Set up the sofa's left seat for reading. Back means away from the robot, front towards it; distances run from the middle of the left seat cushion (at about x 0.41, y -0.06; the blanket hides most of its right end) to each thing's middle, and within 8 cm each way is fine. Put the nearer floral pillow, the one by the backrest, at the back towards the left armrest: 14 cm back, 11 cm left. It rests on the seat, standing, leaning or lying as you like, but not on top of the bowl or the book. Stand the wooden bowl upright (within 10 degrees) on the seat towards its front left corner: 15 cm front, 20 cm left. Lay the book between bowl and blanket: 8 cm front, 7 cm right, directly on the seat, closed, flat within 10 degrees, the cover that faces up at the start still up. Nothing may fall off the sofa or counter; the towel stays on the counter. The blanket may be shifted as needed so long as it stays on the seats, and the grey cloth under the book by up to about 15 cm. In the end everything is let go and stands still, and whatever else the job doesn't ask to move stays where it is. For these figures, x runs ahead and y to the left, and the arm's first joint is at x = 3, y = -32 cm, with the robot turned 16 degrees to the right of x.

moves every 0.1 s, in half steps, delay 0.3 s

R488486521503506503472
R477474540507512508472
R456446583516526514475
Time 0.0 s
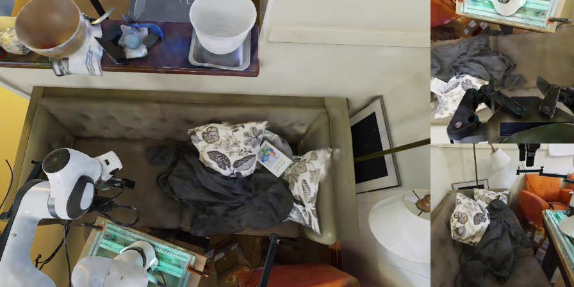C576 R408732268510599489402512513088e396653157

R437426619520536518486
R425412646522542523500
R421410659521546525500
R419414668521546525500
R419418672521546525500
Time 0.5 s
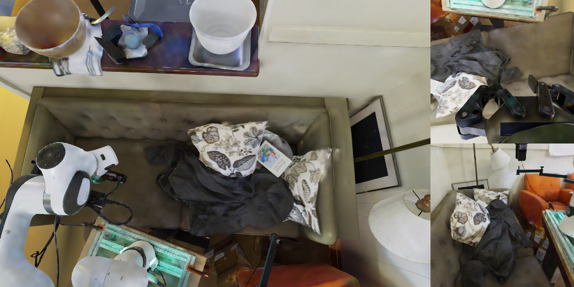C576 R400724280502600498404502527060e396651162

R419422674521546525500
R417426673521546525500
R416430675522546528500
R413432676522546528500
R413436676521544527500
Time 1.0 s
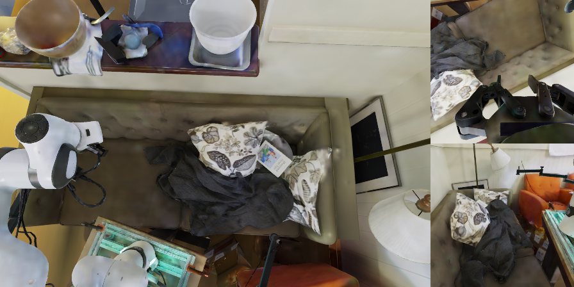C576 R385709308489598515416482551060e398647178

R412440678521544527500
R413444680521542527500
R416448684521542525500
R417454686520542524500
R416458688520542524500
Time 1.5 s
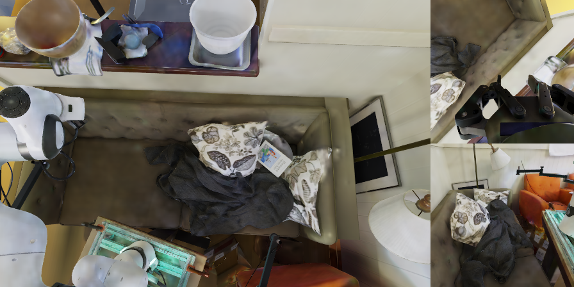C576 R369699338481592534437461567060e400646197

R414462685520538524500
R413468682520536524500
R418472665518532524500
R428476648517528521500
R446480618512522517500
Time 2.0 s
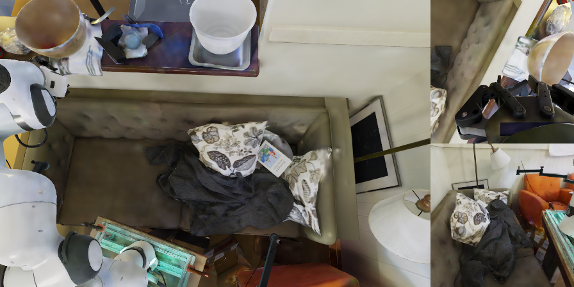C576 R355692368481584551460446574060e402652220

R461480596509518513500
R477482564507512508500
R488482541506508505500
R496484524503506503500
R500484515502506501500
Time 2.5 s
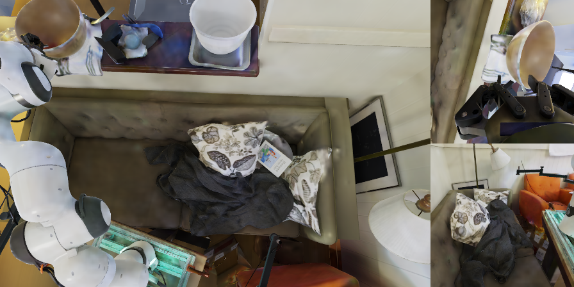C576 R345691387480578559474437574060e400661237

R501488512
R501492507
R500496504
hold
hold
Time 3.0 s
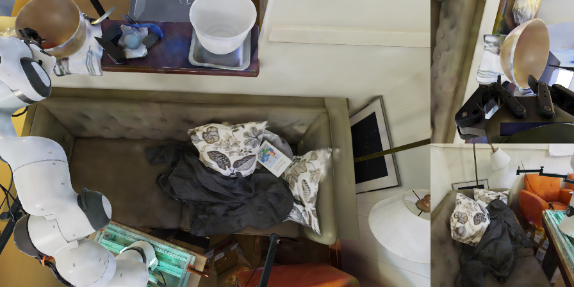C576 R344689390480576561477436573060e399663241

hold
hold
hold
hold
hold
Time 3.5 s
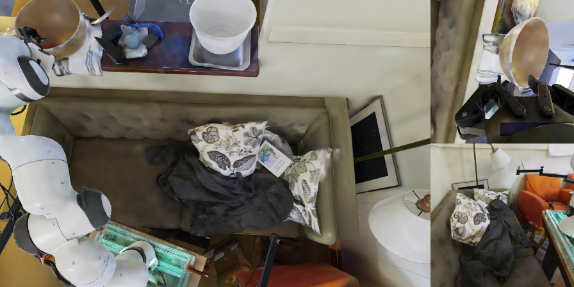C576 R344689391481577561477436574060e398664242

R487522514
R473544530498498499500
R467554538496496500500
R461564548
R463562551
R472548547500498500500
R476540542
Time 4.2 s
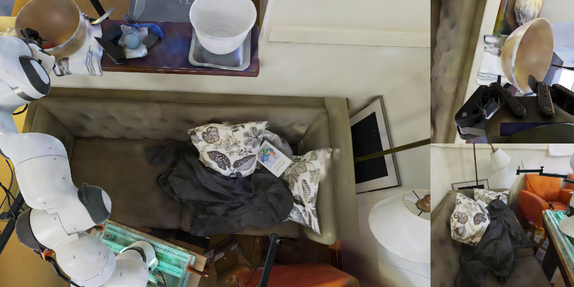C576 R340696394481578559476438575060e397668246

R483532536
R488526532499500502500
R491520524
R495516522
R496512518
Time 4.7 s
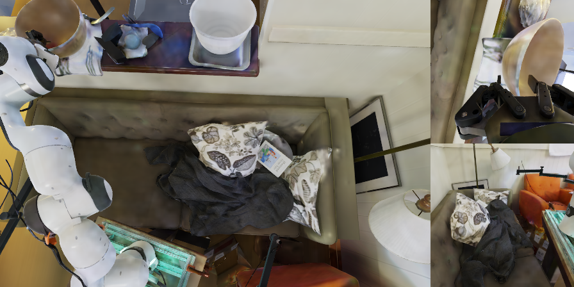C576 R336706400481579558475439575060e393676253

R497512516
R498512514
R498512514
R498512514
R499508513
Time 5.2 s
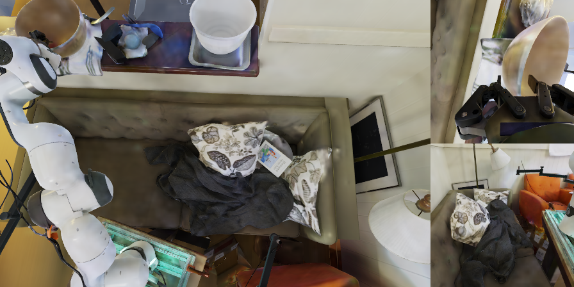C576 R335710403481579558475439575060e391681256

R500504509
R502500505
R503496503
R503496503
R503496503
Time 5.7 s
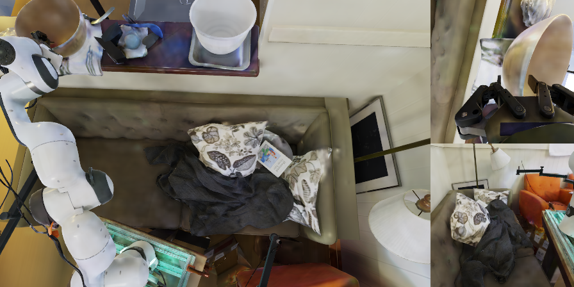C576 R334712404481579558476439576060e391683257

R503498503
hold
hold
hold
hold
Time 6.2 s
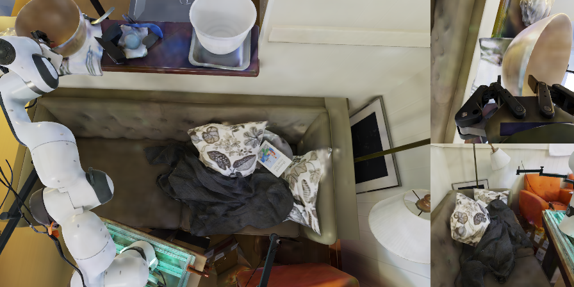C576 R335712405481579558476439575060e391683257

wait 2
R498498499500498500460
R498498499500498500460
R498500499500498500460
R498500499500498500460
R498500499500500500464
R498500499500500500474
R497492501502500501477
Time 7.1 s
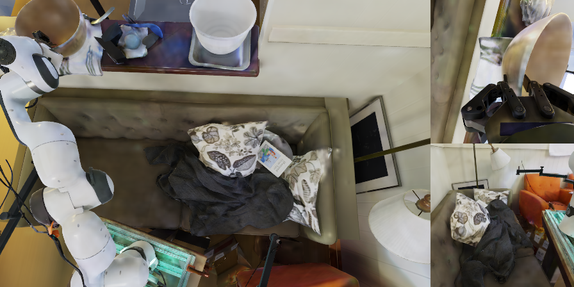C576 R335712405481579558475439575026e390683257

R497488501504500502479
R497486501504500502479
R497486501504500502479
R497488501
R497488501
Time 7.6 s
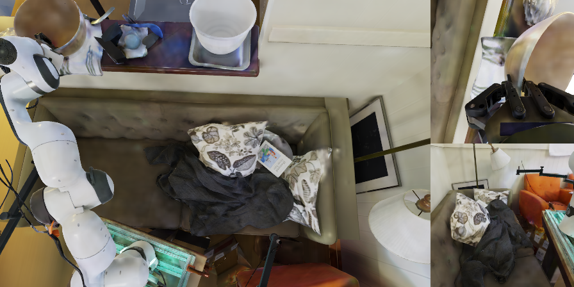C576 R335713404481580557474440576022e390684258

R497488501
R499488502
R502470495
R505452489
R511430476
R514414465
R522402446
R527396431494500499490
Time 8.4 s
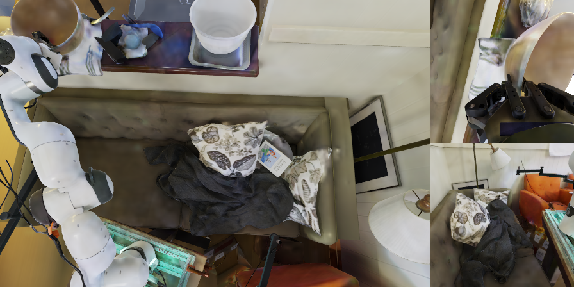C576 R334708404480578560475437574022e391682256

R527428442493500497490
R523466454493498497490
R516500470491498496490
R513520482491498496490
R510522487492498499490
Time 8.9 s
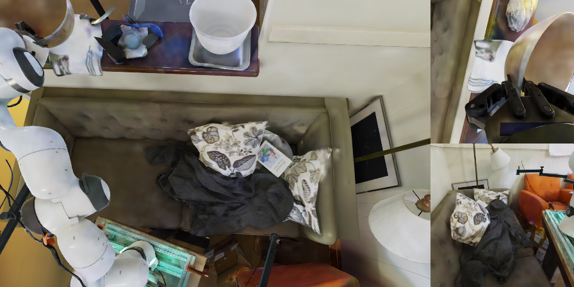C576 R336689398480576561476436573022e392675252

R509516489494498499490
R509506489
R507498490
R502494490
R499494493
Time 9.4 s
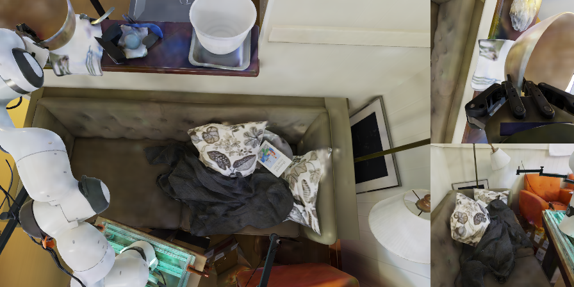C576 R337692396480578559475438574022e393673250

R497498497
hold
R501504503
R500502504
R500500504
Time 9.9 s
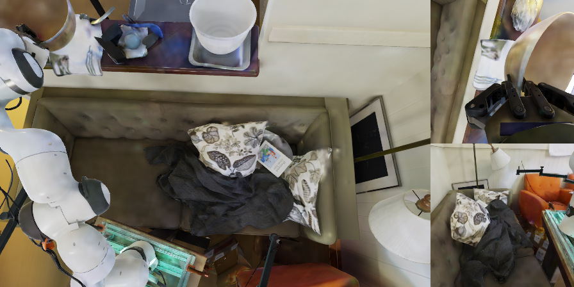C576 R337691395480579558475439575022e394672249

R500500504
R500500504
R500498504
R500498504
R498498504
R516500485500498500490
R530502468498494499490
R561504433497488497490
R587502401497482497490
R604504374496480494490
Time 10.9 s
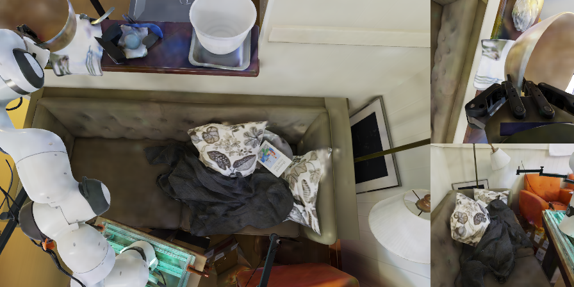C576 R339692394479580557475439575022e396669246

R614508356497478492490
R616518346496478489490
R614528346498478490490
R611542348498478490490
R608552354500476491490
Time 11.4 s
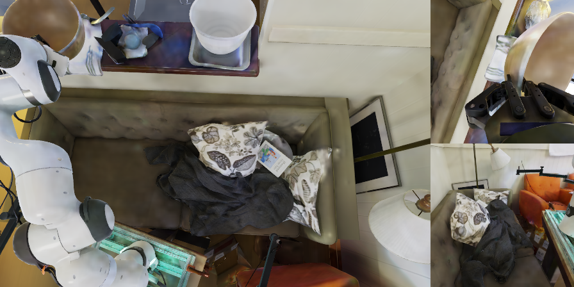C576 R355691378471581551464442573022e403657231

R604570363500472491490
R602582368499470493490
R590602379498468495490
R579612389497466497490
R561626405497464497490
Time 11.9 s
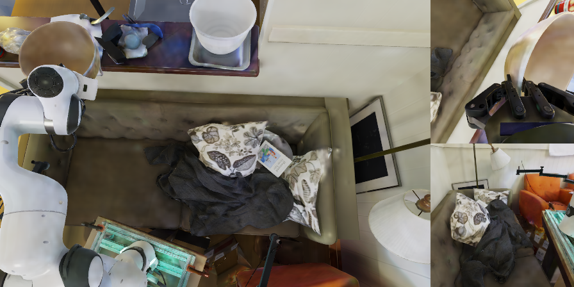C576 R374700355466583543449445566022e404648209

R547634416498462499490
R531640433498462499490
R522644446500462500490
R516646461502462501490
R512650475503464503490
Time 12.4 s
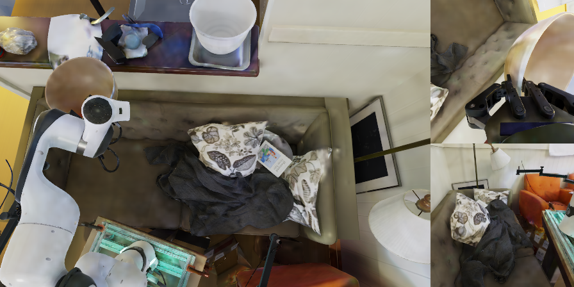C576 R388725339459585533434448554022e404646202

R511652481501464503490
R509654484500464504490
R509656484500464504490
R507656485500464504490
R504656482500464504490
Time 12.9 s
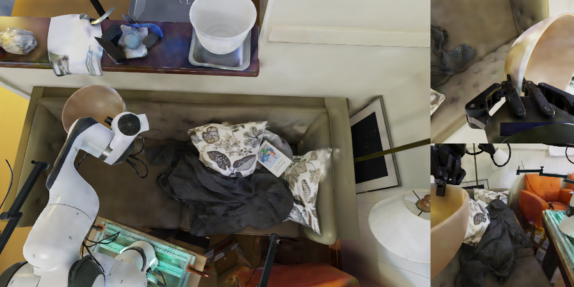C576 R392753331454586522422449537022e408648210

R500656480500462504490
R490654474500462504490
R483654470499462506490
R470650464499462506490
R457648460499460506490
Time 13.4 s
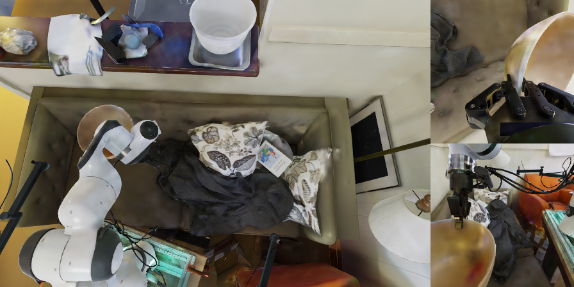C576 R395783326450586511416449518022e414655226

R439640455499460506490
R422634449498460505490
R407626440498462505490
R396618433498462505490
R385606425496464505490
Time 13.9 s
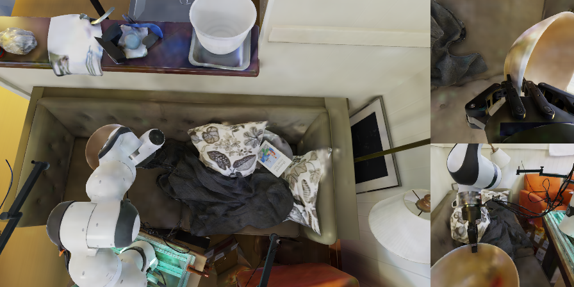C576 R391811317449586500414449498022e419665241

R379598418497464503490
R372586413497466503490
R369578407497468503490
R365570401496468505490
R364566398496470505490
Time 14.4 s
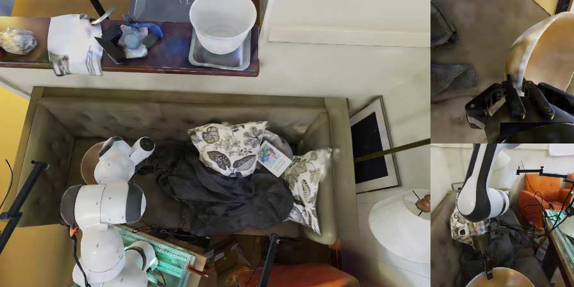C576 R373831305450586489416449481022e417676253

R365566397496470505490
R367566397497472503490
R370566399497472503490
R372566404496474505490
R382568417496478505490
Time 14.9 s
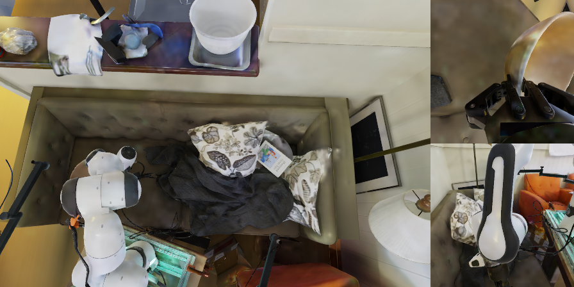C576 R350844290453586481421449466022e409687261

R392570429496482505490
R413574445496486505490
R428576456495490506490
R448566470495494506490
R462556476495496506490
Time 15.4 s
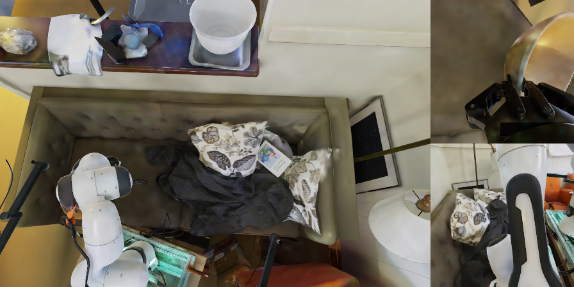C576 R332856277456586476425450457022e399698266

R473540481496496505490
R478528481496494505490
R480514480496494505490
R482506476494494504490
R483502475494494504490
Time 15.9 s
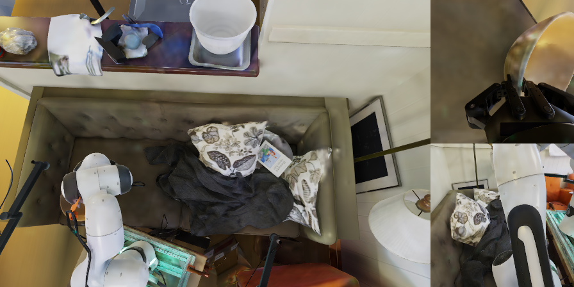C576 R327866276455586476425449457022e396708269

R484502473494494504490
R484502473494494504490
R485502471494492504490
R486502474494494504490
R487500476494496504490
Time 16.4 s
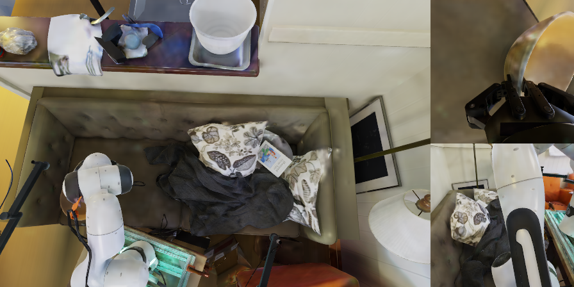C576 R327867276455586476425449457021e396710269

R490498484
R493496490
R496496498
R499496502
R500496504
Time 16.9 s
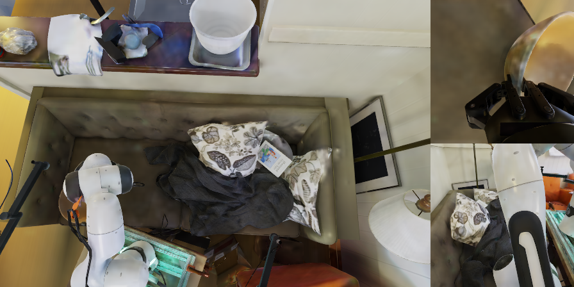C576 R325867273455585473428447456021e395711269

R500496504
R501496503
R501496503
R502496501
R502496501
R502496501
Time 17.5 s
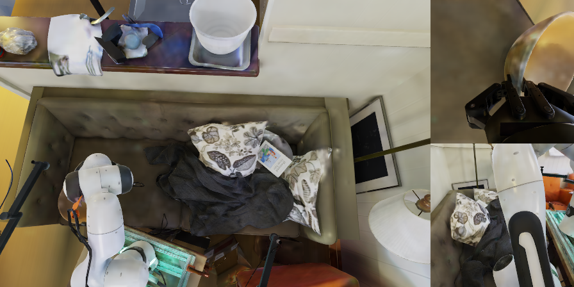C576 R325867273454585472427447456021e395711269

R502496501
R502496501500500500534
R502496501500500500534
R502496501500500500534
R510502502502500496524
R512510497502500496515
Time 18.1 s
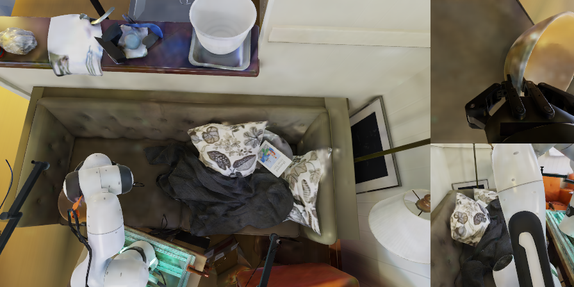C576 R324866272454584472428446457031e396711269

R511512494502500496505
R511512494
R510512498
R508510501
R505508504
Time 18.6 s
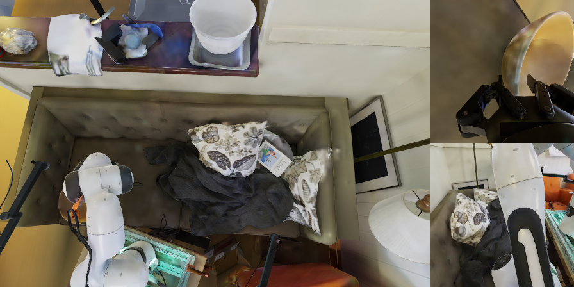C576 R324865272453584471428445457055e396710269

R500506504
R499506502
R497506501
R496504498
R496504498
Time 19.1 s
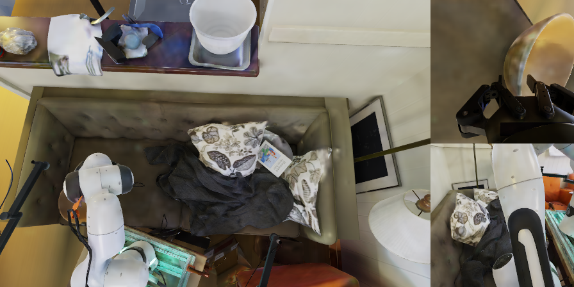C576 R325866273454585472427447457055e396710269

R496504500
R496502500
R495500502
R495500502
R497500503
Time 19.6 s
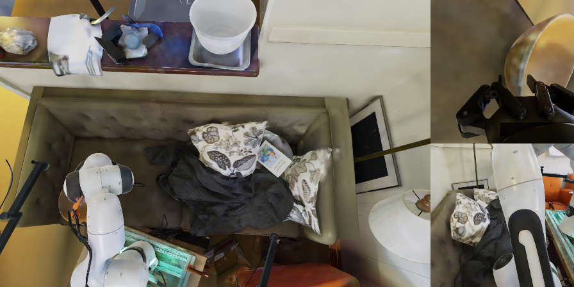C576 R326867272454585472427447457055e396710269

R497500503
R497500503
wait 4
R505484502
R512466508
R527430517
R542398524501500498500
R569376536502500490500
R593364542503500484500
R624376556508502473500
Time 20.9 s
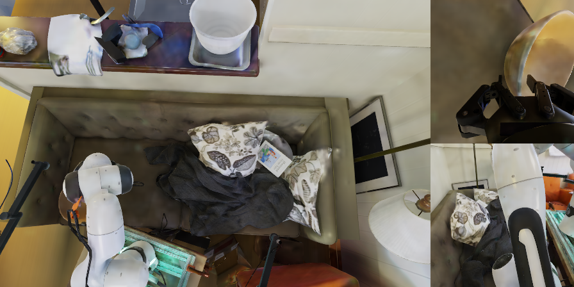C576 R326864276455585475427448455055e396706268

R647392567510504463500
R658408572514504456500
R657418576515506452500
R655432575517506453500
R653442574516508455500
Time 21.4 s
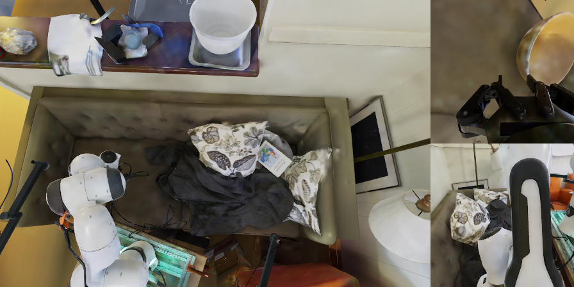C576 R346847292467593484421464451055e395688260

R658462572515508458500
R662478574514510460500
R666496575512510464500
R665512582514510465500
R664532584513510466500
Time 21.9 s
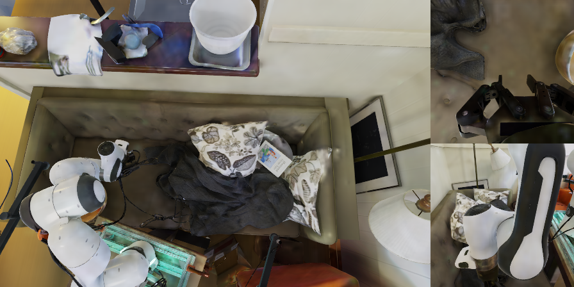C576 R374840310495600498414495449055e386680253

R662548583512510468500
R657560580511510470500
R654566581512510473500
R636560573511510476500
R620554565509508480500
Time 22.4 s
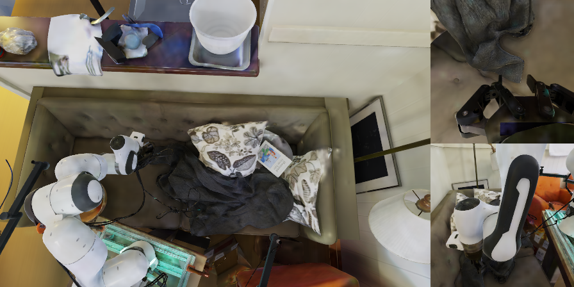C576 R404843324515599506414516452055e384686257

R593542551507508485500
R574532540505508489500
R547520526503508493500
R530510516503508497500
R520504509503506499500
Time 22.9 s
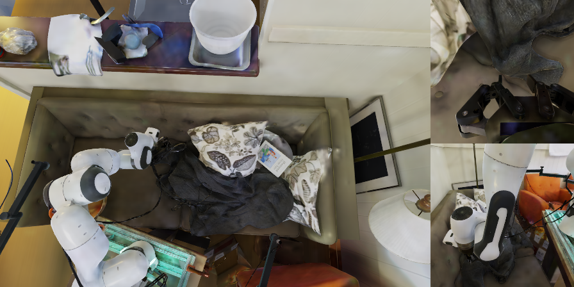C576 R424852335527596511416529454055e383699264

R516500503503506499500
R517498501500506500500
R518498499500508500500
R516498499500506500500
R512500499
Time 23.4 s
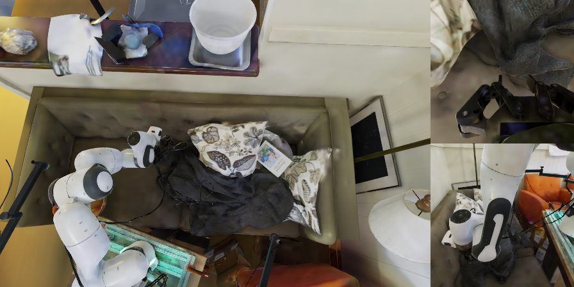C576 R426853337528595512416531455055e384703265

R505500498
hold
hold
R496500498
R496500498
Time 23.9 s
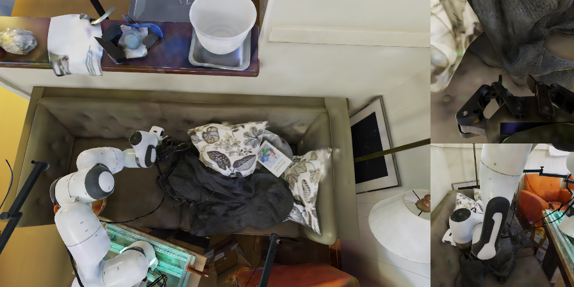C576 R429853337529595512415531457055e385703265

R496500498
R496500498
R497500497
R497500497
R496500498
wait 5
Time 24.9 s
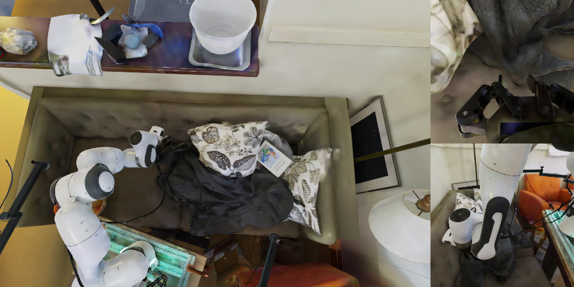C576 R428853337529595511415531457055e385703265

R519518511500500500460
R542536524500500500460
R561552534500500500460
R558550531500500500460
R563558535502498501469
R563562540501498503479
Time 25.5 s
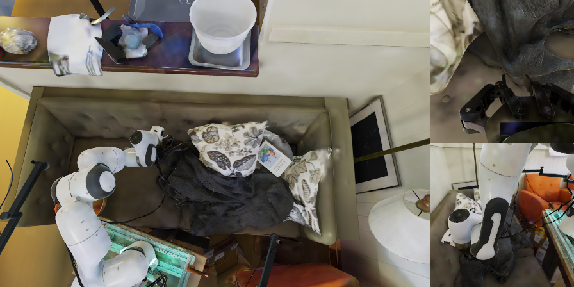C576 R431855338529595511415531457031e387706266

R564568547501496503489
R552556539
R551564538
R549572538
R546576539
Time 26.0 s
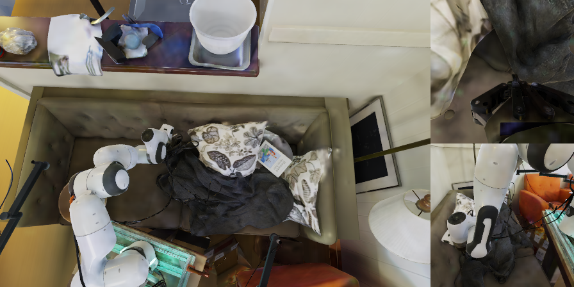C576 R442864343529595511414531459000e395716270

R540590533
R531600528
R521588521
R510586502
R502582486
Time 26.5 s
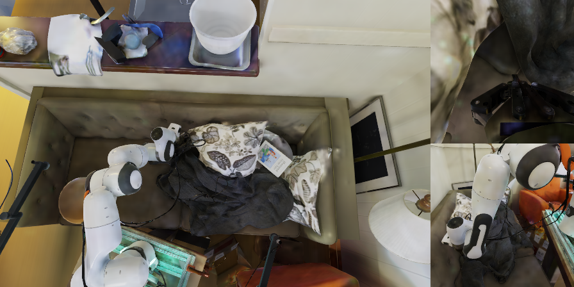C576 R450876347529595510414531459000e401728271

R495560458
R490540436
R489534433
R482532404
R478530380
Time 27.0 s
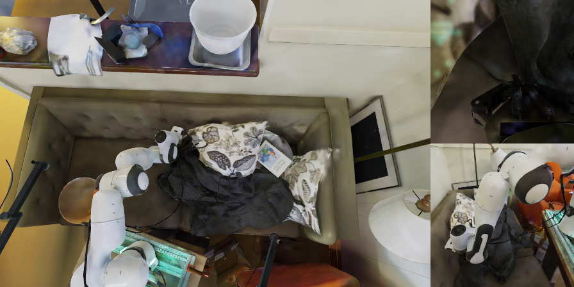C576 R450885347529595512415532457000e404738271

R480526385495500502500
R477524371493502501500
R478520360491502500500
R480518370491502500500
R480518361491502500500
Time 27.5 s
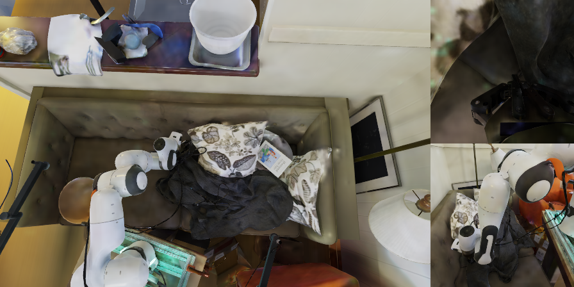C576 R448887339529595515415532457000e402736271

R477520353493502501500
R479522363494502499500
R476522355493502501500
R475522348491502500500
R478522356491504500500
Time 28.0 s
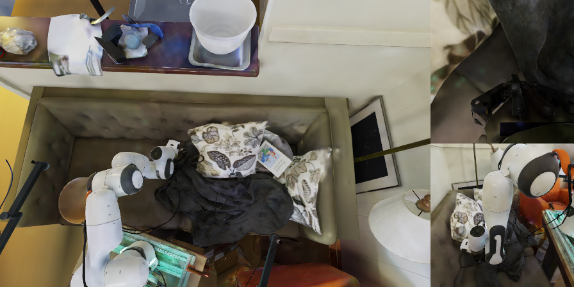C576 R444886325529595515416532457000e399731271

R477524353491504500500
R475526352491504500500
R474526354491502500500
R475526357491502500500
R481526382491504500500
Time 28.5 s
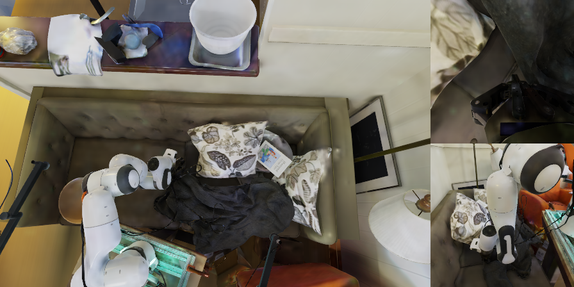C576 R441886312529595515416532457000e397728271

R487526404491504500500
R491496432492504499500
R495464454494504499500
R495434467494502499500
R499408484
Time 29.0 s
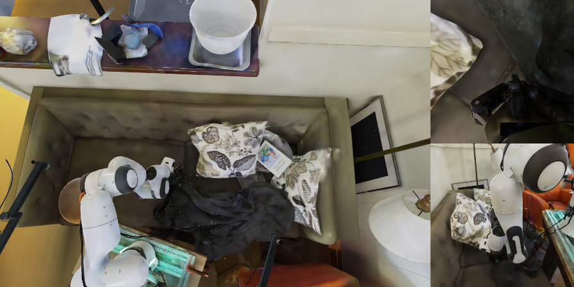C576 R439886301528595514415532457000e395726271

R500386500
R503374508
R504398502
R504428491
R504458482
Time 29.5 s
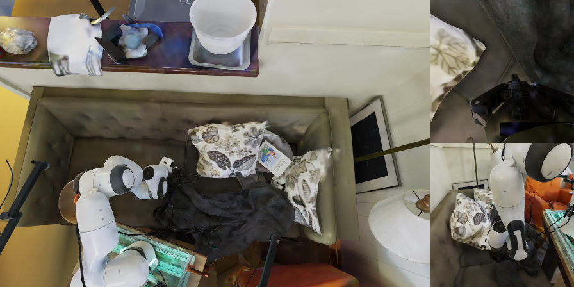C576 R438876301528595513415531458000e394718270

R507476479
R508484482
R508486488
R505486498
R503488503
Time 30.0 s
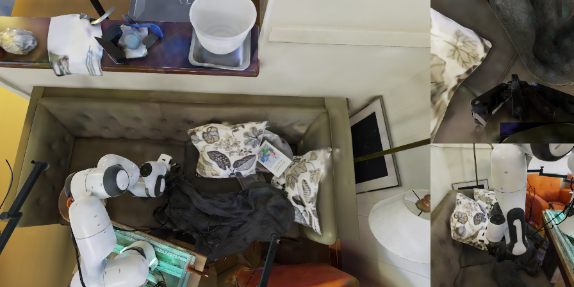C576 R438868301528595511414530458000e394709269

R500492504
hold
hold
hold
R500504500
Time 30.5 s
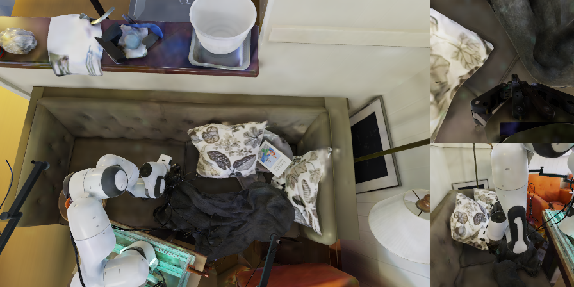C576 R438866300529595511415531457000e393707268

R500504500
R500504500
R500504500
R500504500
R502504501
R502504501
R513480501499496502540
R525458503498490504540
R550410505496478509540
R569368507495470515540
R584332508493464521540
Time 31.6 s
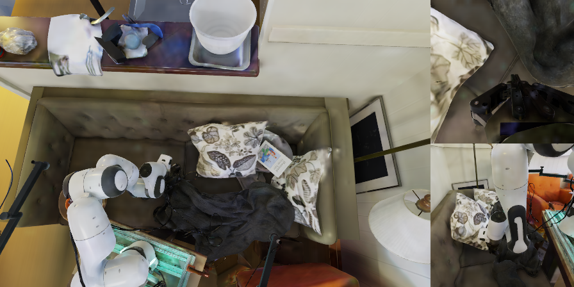C576 R439865300529595511416531455013e397703267

R593312503490462522540
R592304500492460523540
R588306500492458523536
R596318502494456517527
R611332502497456512516
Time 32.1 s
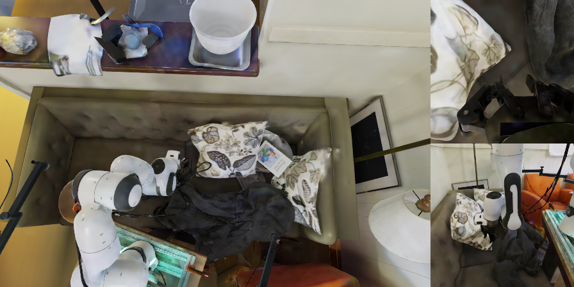C576 R455843303518598511425521437061e417684256

R630356504499456506507
R643380508501458503500
R658412515505462498500
R668434522508466497500
R675460527511468494500
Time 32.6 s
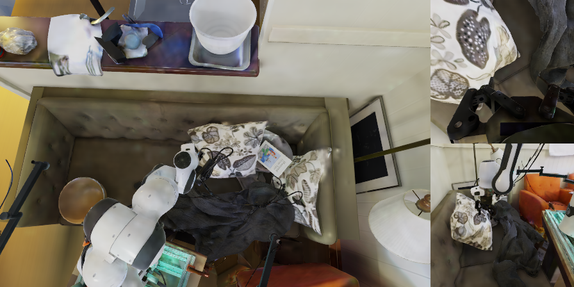C576 R477814303507599512443514419088e440665231

R679478531512472492500
R684494535515474491500
R688504537515476491500
R691508539518476490500
R697508541518476490500
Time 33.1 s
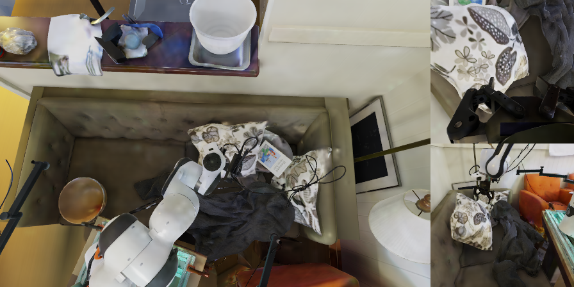C576 R509803304511598519462521410088e451666221

R695508540518478490500
R693506540518478490500
R672506537518480490500
R654506533517484492500
R624506528513488495500
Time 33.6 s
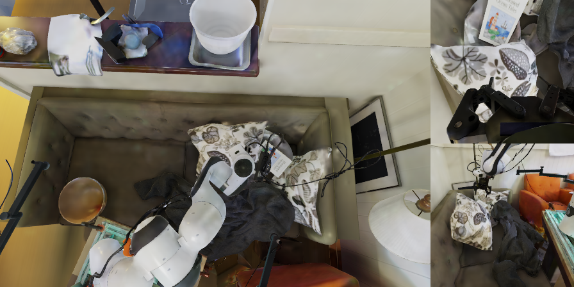C576 R542803307515595528479531407088e465679218

R598506525511492496500
R566504519510494498500
R544502515507498499500
R528502511
R522500505
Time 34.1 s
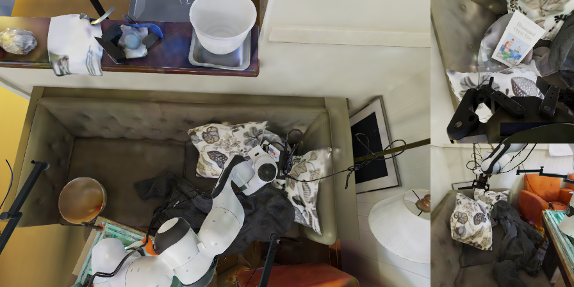C576 R561803310516592535488537408088e475691216

R519498502
R517498501
R513500500
R510502498
R505502498
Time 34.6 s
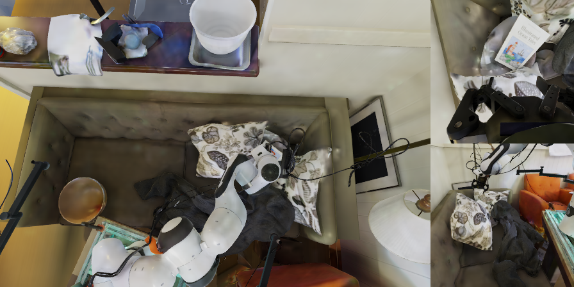C576 R563803312516592537489539409088e476694216

hold
hold
hold
hold
hold
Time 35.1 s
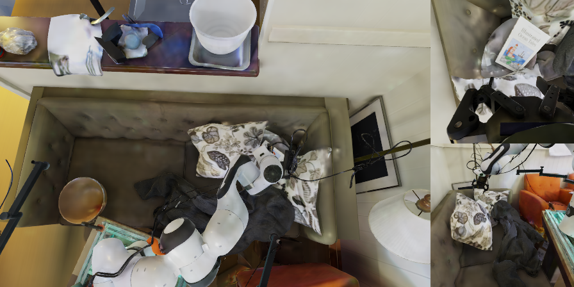C576 R565803312516591538488540409088e477696216

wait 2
R504520506496502498500
R507540514494502495500
R518580528488504488500
R527612543484508482500
R535632558484510477500
R539638568486512472500
R541630565492510474500
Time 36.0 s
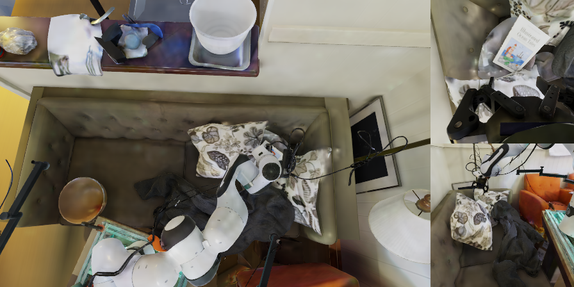C576 R565811312518593532490534407088e477701220

R542620557496508476500
R537606545499506482500
R530594536502506486500
R502568529503506488500
R474546528504504491500
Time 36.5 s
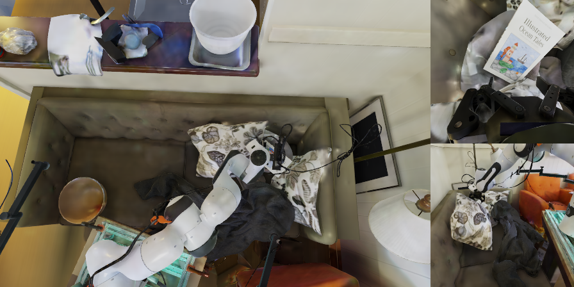C576 R567836320528593523490526404088e475720234

R449522530505502494500
R433506527506500496500
R425500519508496506500
R424494507509494515500
R429490501512490523500
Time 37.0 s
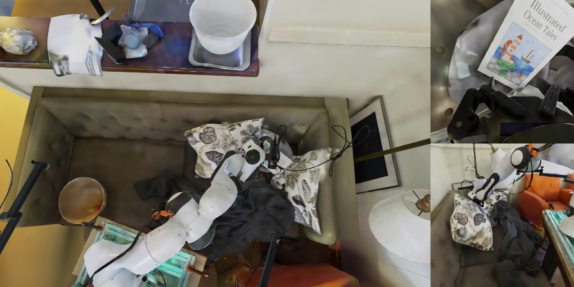C576 R564846324530592524490528405088e473730236

R435486499514488528500
R437488498515484531500
R437490498514484533500
R421492504516482533500
R410494510516482533500
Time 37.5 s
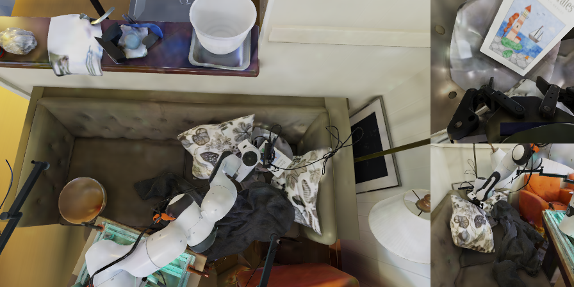C576 R554846326519593531491533406088e476727233

R386500514514486526500
R369504517511490520500
R368506515507494514500
R373502513503496508500
R397496504
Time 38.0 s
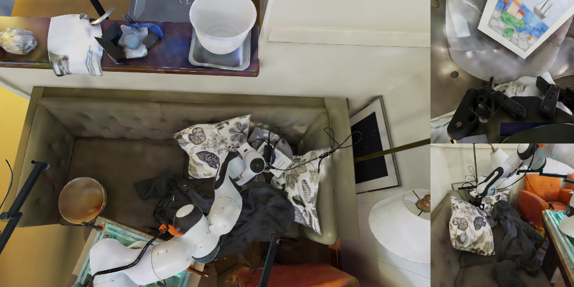C576 R542846327500592539493539408088e480725225

R418492498
R444488492
R466490489500506500500
R479490488498506499500
R484494486498506499500
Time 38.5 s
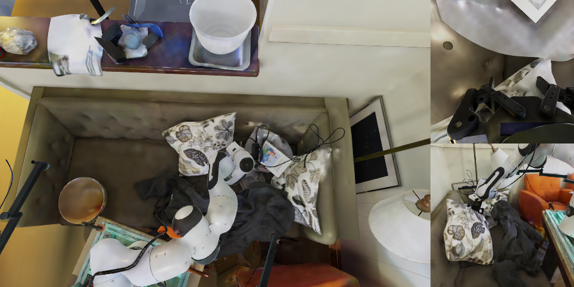C576 R526847330494591541495540409088e480721225

R483494488497508501500
R485494489498508499500
R484496491
R483498494
R484500497
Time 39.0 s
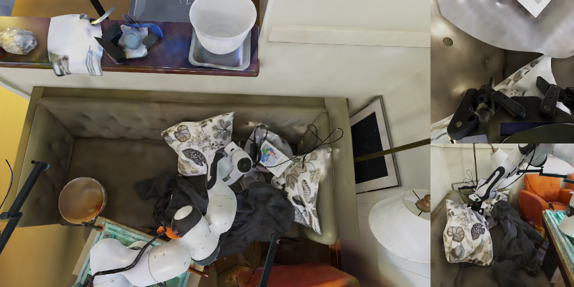C576 R526846329496591541494541409088e480719225

R487502500
R490504502
R494506504
R496506505
R498504505
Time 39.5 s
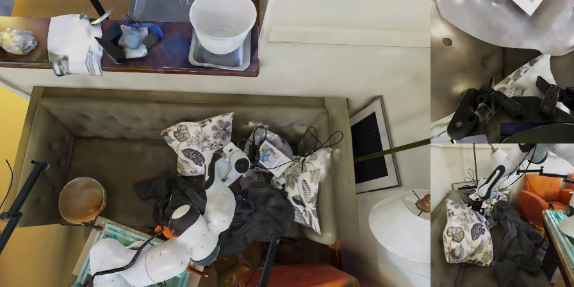C576 R524845328497592540492540409088e479716225

R500504504
R500504504
R502504505
R503504503
R503504503
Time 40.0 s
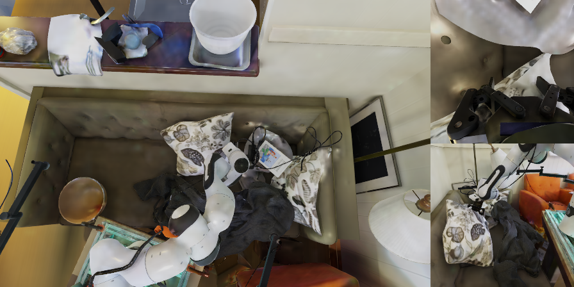C576 R523846328497592540493539408088e479716226

R503504503
R503504503
R503502503
R503502503
R503500503
R500500504
R500498504
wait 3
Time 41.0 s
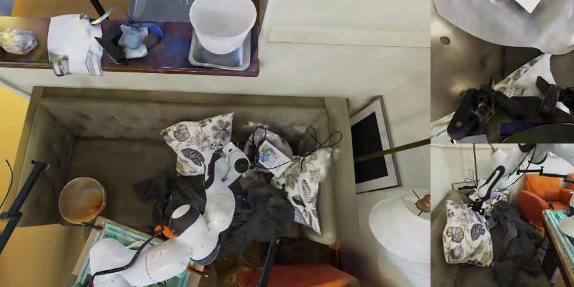C576 R524846328497592540492540409088e479717226

hold
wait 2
R505502509504494502500
R506504520507488503500
R511508538513480506500
R519512550518474508500
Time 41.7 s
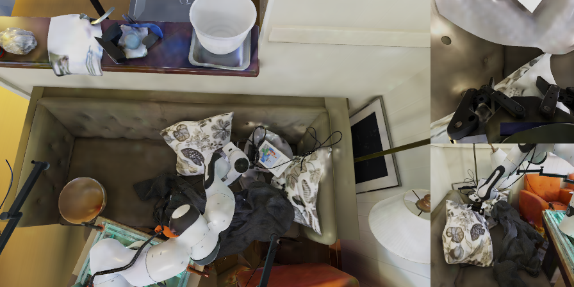C576 R524846329497591541492540409088e479718225

R526516558522472510500
R533518563524470509500
R521522560524472509500
R510524555524474511500
R473520530516486509500
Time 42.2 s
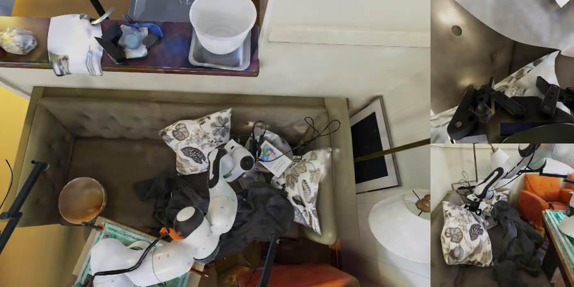C576 R523846338485587547503548412088e480728225

R444516507507494510500
R409512483500502509500
R383504468498508510500
R356502459494510513500
R343500448492508512500e523424464
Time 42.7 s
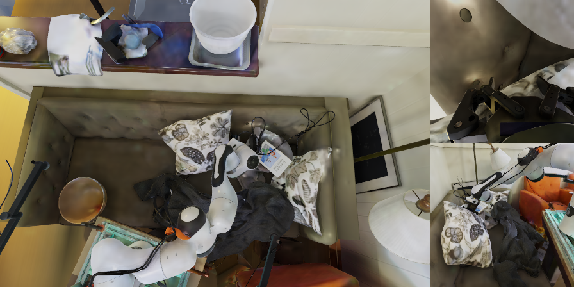C576 R517850345475581553507556417088e479738225

R341498448490506507500
R342498450489502504500
R344498456489500499500
R350498462490498498500
R351500470489496495500
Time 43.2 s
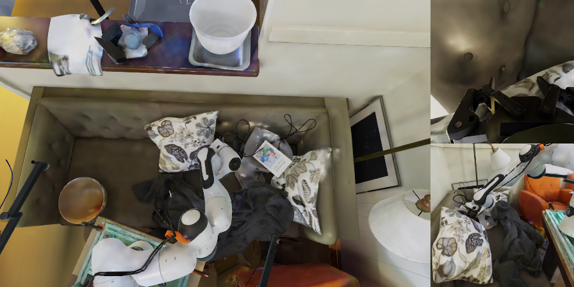C576 R489852345470578555498557418088e480733224

R353498475491496496500
R358498479492494494500
R363496482493492492500
R368494486493490490500
R370492487493488490500
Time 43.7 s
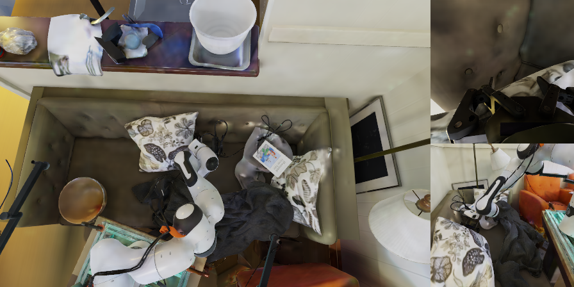C576 R458854345466578552498555417088e477728230

R371492489495488491500
R370492491495488491500
R371492494495486491500
R372490497498486490500
R373490499498486490500
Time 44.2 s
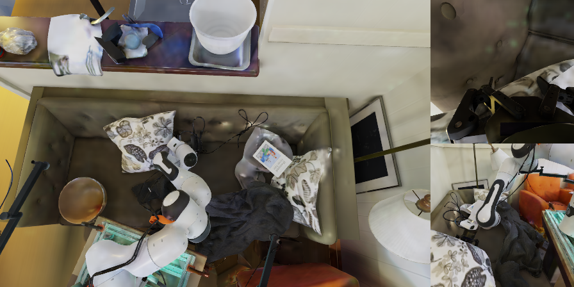C576 R428855347462579549505554416088e468726243

R375490500498486490500
R374490502498484490500
R375490505500484491500
R378490508500486491500
R378492512500486491500
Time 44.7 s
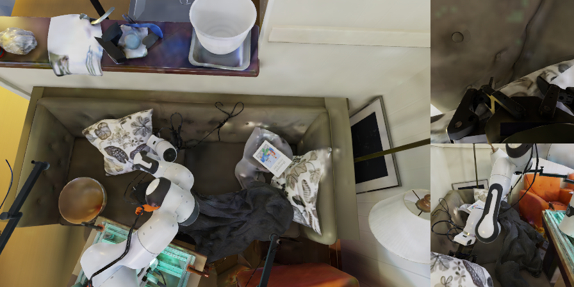C576 R398855349457579544514554417088e455724255

R382492517501486489500
R385492520502488490500
R403494520502490490500
R418494520502492490500
R448496518501494492500
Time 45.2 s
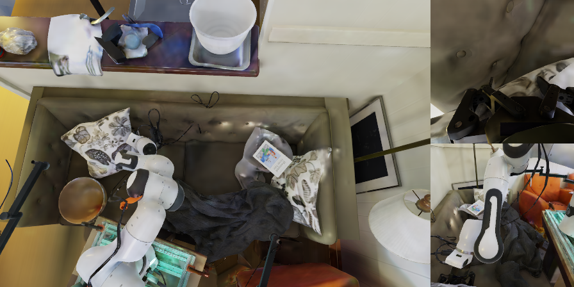C576 R370854350453580538523553418088e439724264

R468496516501496492500
R494498513501498494500
R510500507501500494500
R517500506
R518500504
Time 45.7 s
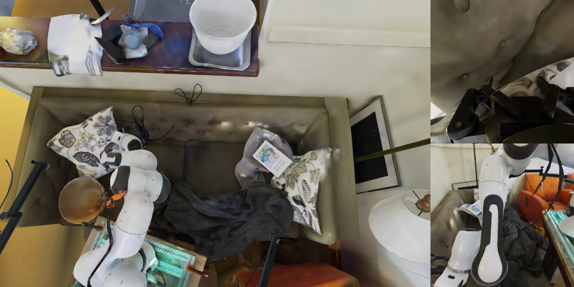C576 R354853352452580537528553420088e427724269

R518500504
R518500504
R515498505
R514496504
R510494502
R506494501
R503496499
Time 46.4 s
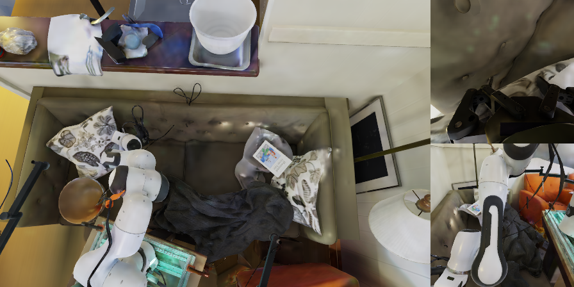C576 R355854353453581537529553420088e426724269

R502500496
R501502494
R501502494
R499502493
R498500495
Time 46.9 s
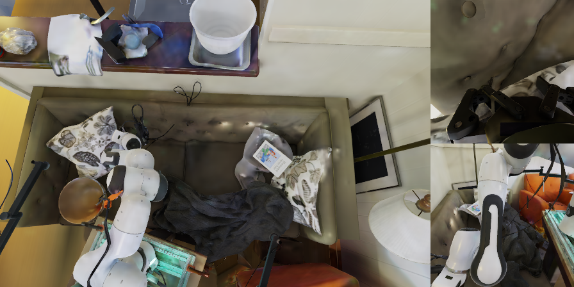C576 R356853354455581537529553420088e425723269

hold
hold
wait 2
R519490506500500500460
R537484515500500500460
R575468508495502498460
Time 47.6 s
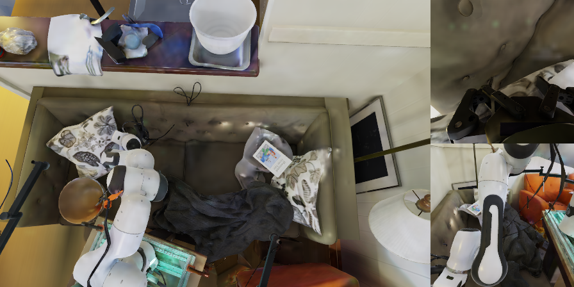C576 R356854353454581537529553420088e426722269

R607456496491504496460
R626448450481508489460
R633444407473512483460
R630442368466514478460
R622438347462516476467
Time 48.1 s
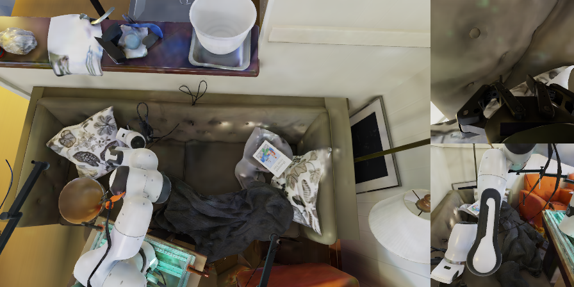C576 R369849355457583536528550418043e430715267

R619434339461518474478
R620434337460518473488
R619434339462518472500
R617434345462518472500
R613438345463516474500e458386424
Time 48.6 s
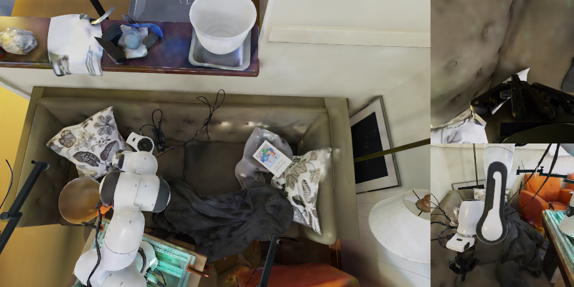C576 R394842331473594520523526406000e431692258

R607442347463516474500e464402424
R602454344464514477500
R601464342463510479500
R592482337463508481500
R585494337464504483500
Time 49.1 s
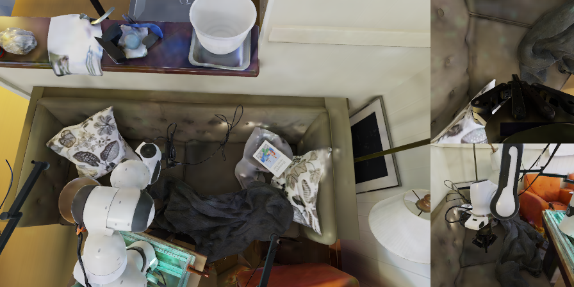C576 R418832302490599498511499401000e426672247

R576510337465502486500
R570522336466500489500
R561536337466496493500
R557548337465494495500
R552560343466492498500
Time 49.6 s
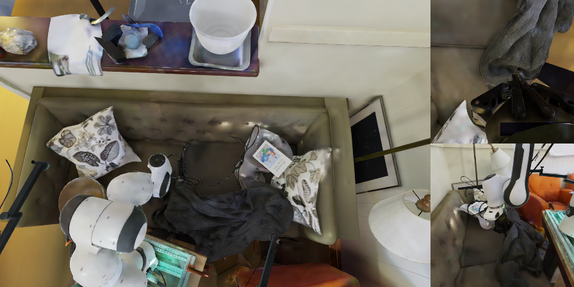C576 R437831270499596474502474404000e425665240

R550570347468492498500
R543570366470492499500
R539568386474490499500
R530558419482490501500
R525552445487490500500
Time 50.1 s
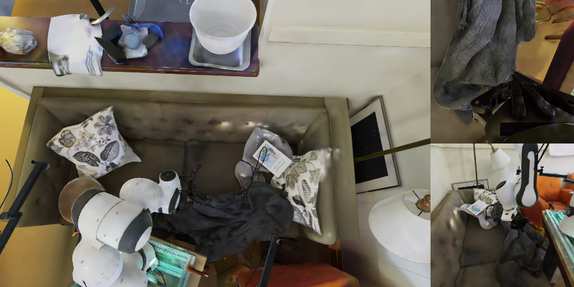C576 R447838237500588453499453412000e429668242

R519540478496490500500
R515534500500488500500
R512528512502488501500
R510526518502488501500
R508524517502488501500
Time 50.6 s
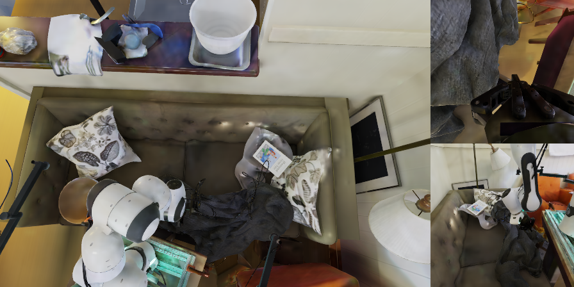C576 R450843223499583445499445417000e432675248

R509524515502490501500
R506522511502492501500
R504518506
R501512503
R499504502
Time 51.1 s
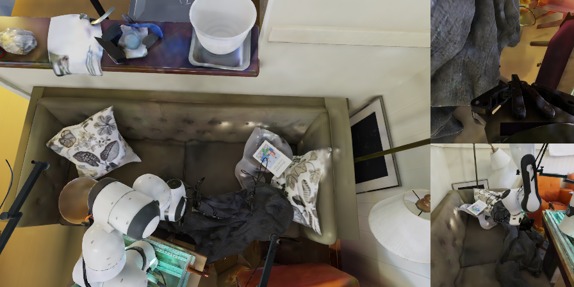C576 R451844225501584445502445416000e432677249

hold
R497496503
R497496503
R497494501
R497494501
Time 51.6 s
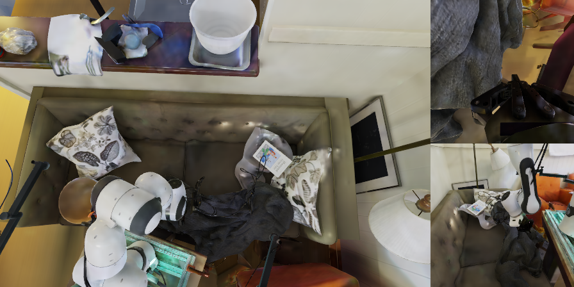C576 R452846225502584445503445416000e432679251

R497494501
R497494501
R497494501
R497494501
R498496499
R496496498
R497496497
R497498497
R499498497
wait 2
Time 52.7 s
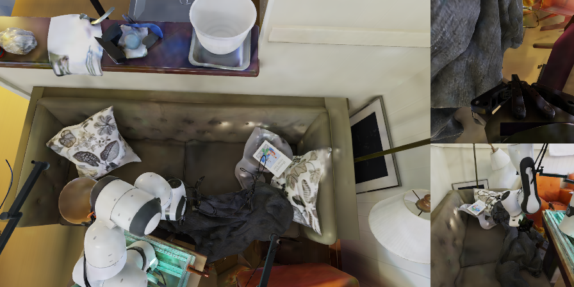C576 R451846226502584446503446416000e432679251

hold
R499524482
R496550465
R497564459
R500584447
R504596443
R509592447
R512596449
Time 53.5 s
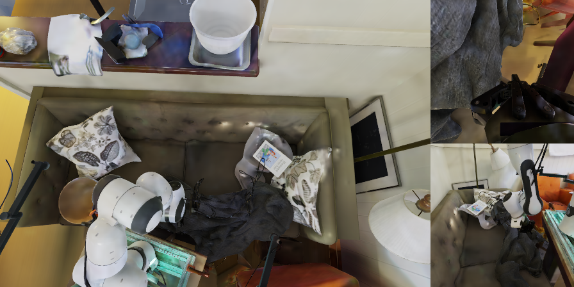C576 R449850221501584446503446416000e433683253

R516596450
R519592454
R520588456
R521568468
R520550480
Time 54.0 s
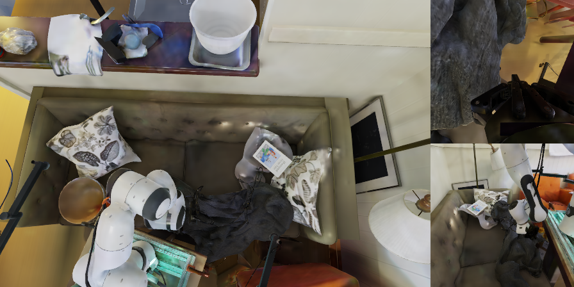C576 R448863212500584445502445416000e435697260

R522534510
R522522534
R519518559
R513514572
R508508583
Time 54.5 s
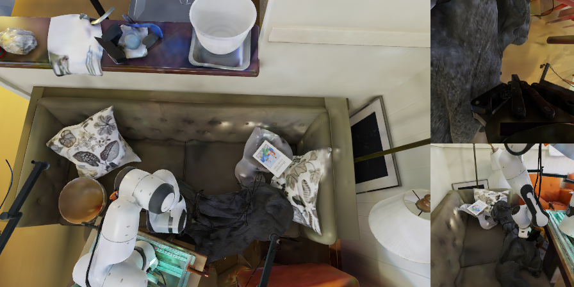C576 R449869211501584446503446416000e436706263

R507504591
R507504576
R508506583
R508510589
R506510573
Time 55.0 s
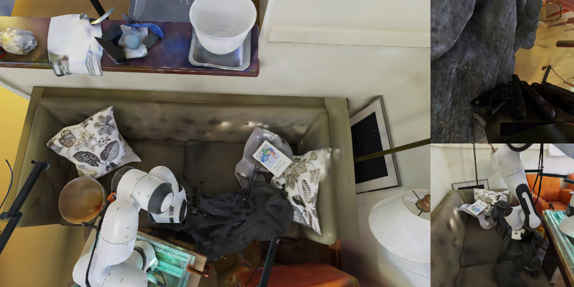C576 R449870224502584445504445416000e435704263

R505512581e515504496
R505512586e514508498
R506512573
R507512580
R504514588
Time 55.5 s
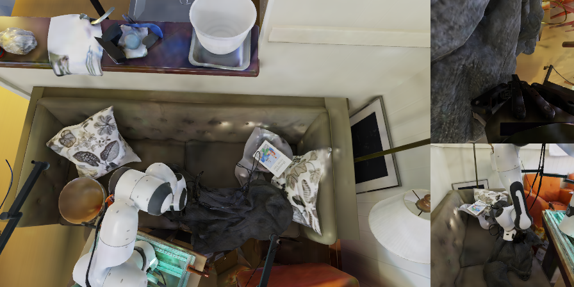C576 R449870238502584445503445416000e435701262

R502514573
R500516553
R499516530
R497492512
R495466502
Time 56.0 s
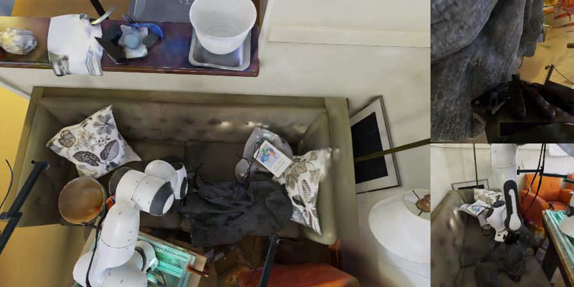C576 R450869251503584445503445416000e436701262

R495438498
R493418490
R490404482
R488400477
R488428477
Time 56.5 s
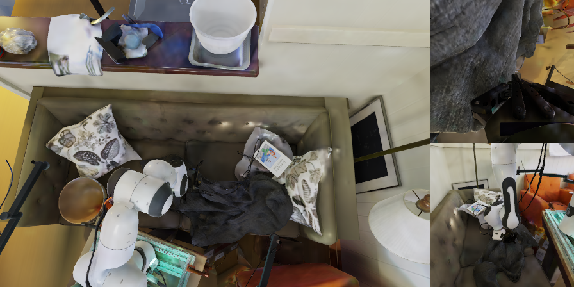C576 R451864253504584446502446416000e435696260

R488456479
R489480482498498505500
R491496485498498505500
R492502488498498505500
R495504491498498505500
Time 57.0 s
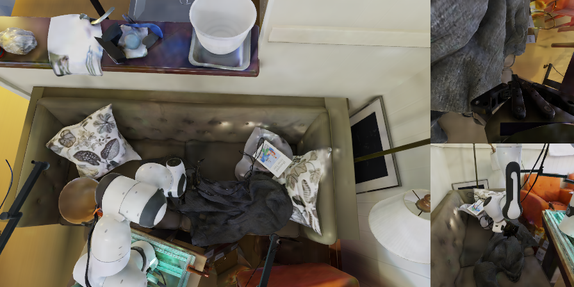C576 R451851251503584447501447415000e433685254

R496504494498498505500
R497504497
R496504498
R497504501
R499504502
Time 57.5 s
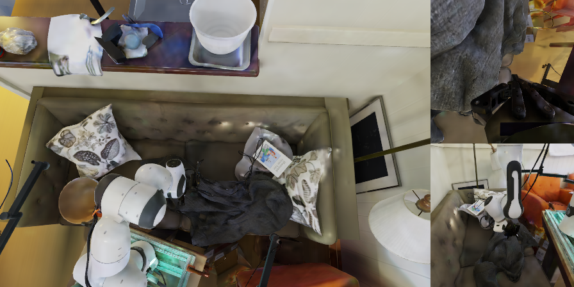C576 R450851250502584446503446416000e433684254

R499504502
R501504503
R502504501
R502504501
R504504502
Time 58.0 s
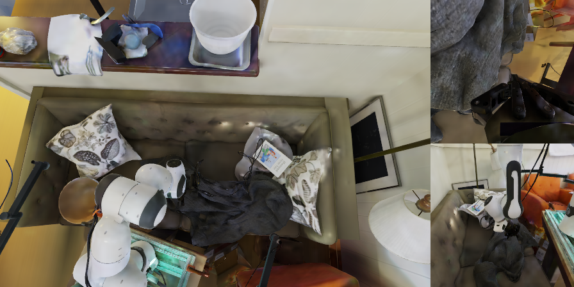C576 R450851250502584445503445416000e433684254

R503504503
R503502503
R502502501
hold
R515486516503500497540
R529472533507500494540
R557444563514498489540
R582418586518498484540
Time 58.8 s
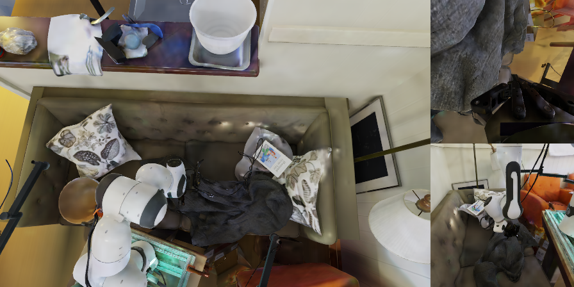C576 R450851250502584446503445416003e433684254

R599394602523496479540
R606380610523496478540
R606378610522492475540
R604382609522490477536
R606398605515484476526
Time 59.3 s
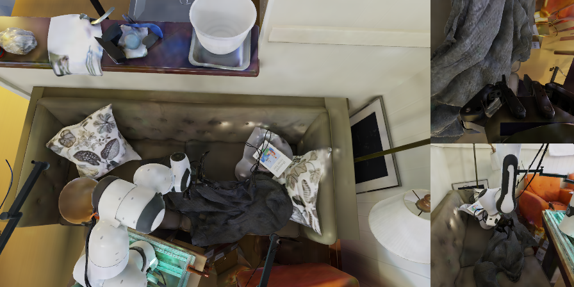C576 R463841267508589455498455411052e433679250

R610410605511478476517
R618432602503466475507
R623448602496456474500
R629474598486444474500
R634496596479434475500
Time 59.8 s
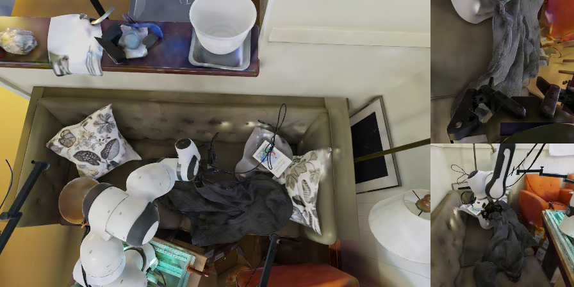C576 R484823287523592467501466406088e432673246

R638522592470426475500
R641538591463420474500
R642546589457416474500
R641550591455412473500e522622563
R640550592455410473500e523626555
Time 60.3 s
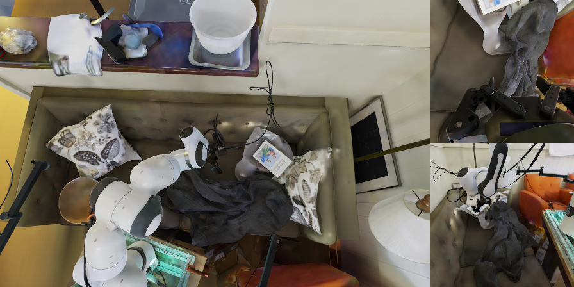C576 R508820302546584471532454417088e433681252

R637550595457410474500
R634550596460412477500
R631552595461414480500
R613548589466422482500
R597544582471430487500
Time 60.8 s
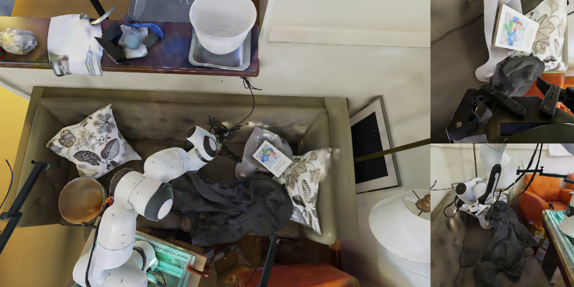C576 R533827314571567480556428459088e438700260

R571536572478442490500
R551528563484454493500
R527518552491466496500
R510512542496476498500
R498508534500482500500
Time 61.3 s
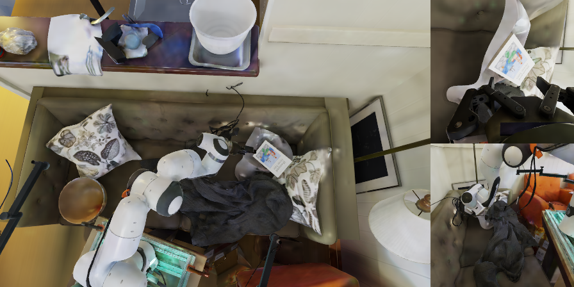C576 R552834323581558495558419495088e443716262

R494506528499486502500
R492506523499488502500
R493506521501488503500
R493506515501490503500
R496504509
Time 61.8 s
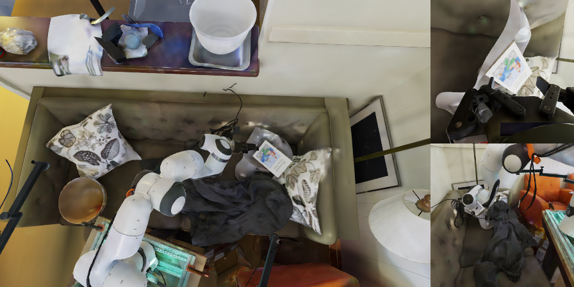C576 R554835326582557499557418500088e445721262

R498502504
hold
hold
hold
hold
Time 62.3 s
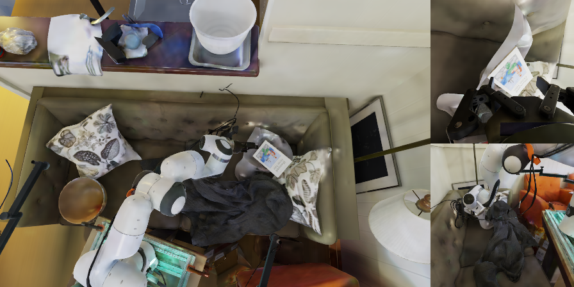C576 R553835328581558503558419503088e445722262

R514522504
R530544507
R543566511
R552580511
R556588512
R559586516
R546560514
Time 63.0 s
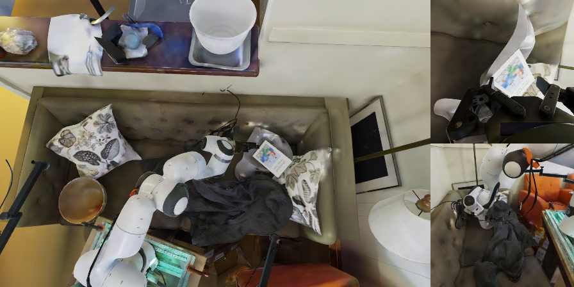C576 R557841329582557504557418503088e448730259

R532536512
R528512497
R530496483499506497500
R533488471498506499500
R540486461498506499500
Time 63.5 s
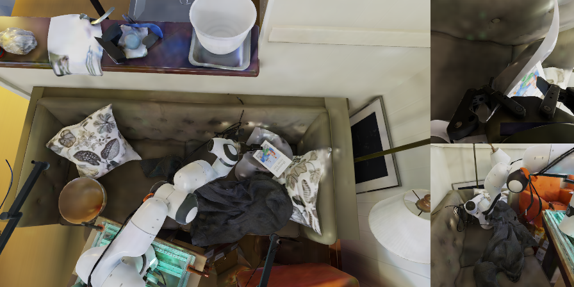C576 R563853330581558506558419504088e454747253

R542484456
R540484455
R536482450
R535480443498506499500
R527474442497506501500e517440501
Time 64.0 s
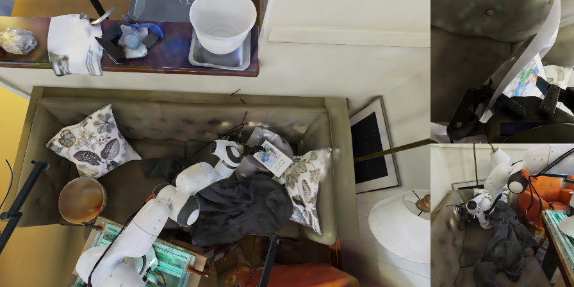C576 R568852327582558506558418503088e456748251

R516468446499508502500e515426507
R505462450498508504500
R503458446498508504500
R497466439497508503500
R492476430497510503500
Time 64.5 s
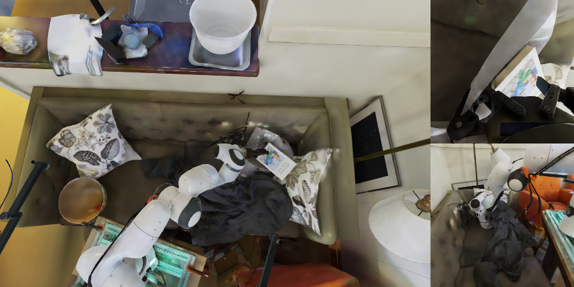C576 R571850323582556507556417503088e458744251

R488484429496510500500
R487488428496508498500
R486490430496508498500
R484492433498508499500
R485490436498508499500
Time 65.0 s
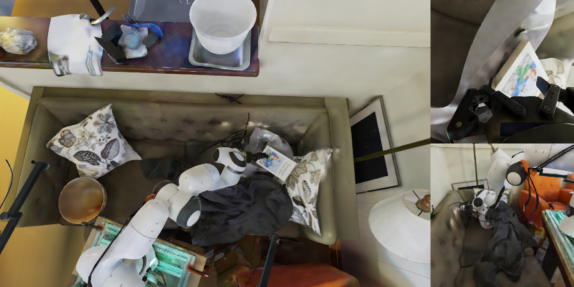C576 R570850316581558506558418504088e458738253

R487490437500506500500
R489490438500506500500
R491490437500506500500
R495486449500508500500
R497482463499506497500
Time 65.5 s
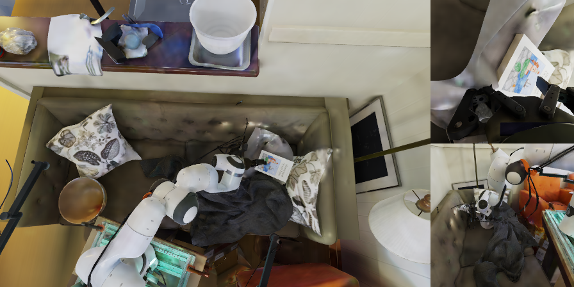C576 R567853307581558505558418504088e456735255

R478478490499506497500
R458476510499506497500
R431466512501512494500
R411458508500520491500
R423458496500522491500
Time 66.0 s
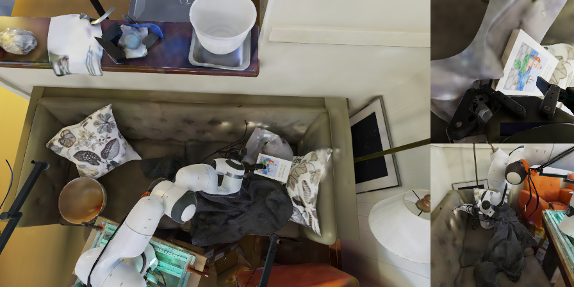C576 R565855303581558505558419504088e453733257

R414456481498526490500
R416454468498528490500
R417454460498530490500
R433460463499524493500
R440462464499522493500
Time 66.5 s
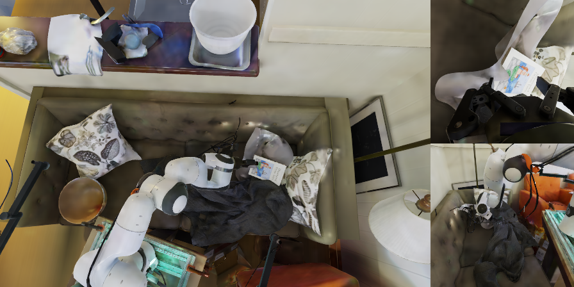C576 R553851307584554500554416500088e444728262

R447464463498522495500
R450466464498522495500e479446503
R451468467500520496500
R454470470500518496500
R458472472499516497500
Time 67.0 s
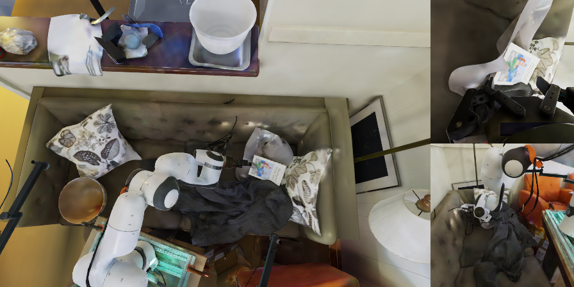C576 R545848305586550492550413496088e438722265

R461472474499516497500
R461474474497516497500
R461474474497516497500
R465476475497514497500
R471478476497512497500
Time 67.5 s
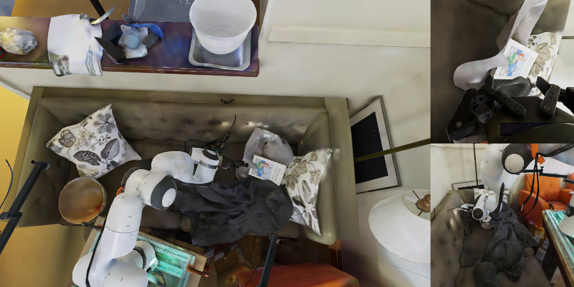C576 R540846304587548489548413493088e436720266

R478478477498510499500
R480480476498510499500
R482480476498510499500
R481480478498510499500
R481482483498508499500
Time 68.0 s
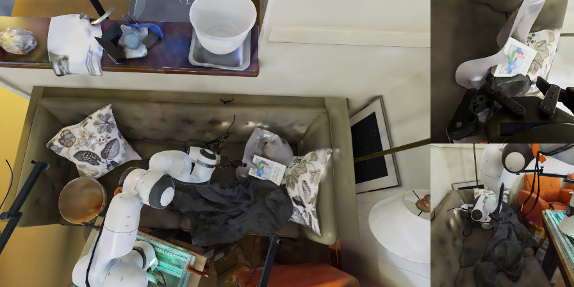C576 R538845304587547487547412493088e434718266

R485486489
R493492492
R497498497
hold
R504504502
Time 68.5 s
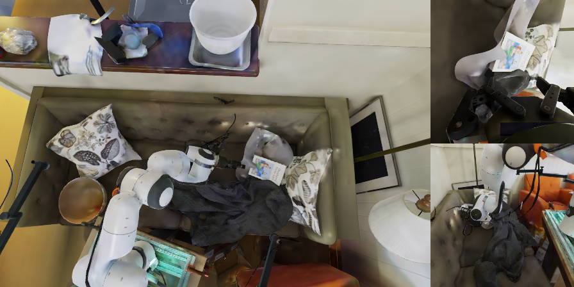C576 R536842301587547483546412491088e434716266

R505504502
R505504504
R505504504
R505504504
R505504504
R505504504
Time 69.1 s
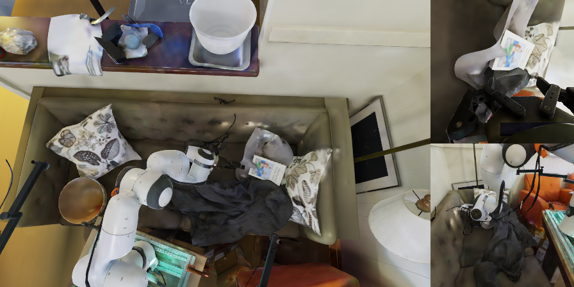C576 R536842301587547483546412491088e433715266

R505504504
R519520506511502494500
R534538507522506490500
R549554507531510485500
R560564508534510483500
R563568511538510480500
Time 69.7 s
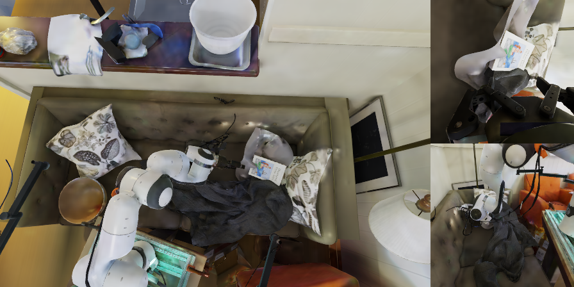C576 R537843301587547483545412489088e434717266

R565570516539508478500
R569566518535506481500
R571562517532504482500
R575552514526502487500
R575544510518500490500
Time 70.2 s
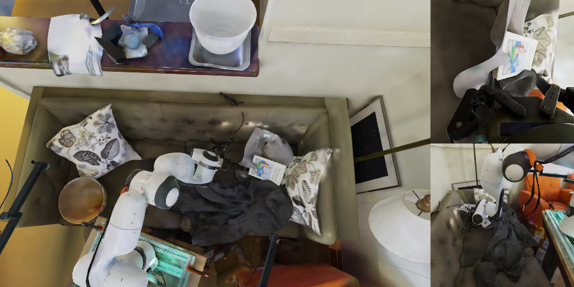C576 R546853301590541484535412469088e438730265

R556530512511500494500
R550524512511498496500e540552465
R543522511508498497500e537544466
R540522509505496498500
R531518510
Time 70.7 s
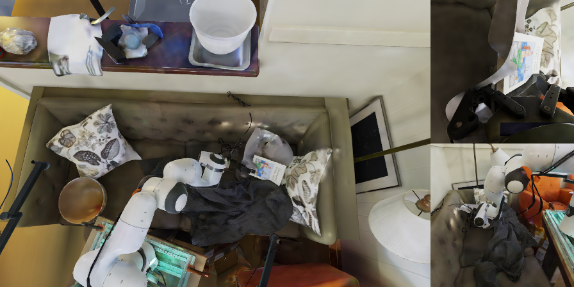C576 R557860301591538485530413460088e444743260

R527516508
R522516510
R519516511
R520516509
R521518507e527530470
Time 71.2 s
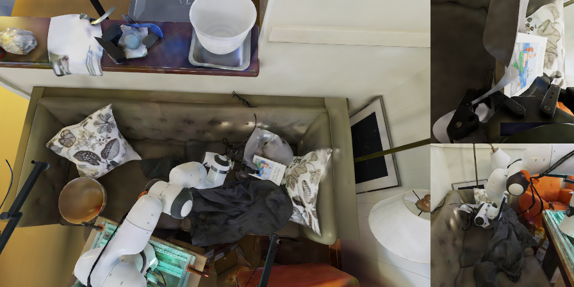C576 R562862300591538485529414459088e449748256

R521518507e528532469
R519514506
R515510507
R508508510
R501508512
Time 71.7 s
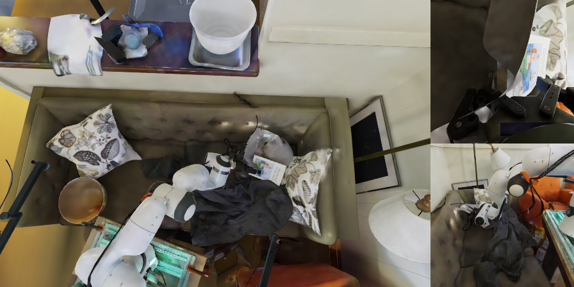C576 R565864300591538485529414459088e451751254

R499508511
R499508506
R501504503
hold
hold
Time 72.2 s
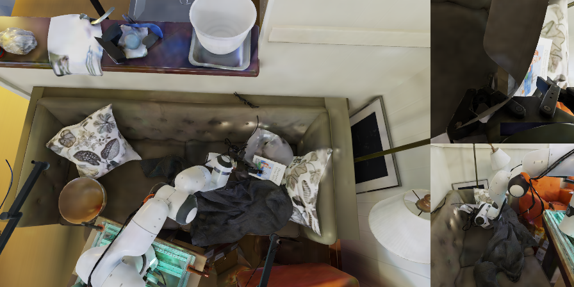C576 R566864301592538487530414459088e453752252

hold
hold
hold
hold
R492480494500500500460
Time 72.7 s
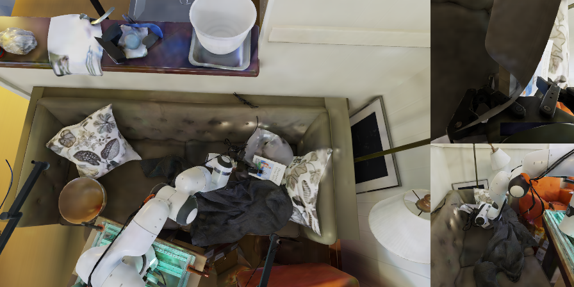C576 R566865301592538487530414459088e453753252

R485460489500500500460
R481440483500502500460
R476424476500502500460
R477414470499502502460
R481412460500502504460
R484410453500502504460
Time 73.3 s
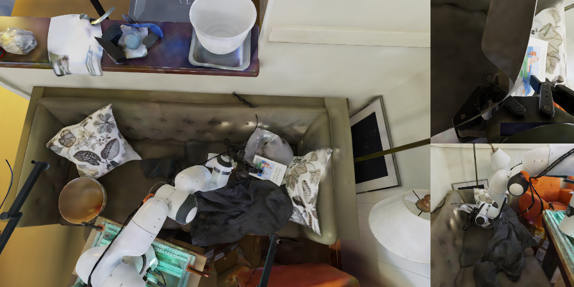C576 R566860302592536488529413459061e452748254

R485410451499502506460
R474394455501502507460
R463380461500502509460
R451364469500502509463
R436356475500500509468
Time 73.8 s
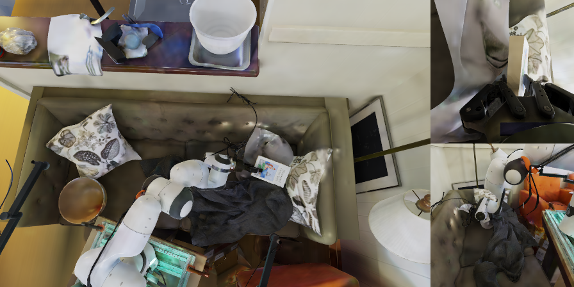C576 R564846299593534487527413459037e449731259

R436396482501498512474
R444430479500500509476e467398496
R464458473500502504476
R480474471500504504476
R488480473
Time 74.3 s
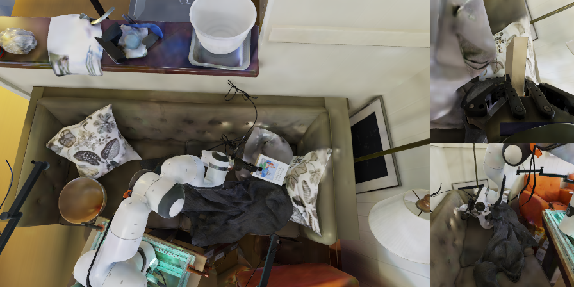C576 R558827299593536488529413460025e444713261

R491478481
R493478486
R495482491
R495488496
R496496498
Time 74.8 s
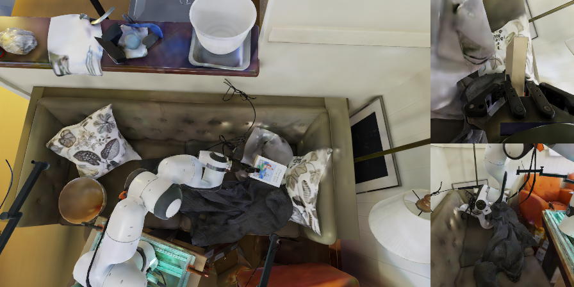C576 R557826296592537487529413459025e443708260

hold
R502504501
R504504502
R505502502
R505504502
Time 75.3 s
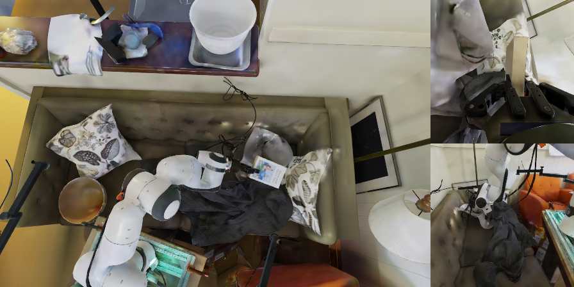C576 R555824295591538486530414459025e442705260

R505504502
R505504504
R503504503
R503506503
R487498505503510503490
R470490504505522509490
R439474503507542519490
R411460501506558529490
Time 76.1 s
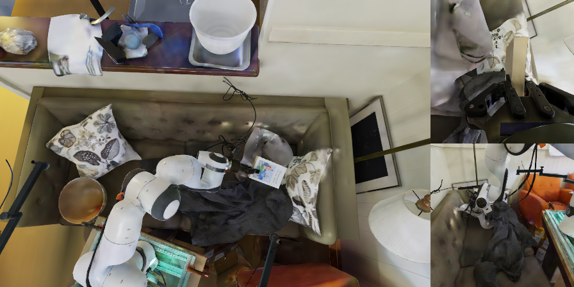C576 R555824295591538486530414459025e442704260

R391442499506568536490
R382436494506574540490
R381434487506574545490
R382440484507576547490
R376446483507576547490
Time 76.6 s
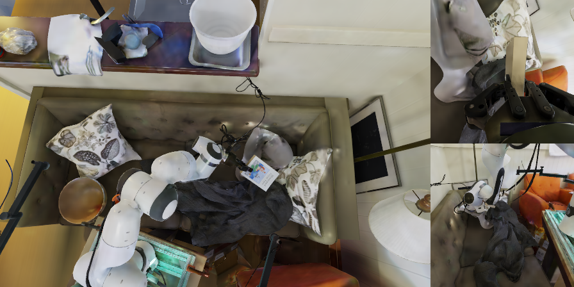C576 R541819297577551462523422442025e441700259

R371452485508576545490
R356462487509576544490
R345468489511576544490
R330476488510578540490
R317480487510580535490
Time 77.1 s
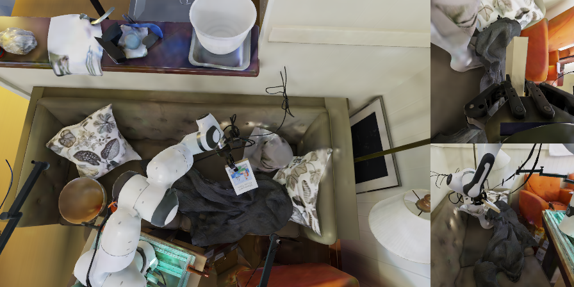C576 R520810295538568437507430429025e442693255

R308490483509576528490
R301496479507572523490
R296506471503566517490
R293510463500562513490
R294516461500558509490
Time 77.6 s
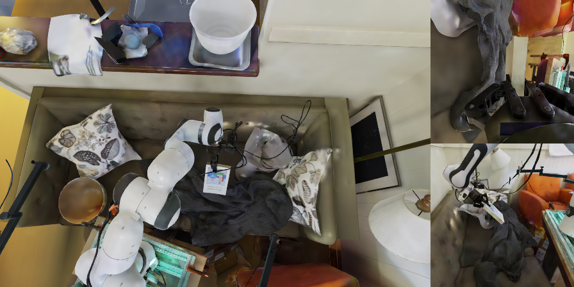C576 R491812294496576435482436426025e443691253

R297520463502556505490
R300520462503554503490
R301518460503554503490
R303516461501552503490
R303516461502552501490
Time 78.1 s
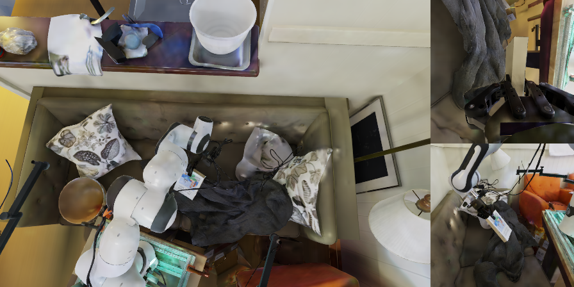C576 R457820289471575441457435438025e440685251

R304514463500552500490
R305514464500554500490
R312514463500550500490
R321516464500548500490
R331518465500540500490
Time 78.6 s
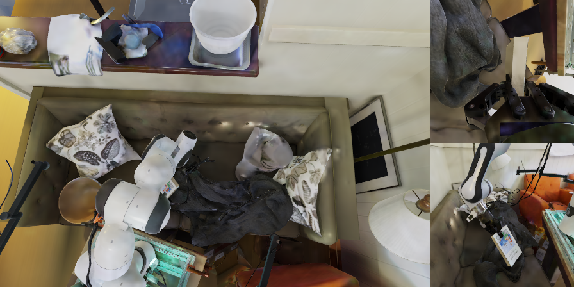C576 R423830284454575453438435455025e436681250

R339520466500534500490
R349526469500528500490
R355534471502522501490
R363544473501516503490
R367550473501512503490
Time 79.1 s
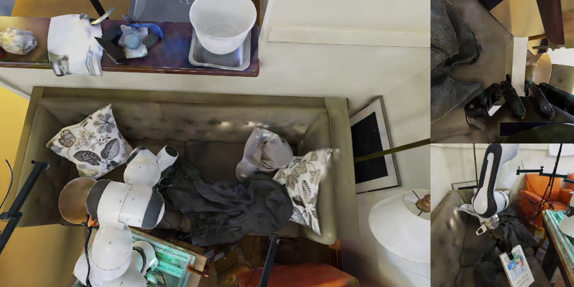C576 R393838278446576465428436472025e431681253

R371554474500508504490
R372556477500506504490
R384554480500504504490
R393554489499504506490
R421544499499504506490
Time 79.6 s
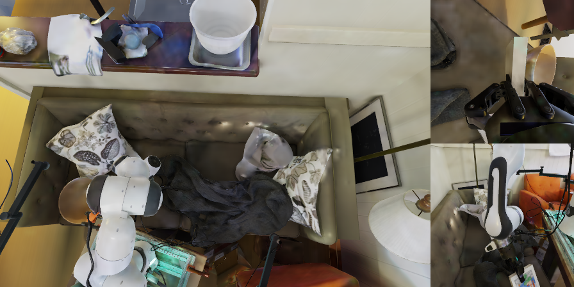C576 R371849271445577468426437476025e427689259

R443536509501506507490
R463524514502506505490
R473514516502506505490
R475500515501504507490
R478494514501504507490
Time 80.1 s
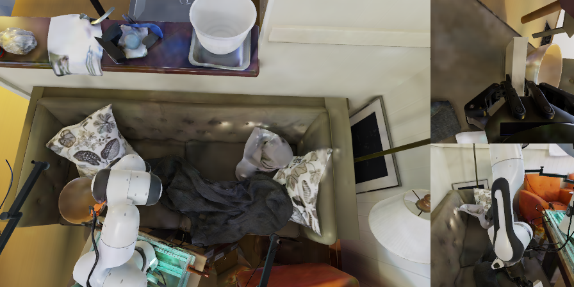C576 R361859267445577468425438477025e425700265

R478490514502504505490
R479490512502502505490
R481488513502502505490
R481488513502502505490
R482490511502502505490
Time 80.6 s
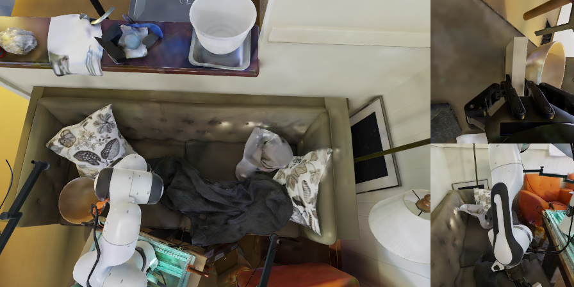C576 R360861268445577468425437477025e425703266

R483490508502502505490
R490494502
R496496498
R502498496
R502498496
R502498496
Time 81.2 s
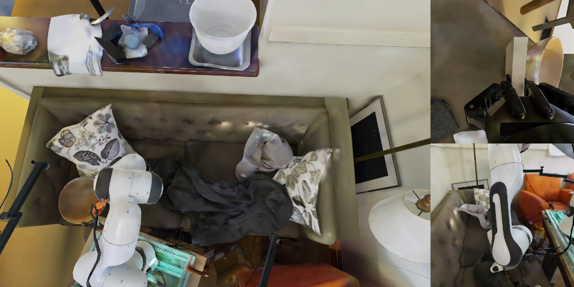C576 R357860270443577469426436478025e425703266

R501496498
R501496498
R499496497
R500498496
R500498496
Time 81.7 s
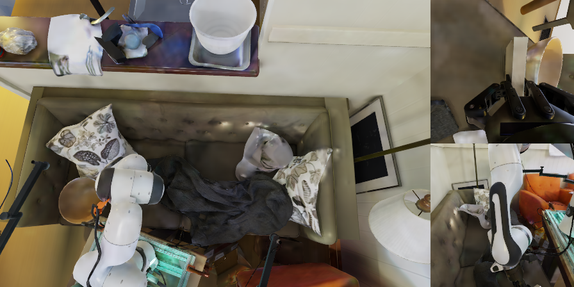C576 R358860270442576470427436478025e426703266

R502498496
hold
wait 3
R510518502500500500540
R520538505500500500540
R529558509500500500540
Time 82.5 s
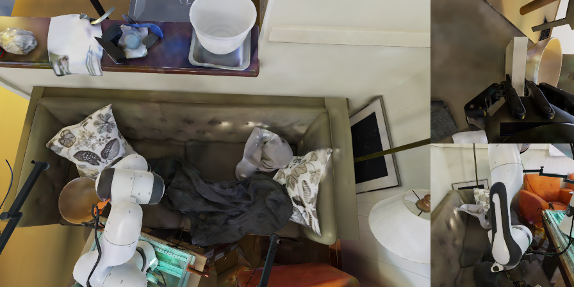C576 R357860269442576470427436478025e426704266

R538576513500498500540
R538588513500498500540
R535592514499498502534
R530590511499498502525
R527590512499498502515
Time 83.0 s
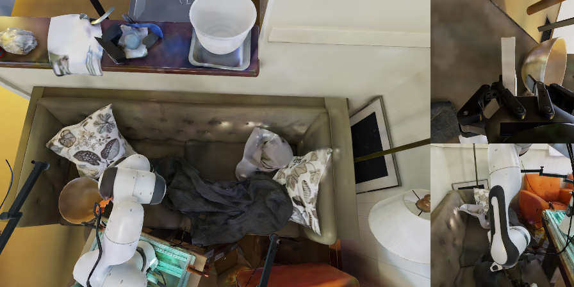C576 R362865270443577470426437478063e427708266

R531582514499498502505
R532578517
R543558522
R549540527
R558508531
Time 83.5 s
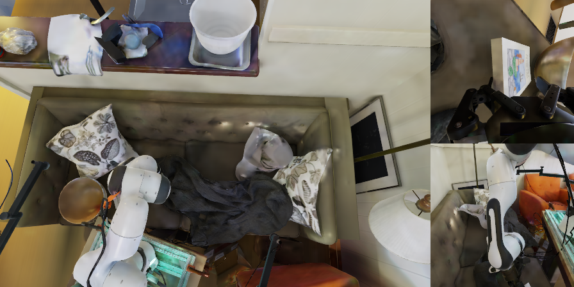C576 R368878272443577470426436478088e429717268

R562480533
R567444531
R568414529
R570388525
R570370516497494497500
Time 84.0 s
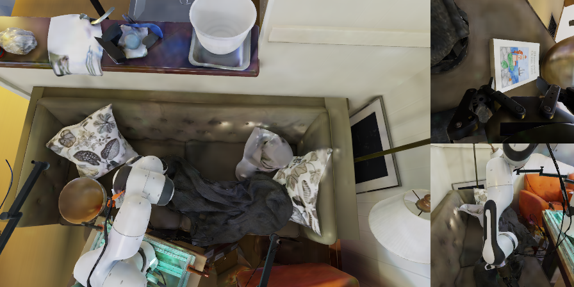C576 R376879278441576471427435479088e432717267

R569358512495496496500
R569352507494496495500
R569350507493498492500e482360443
R569350507493498492500e475366438
R569350507493498492500
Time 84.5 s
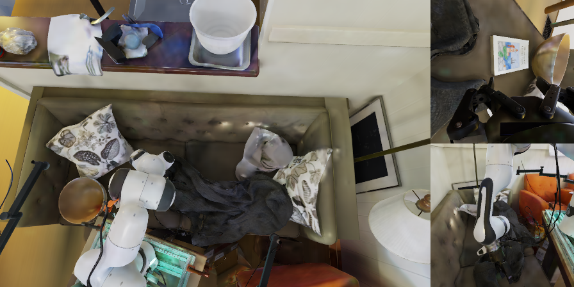C576 R386857286440575472429434476088e435700261

R567350508494498493500
R552394502495498491500
R536438494495500491500
R519476487494500493500
R511498485494500495500
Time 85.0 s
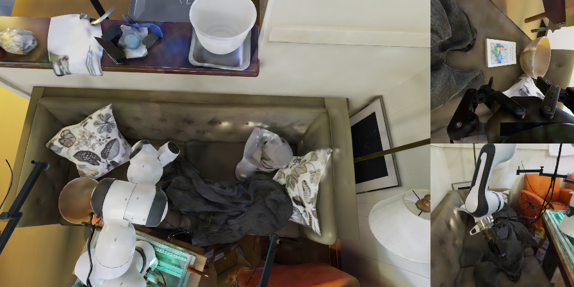C576 R397831291440575471429434476088e433681252

R509506489494500495500
R510506493494500495500
R510504498495500496500
R506502501
R503502503
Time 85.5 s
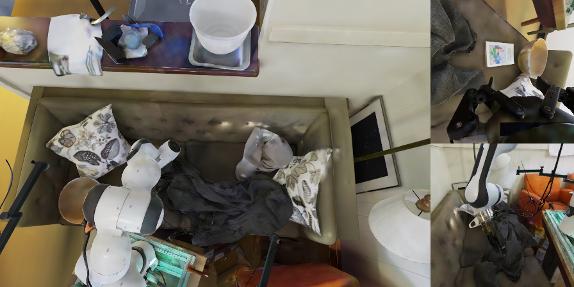C576 R398828289441575471428435477088e432675248

R500502504
R498500505
R498500505
R498500504
hold
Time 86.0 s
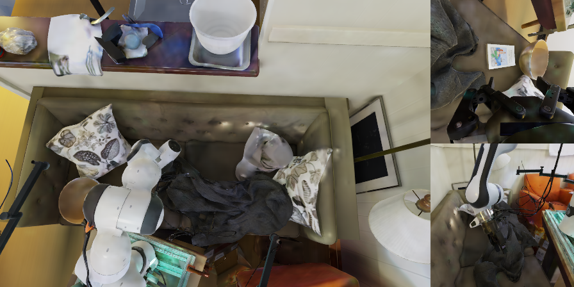C576 R399828289442576470427435478088e432676248

hold
hold
hold
hold
hold
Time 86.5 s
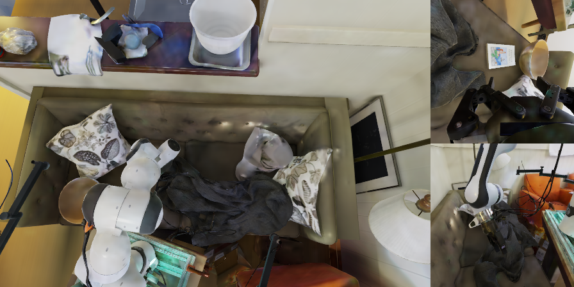C576 R399828289442576469427436478088e432676248

hold
hold
hold
hold
hold
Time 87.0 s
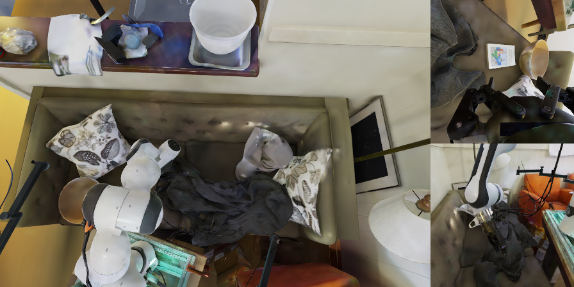C576 R399828289442576469427436478088e432676248

hold
hold
hold
hold
hold
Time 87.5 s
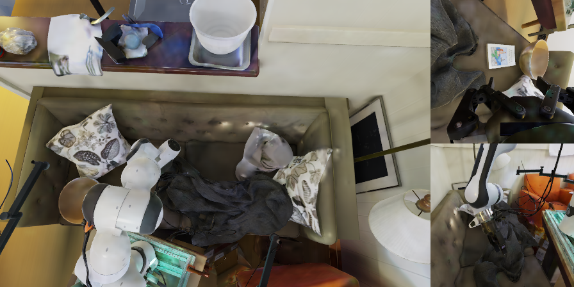C576 R399828289442576469427436478088e432676248

done
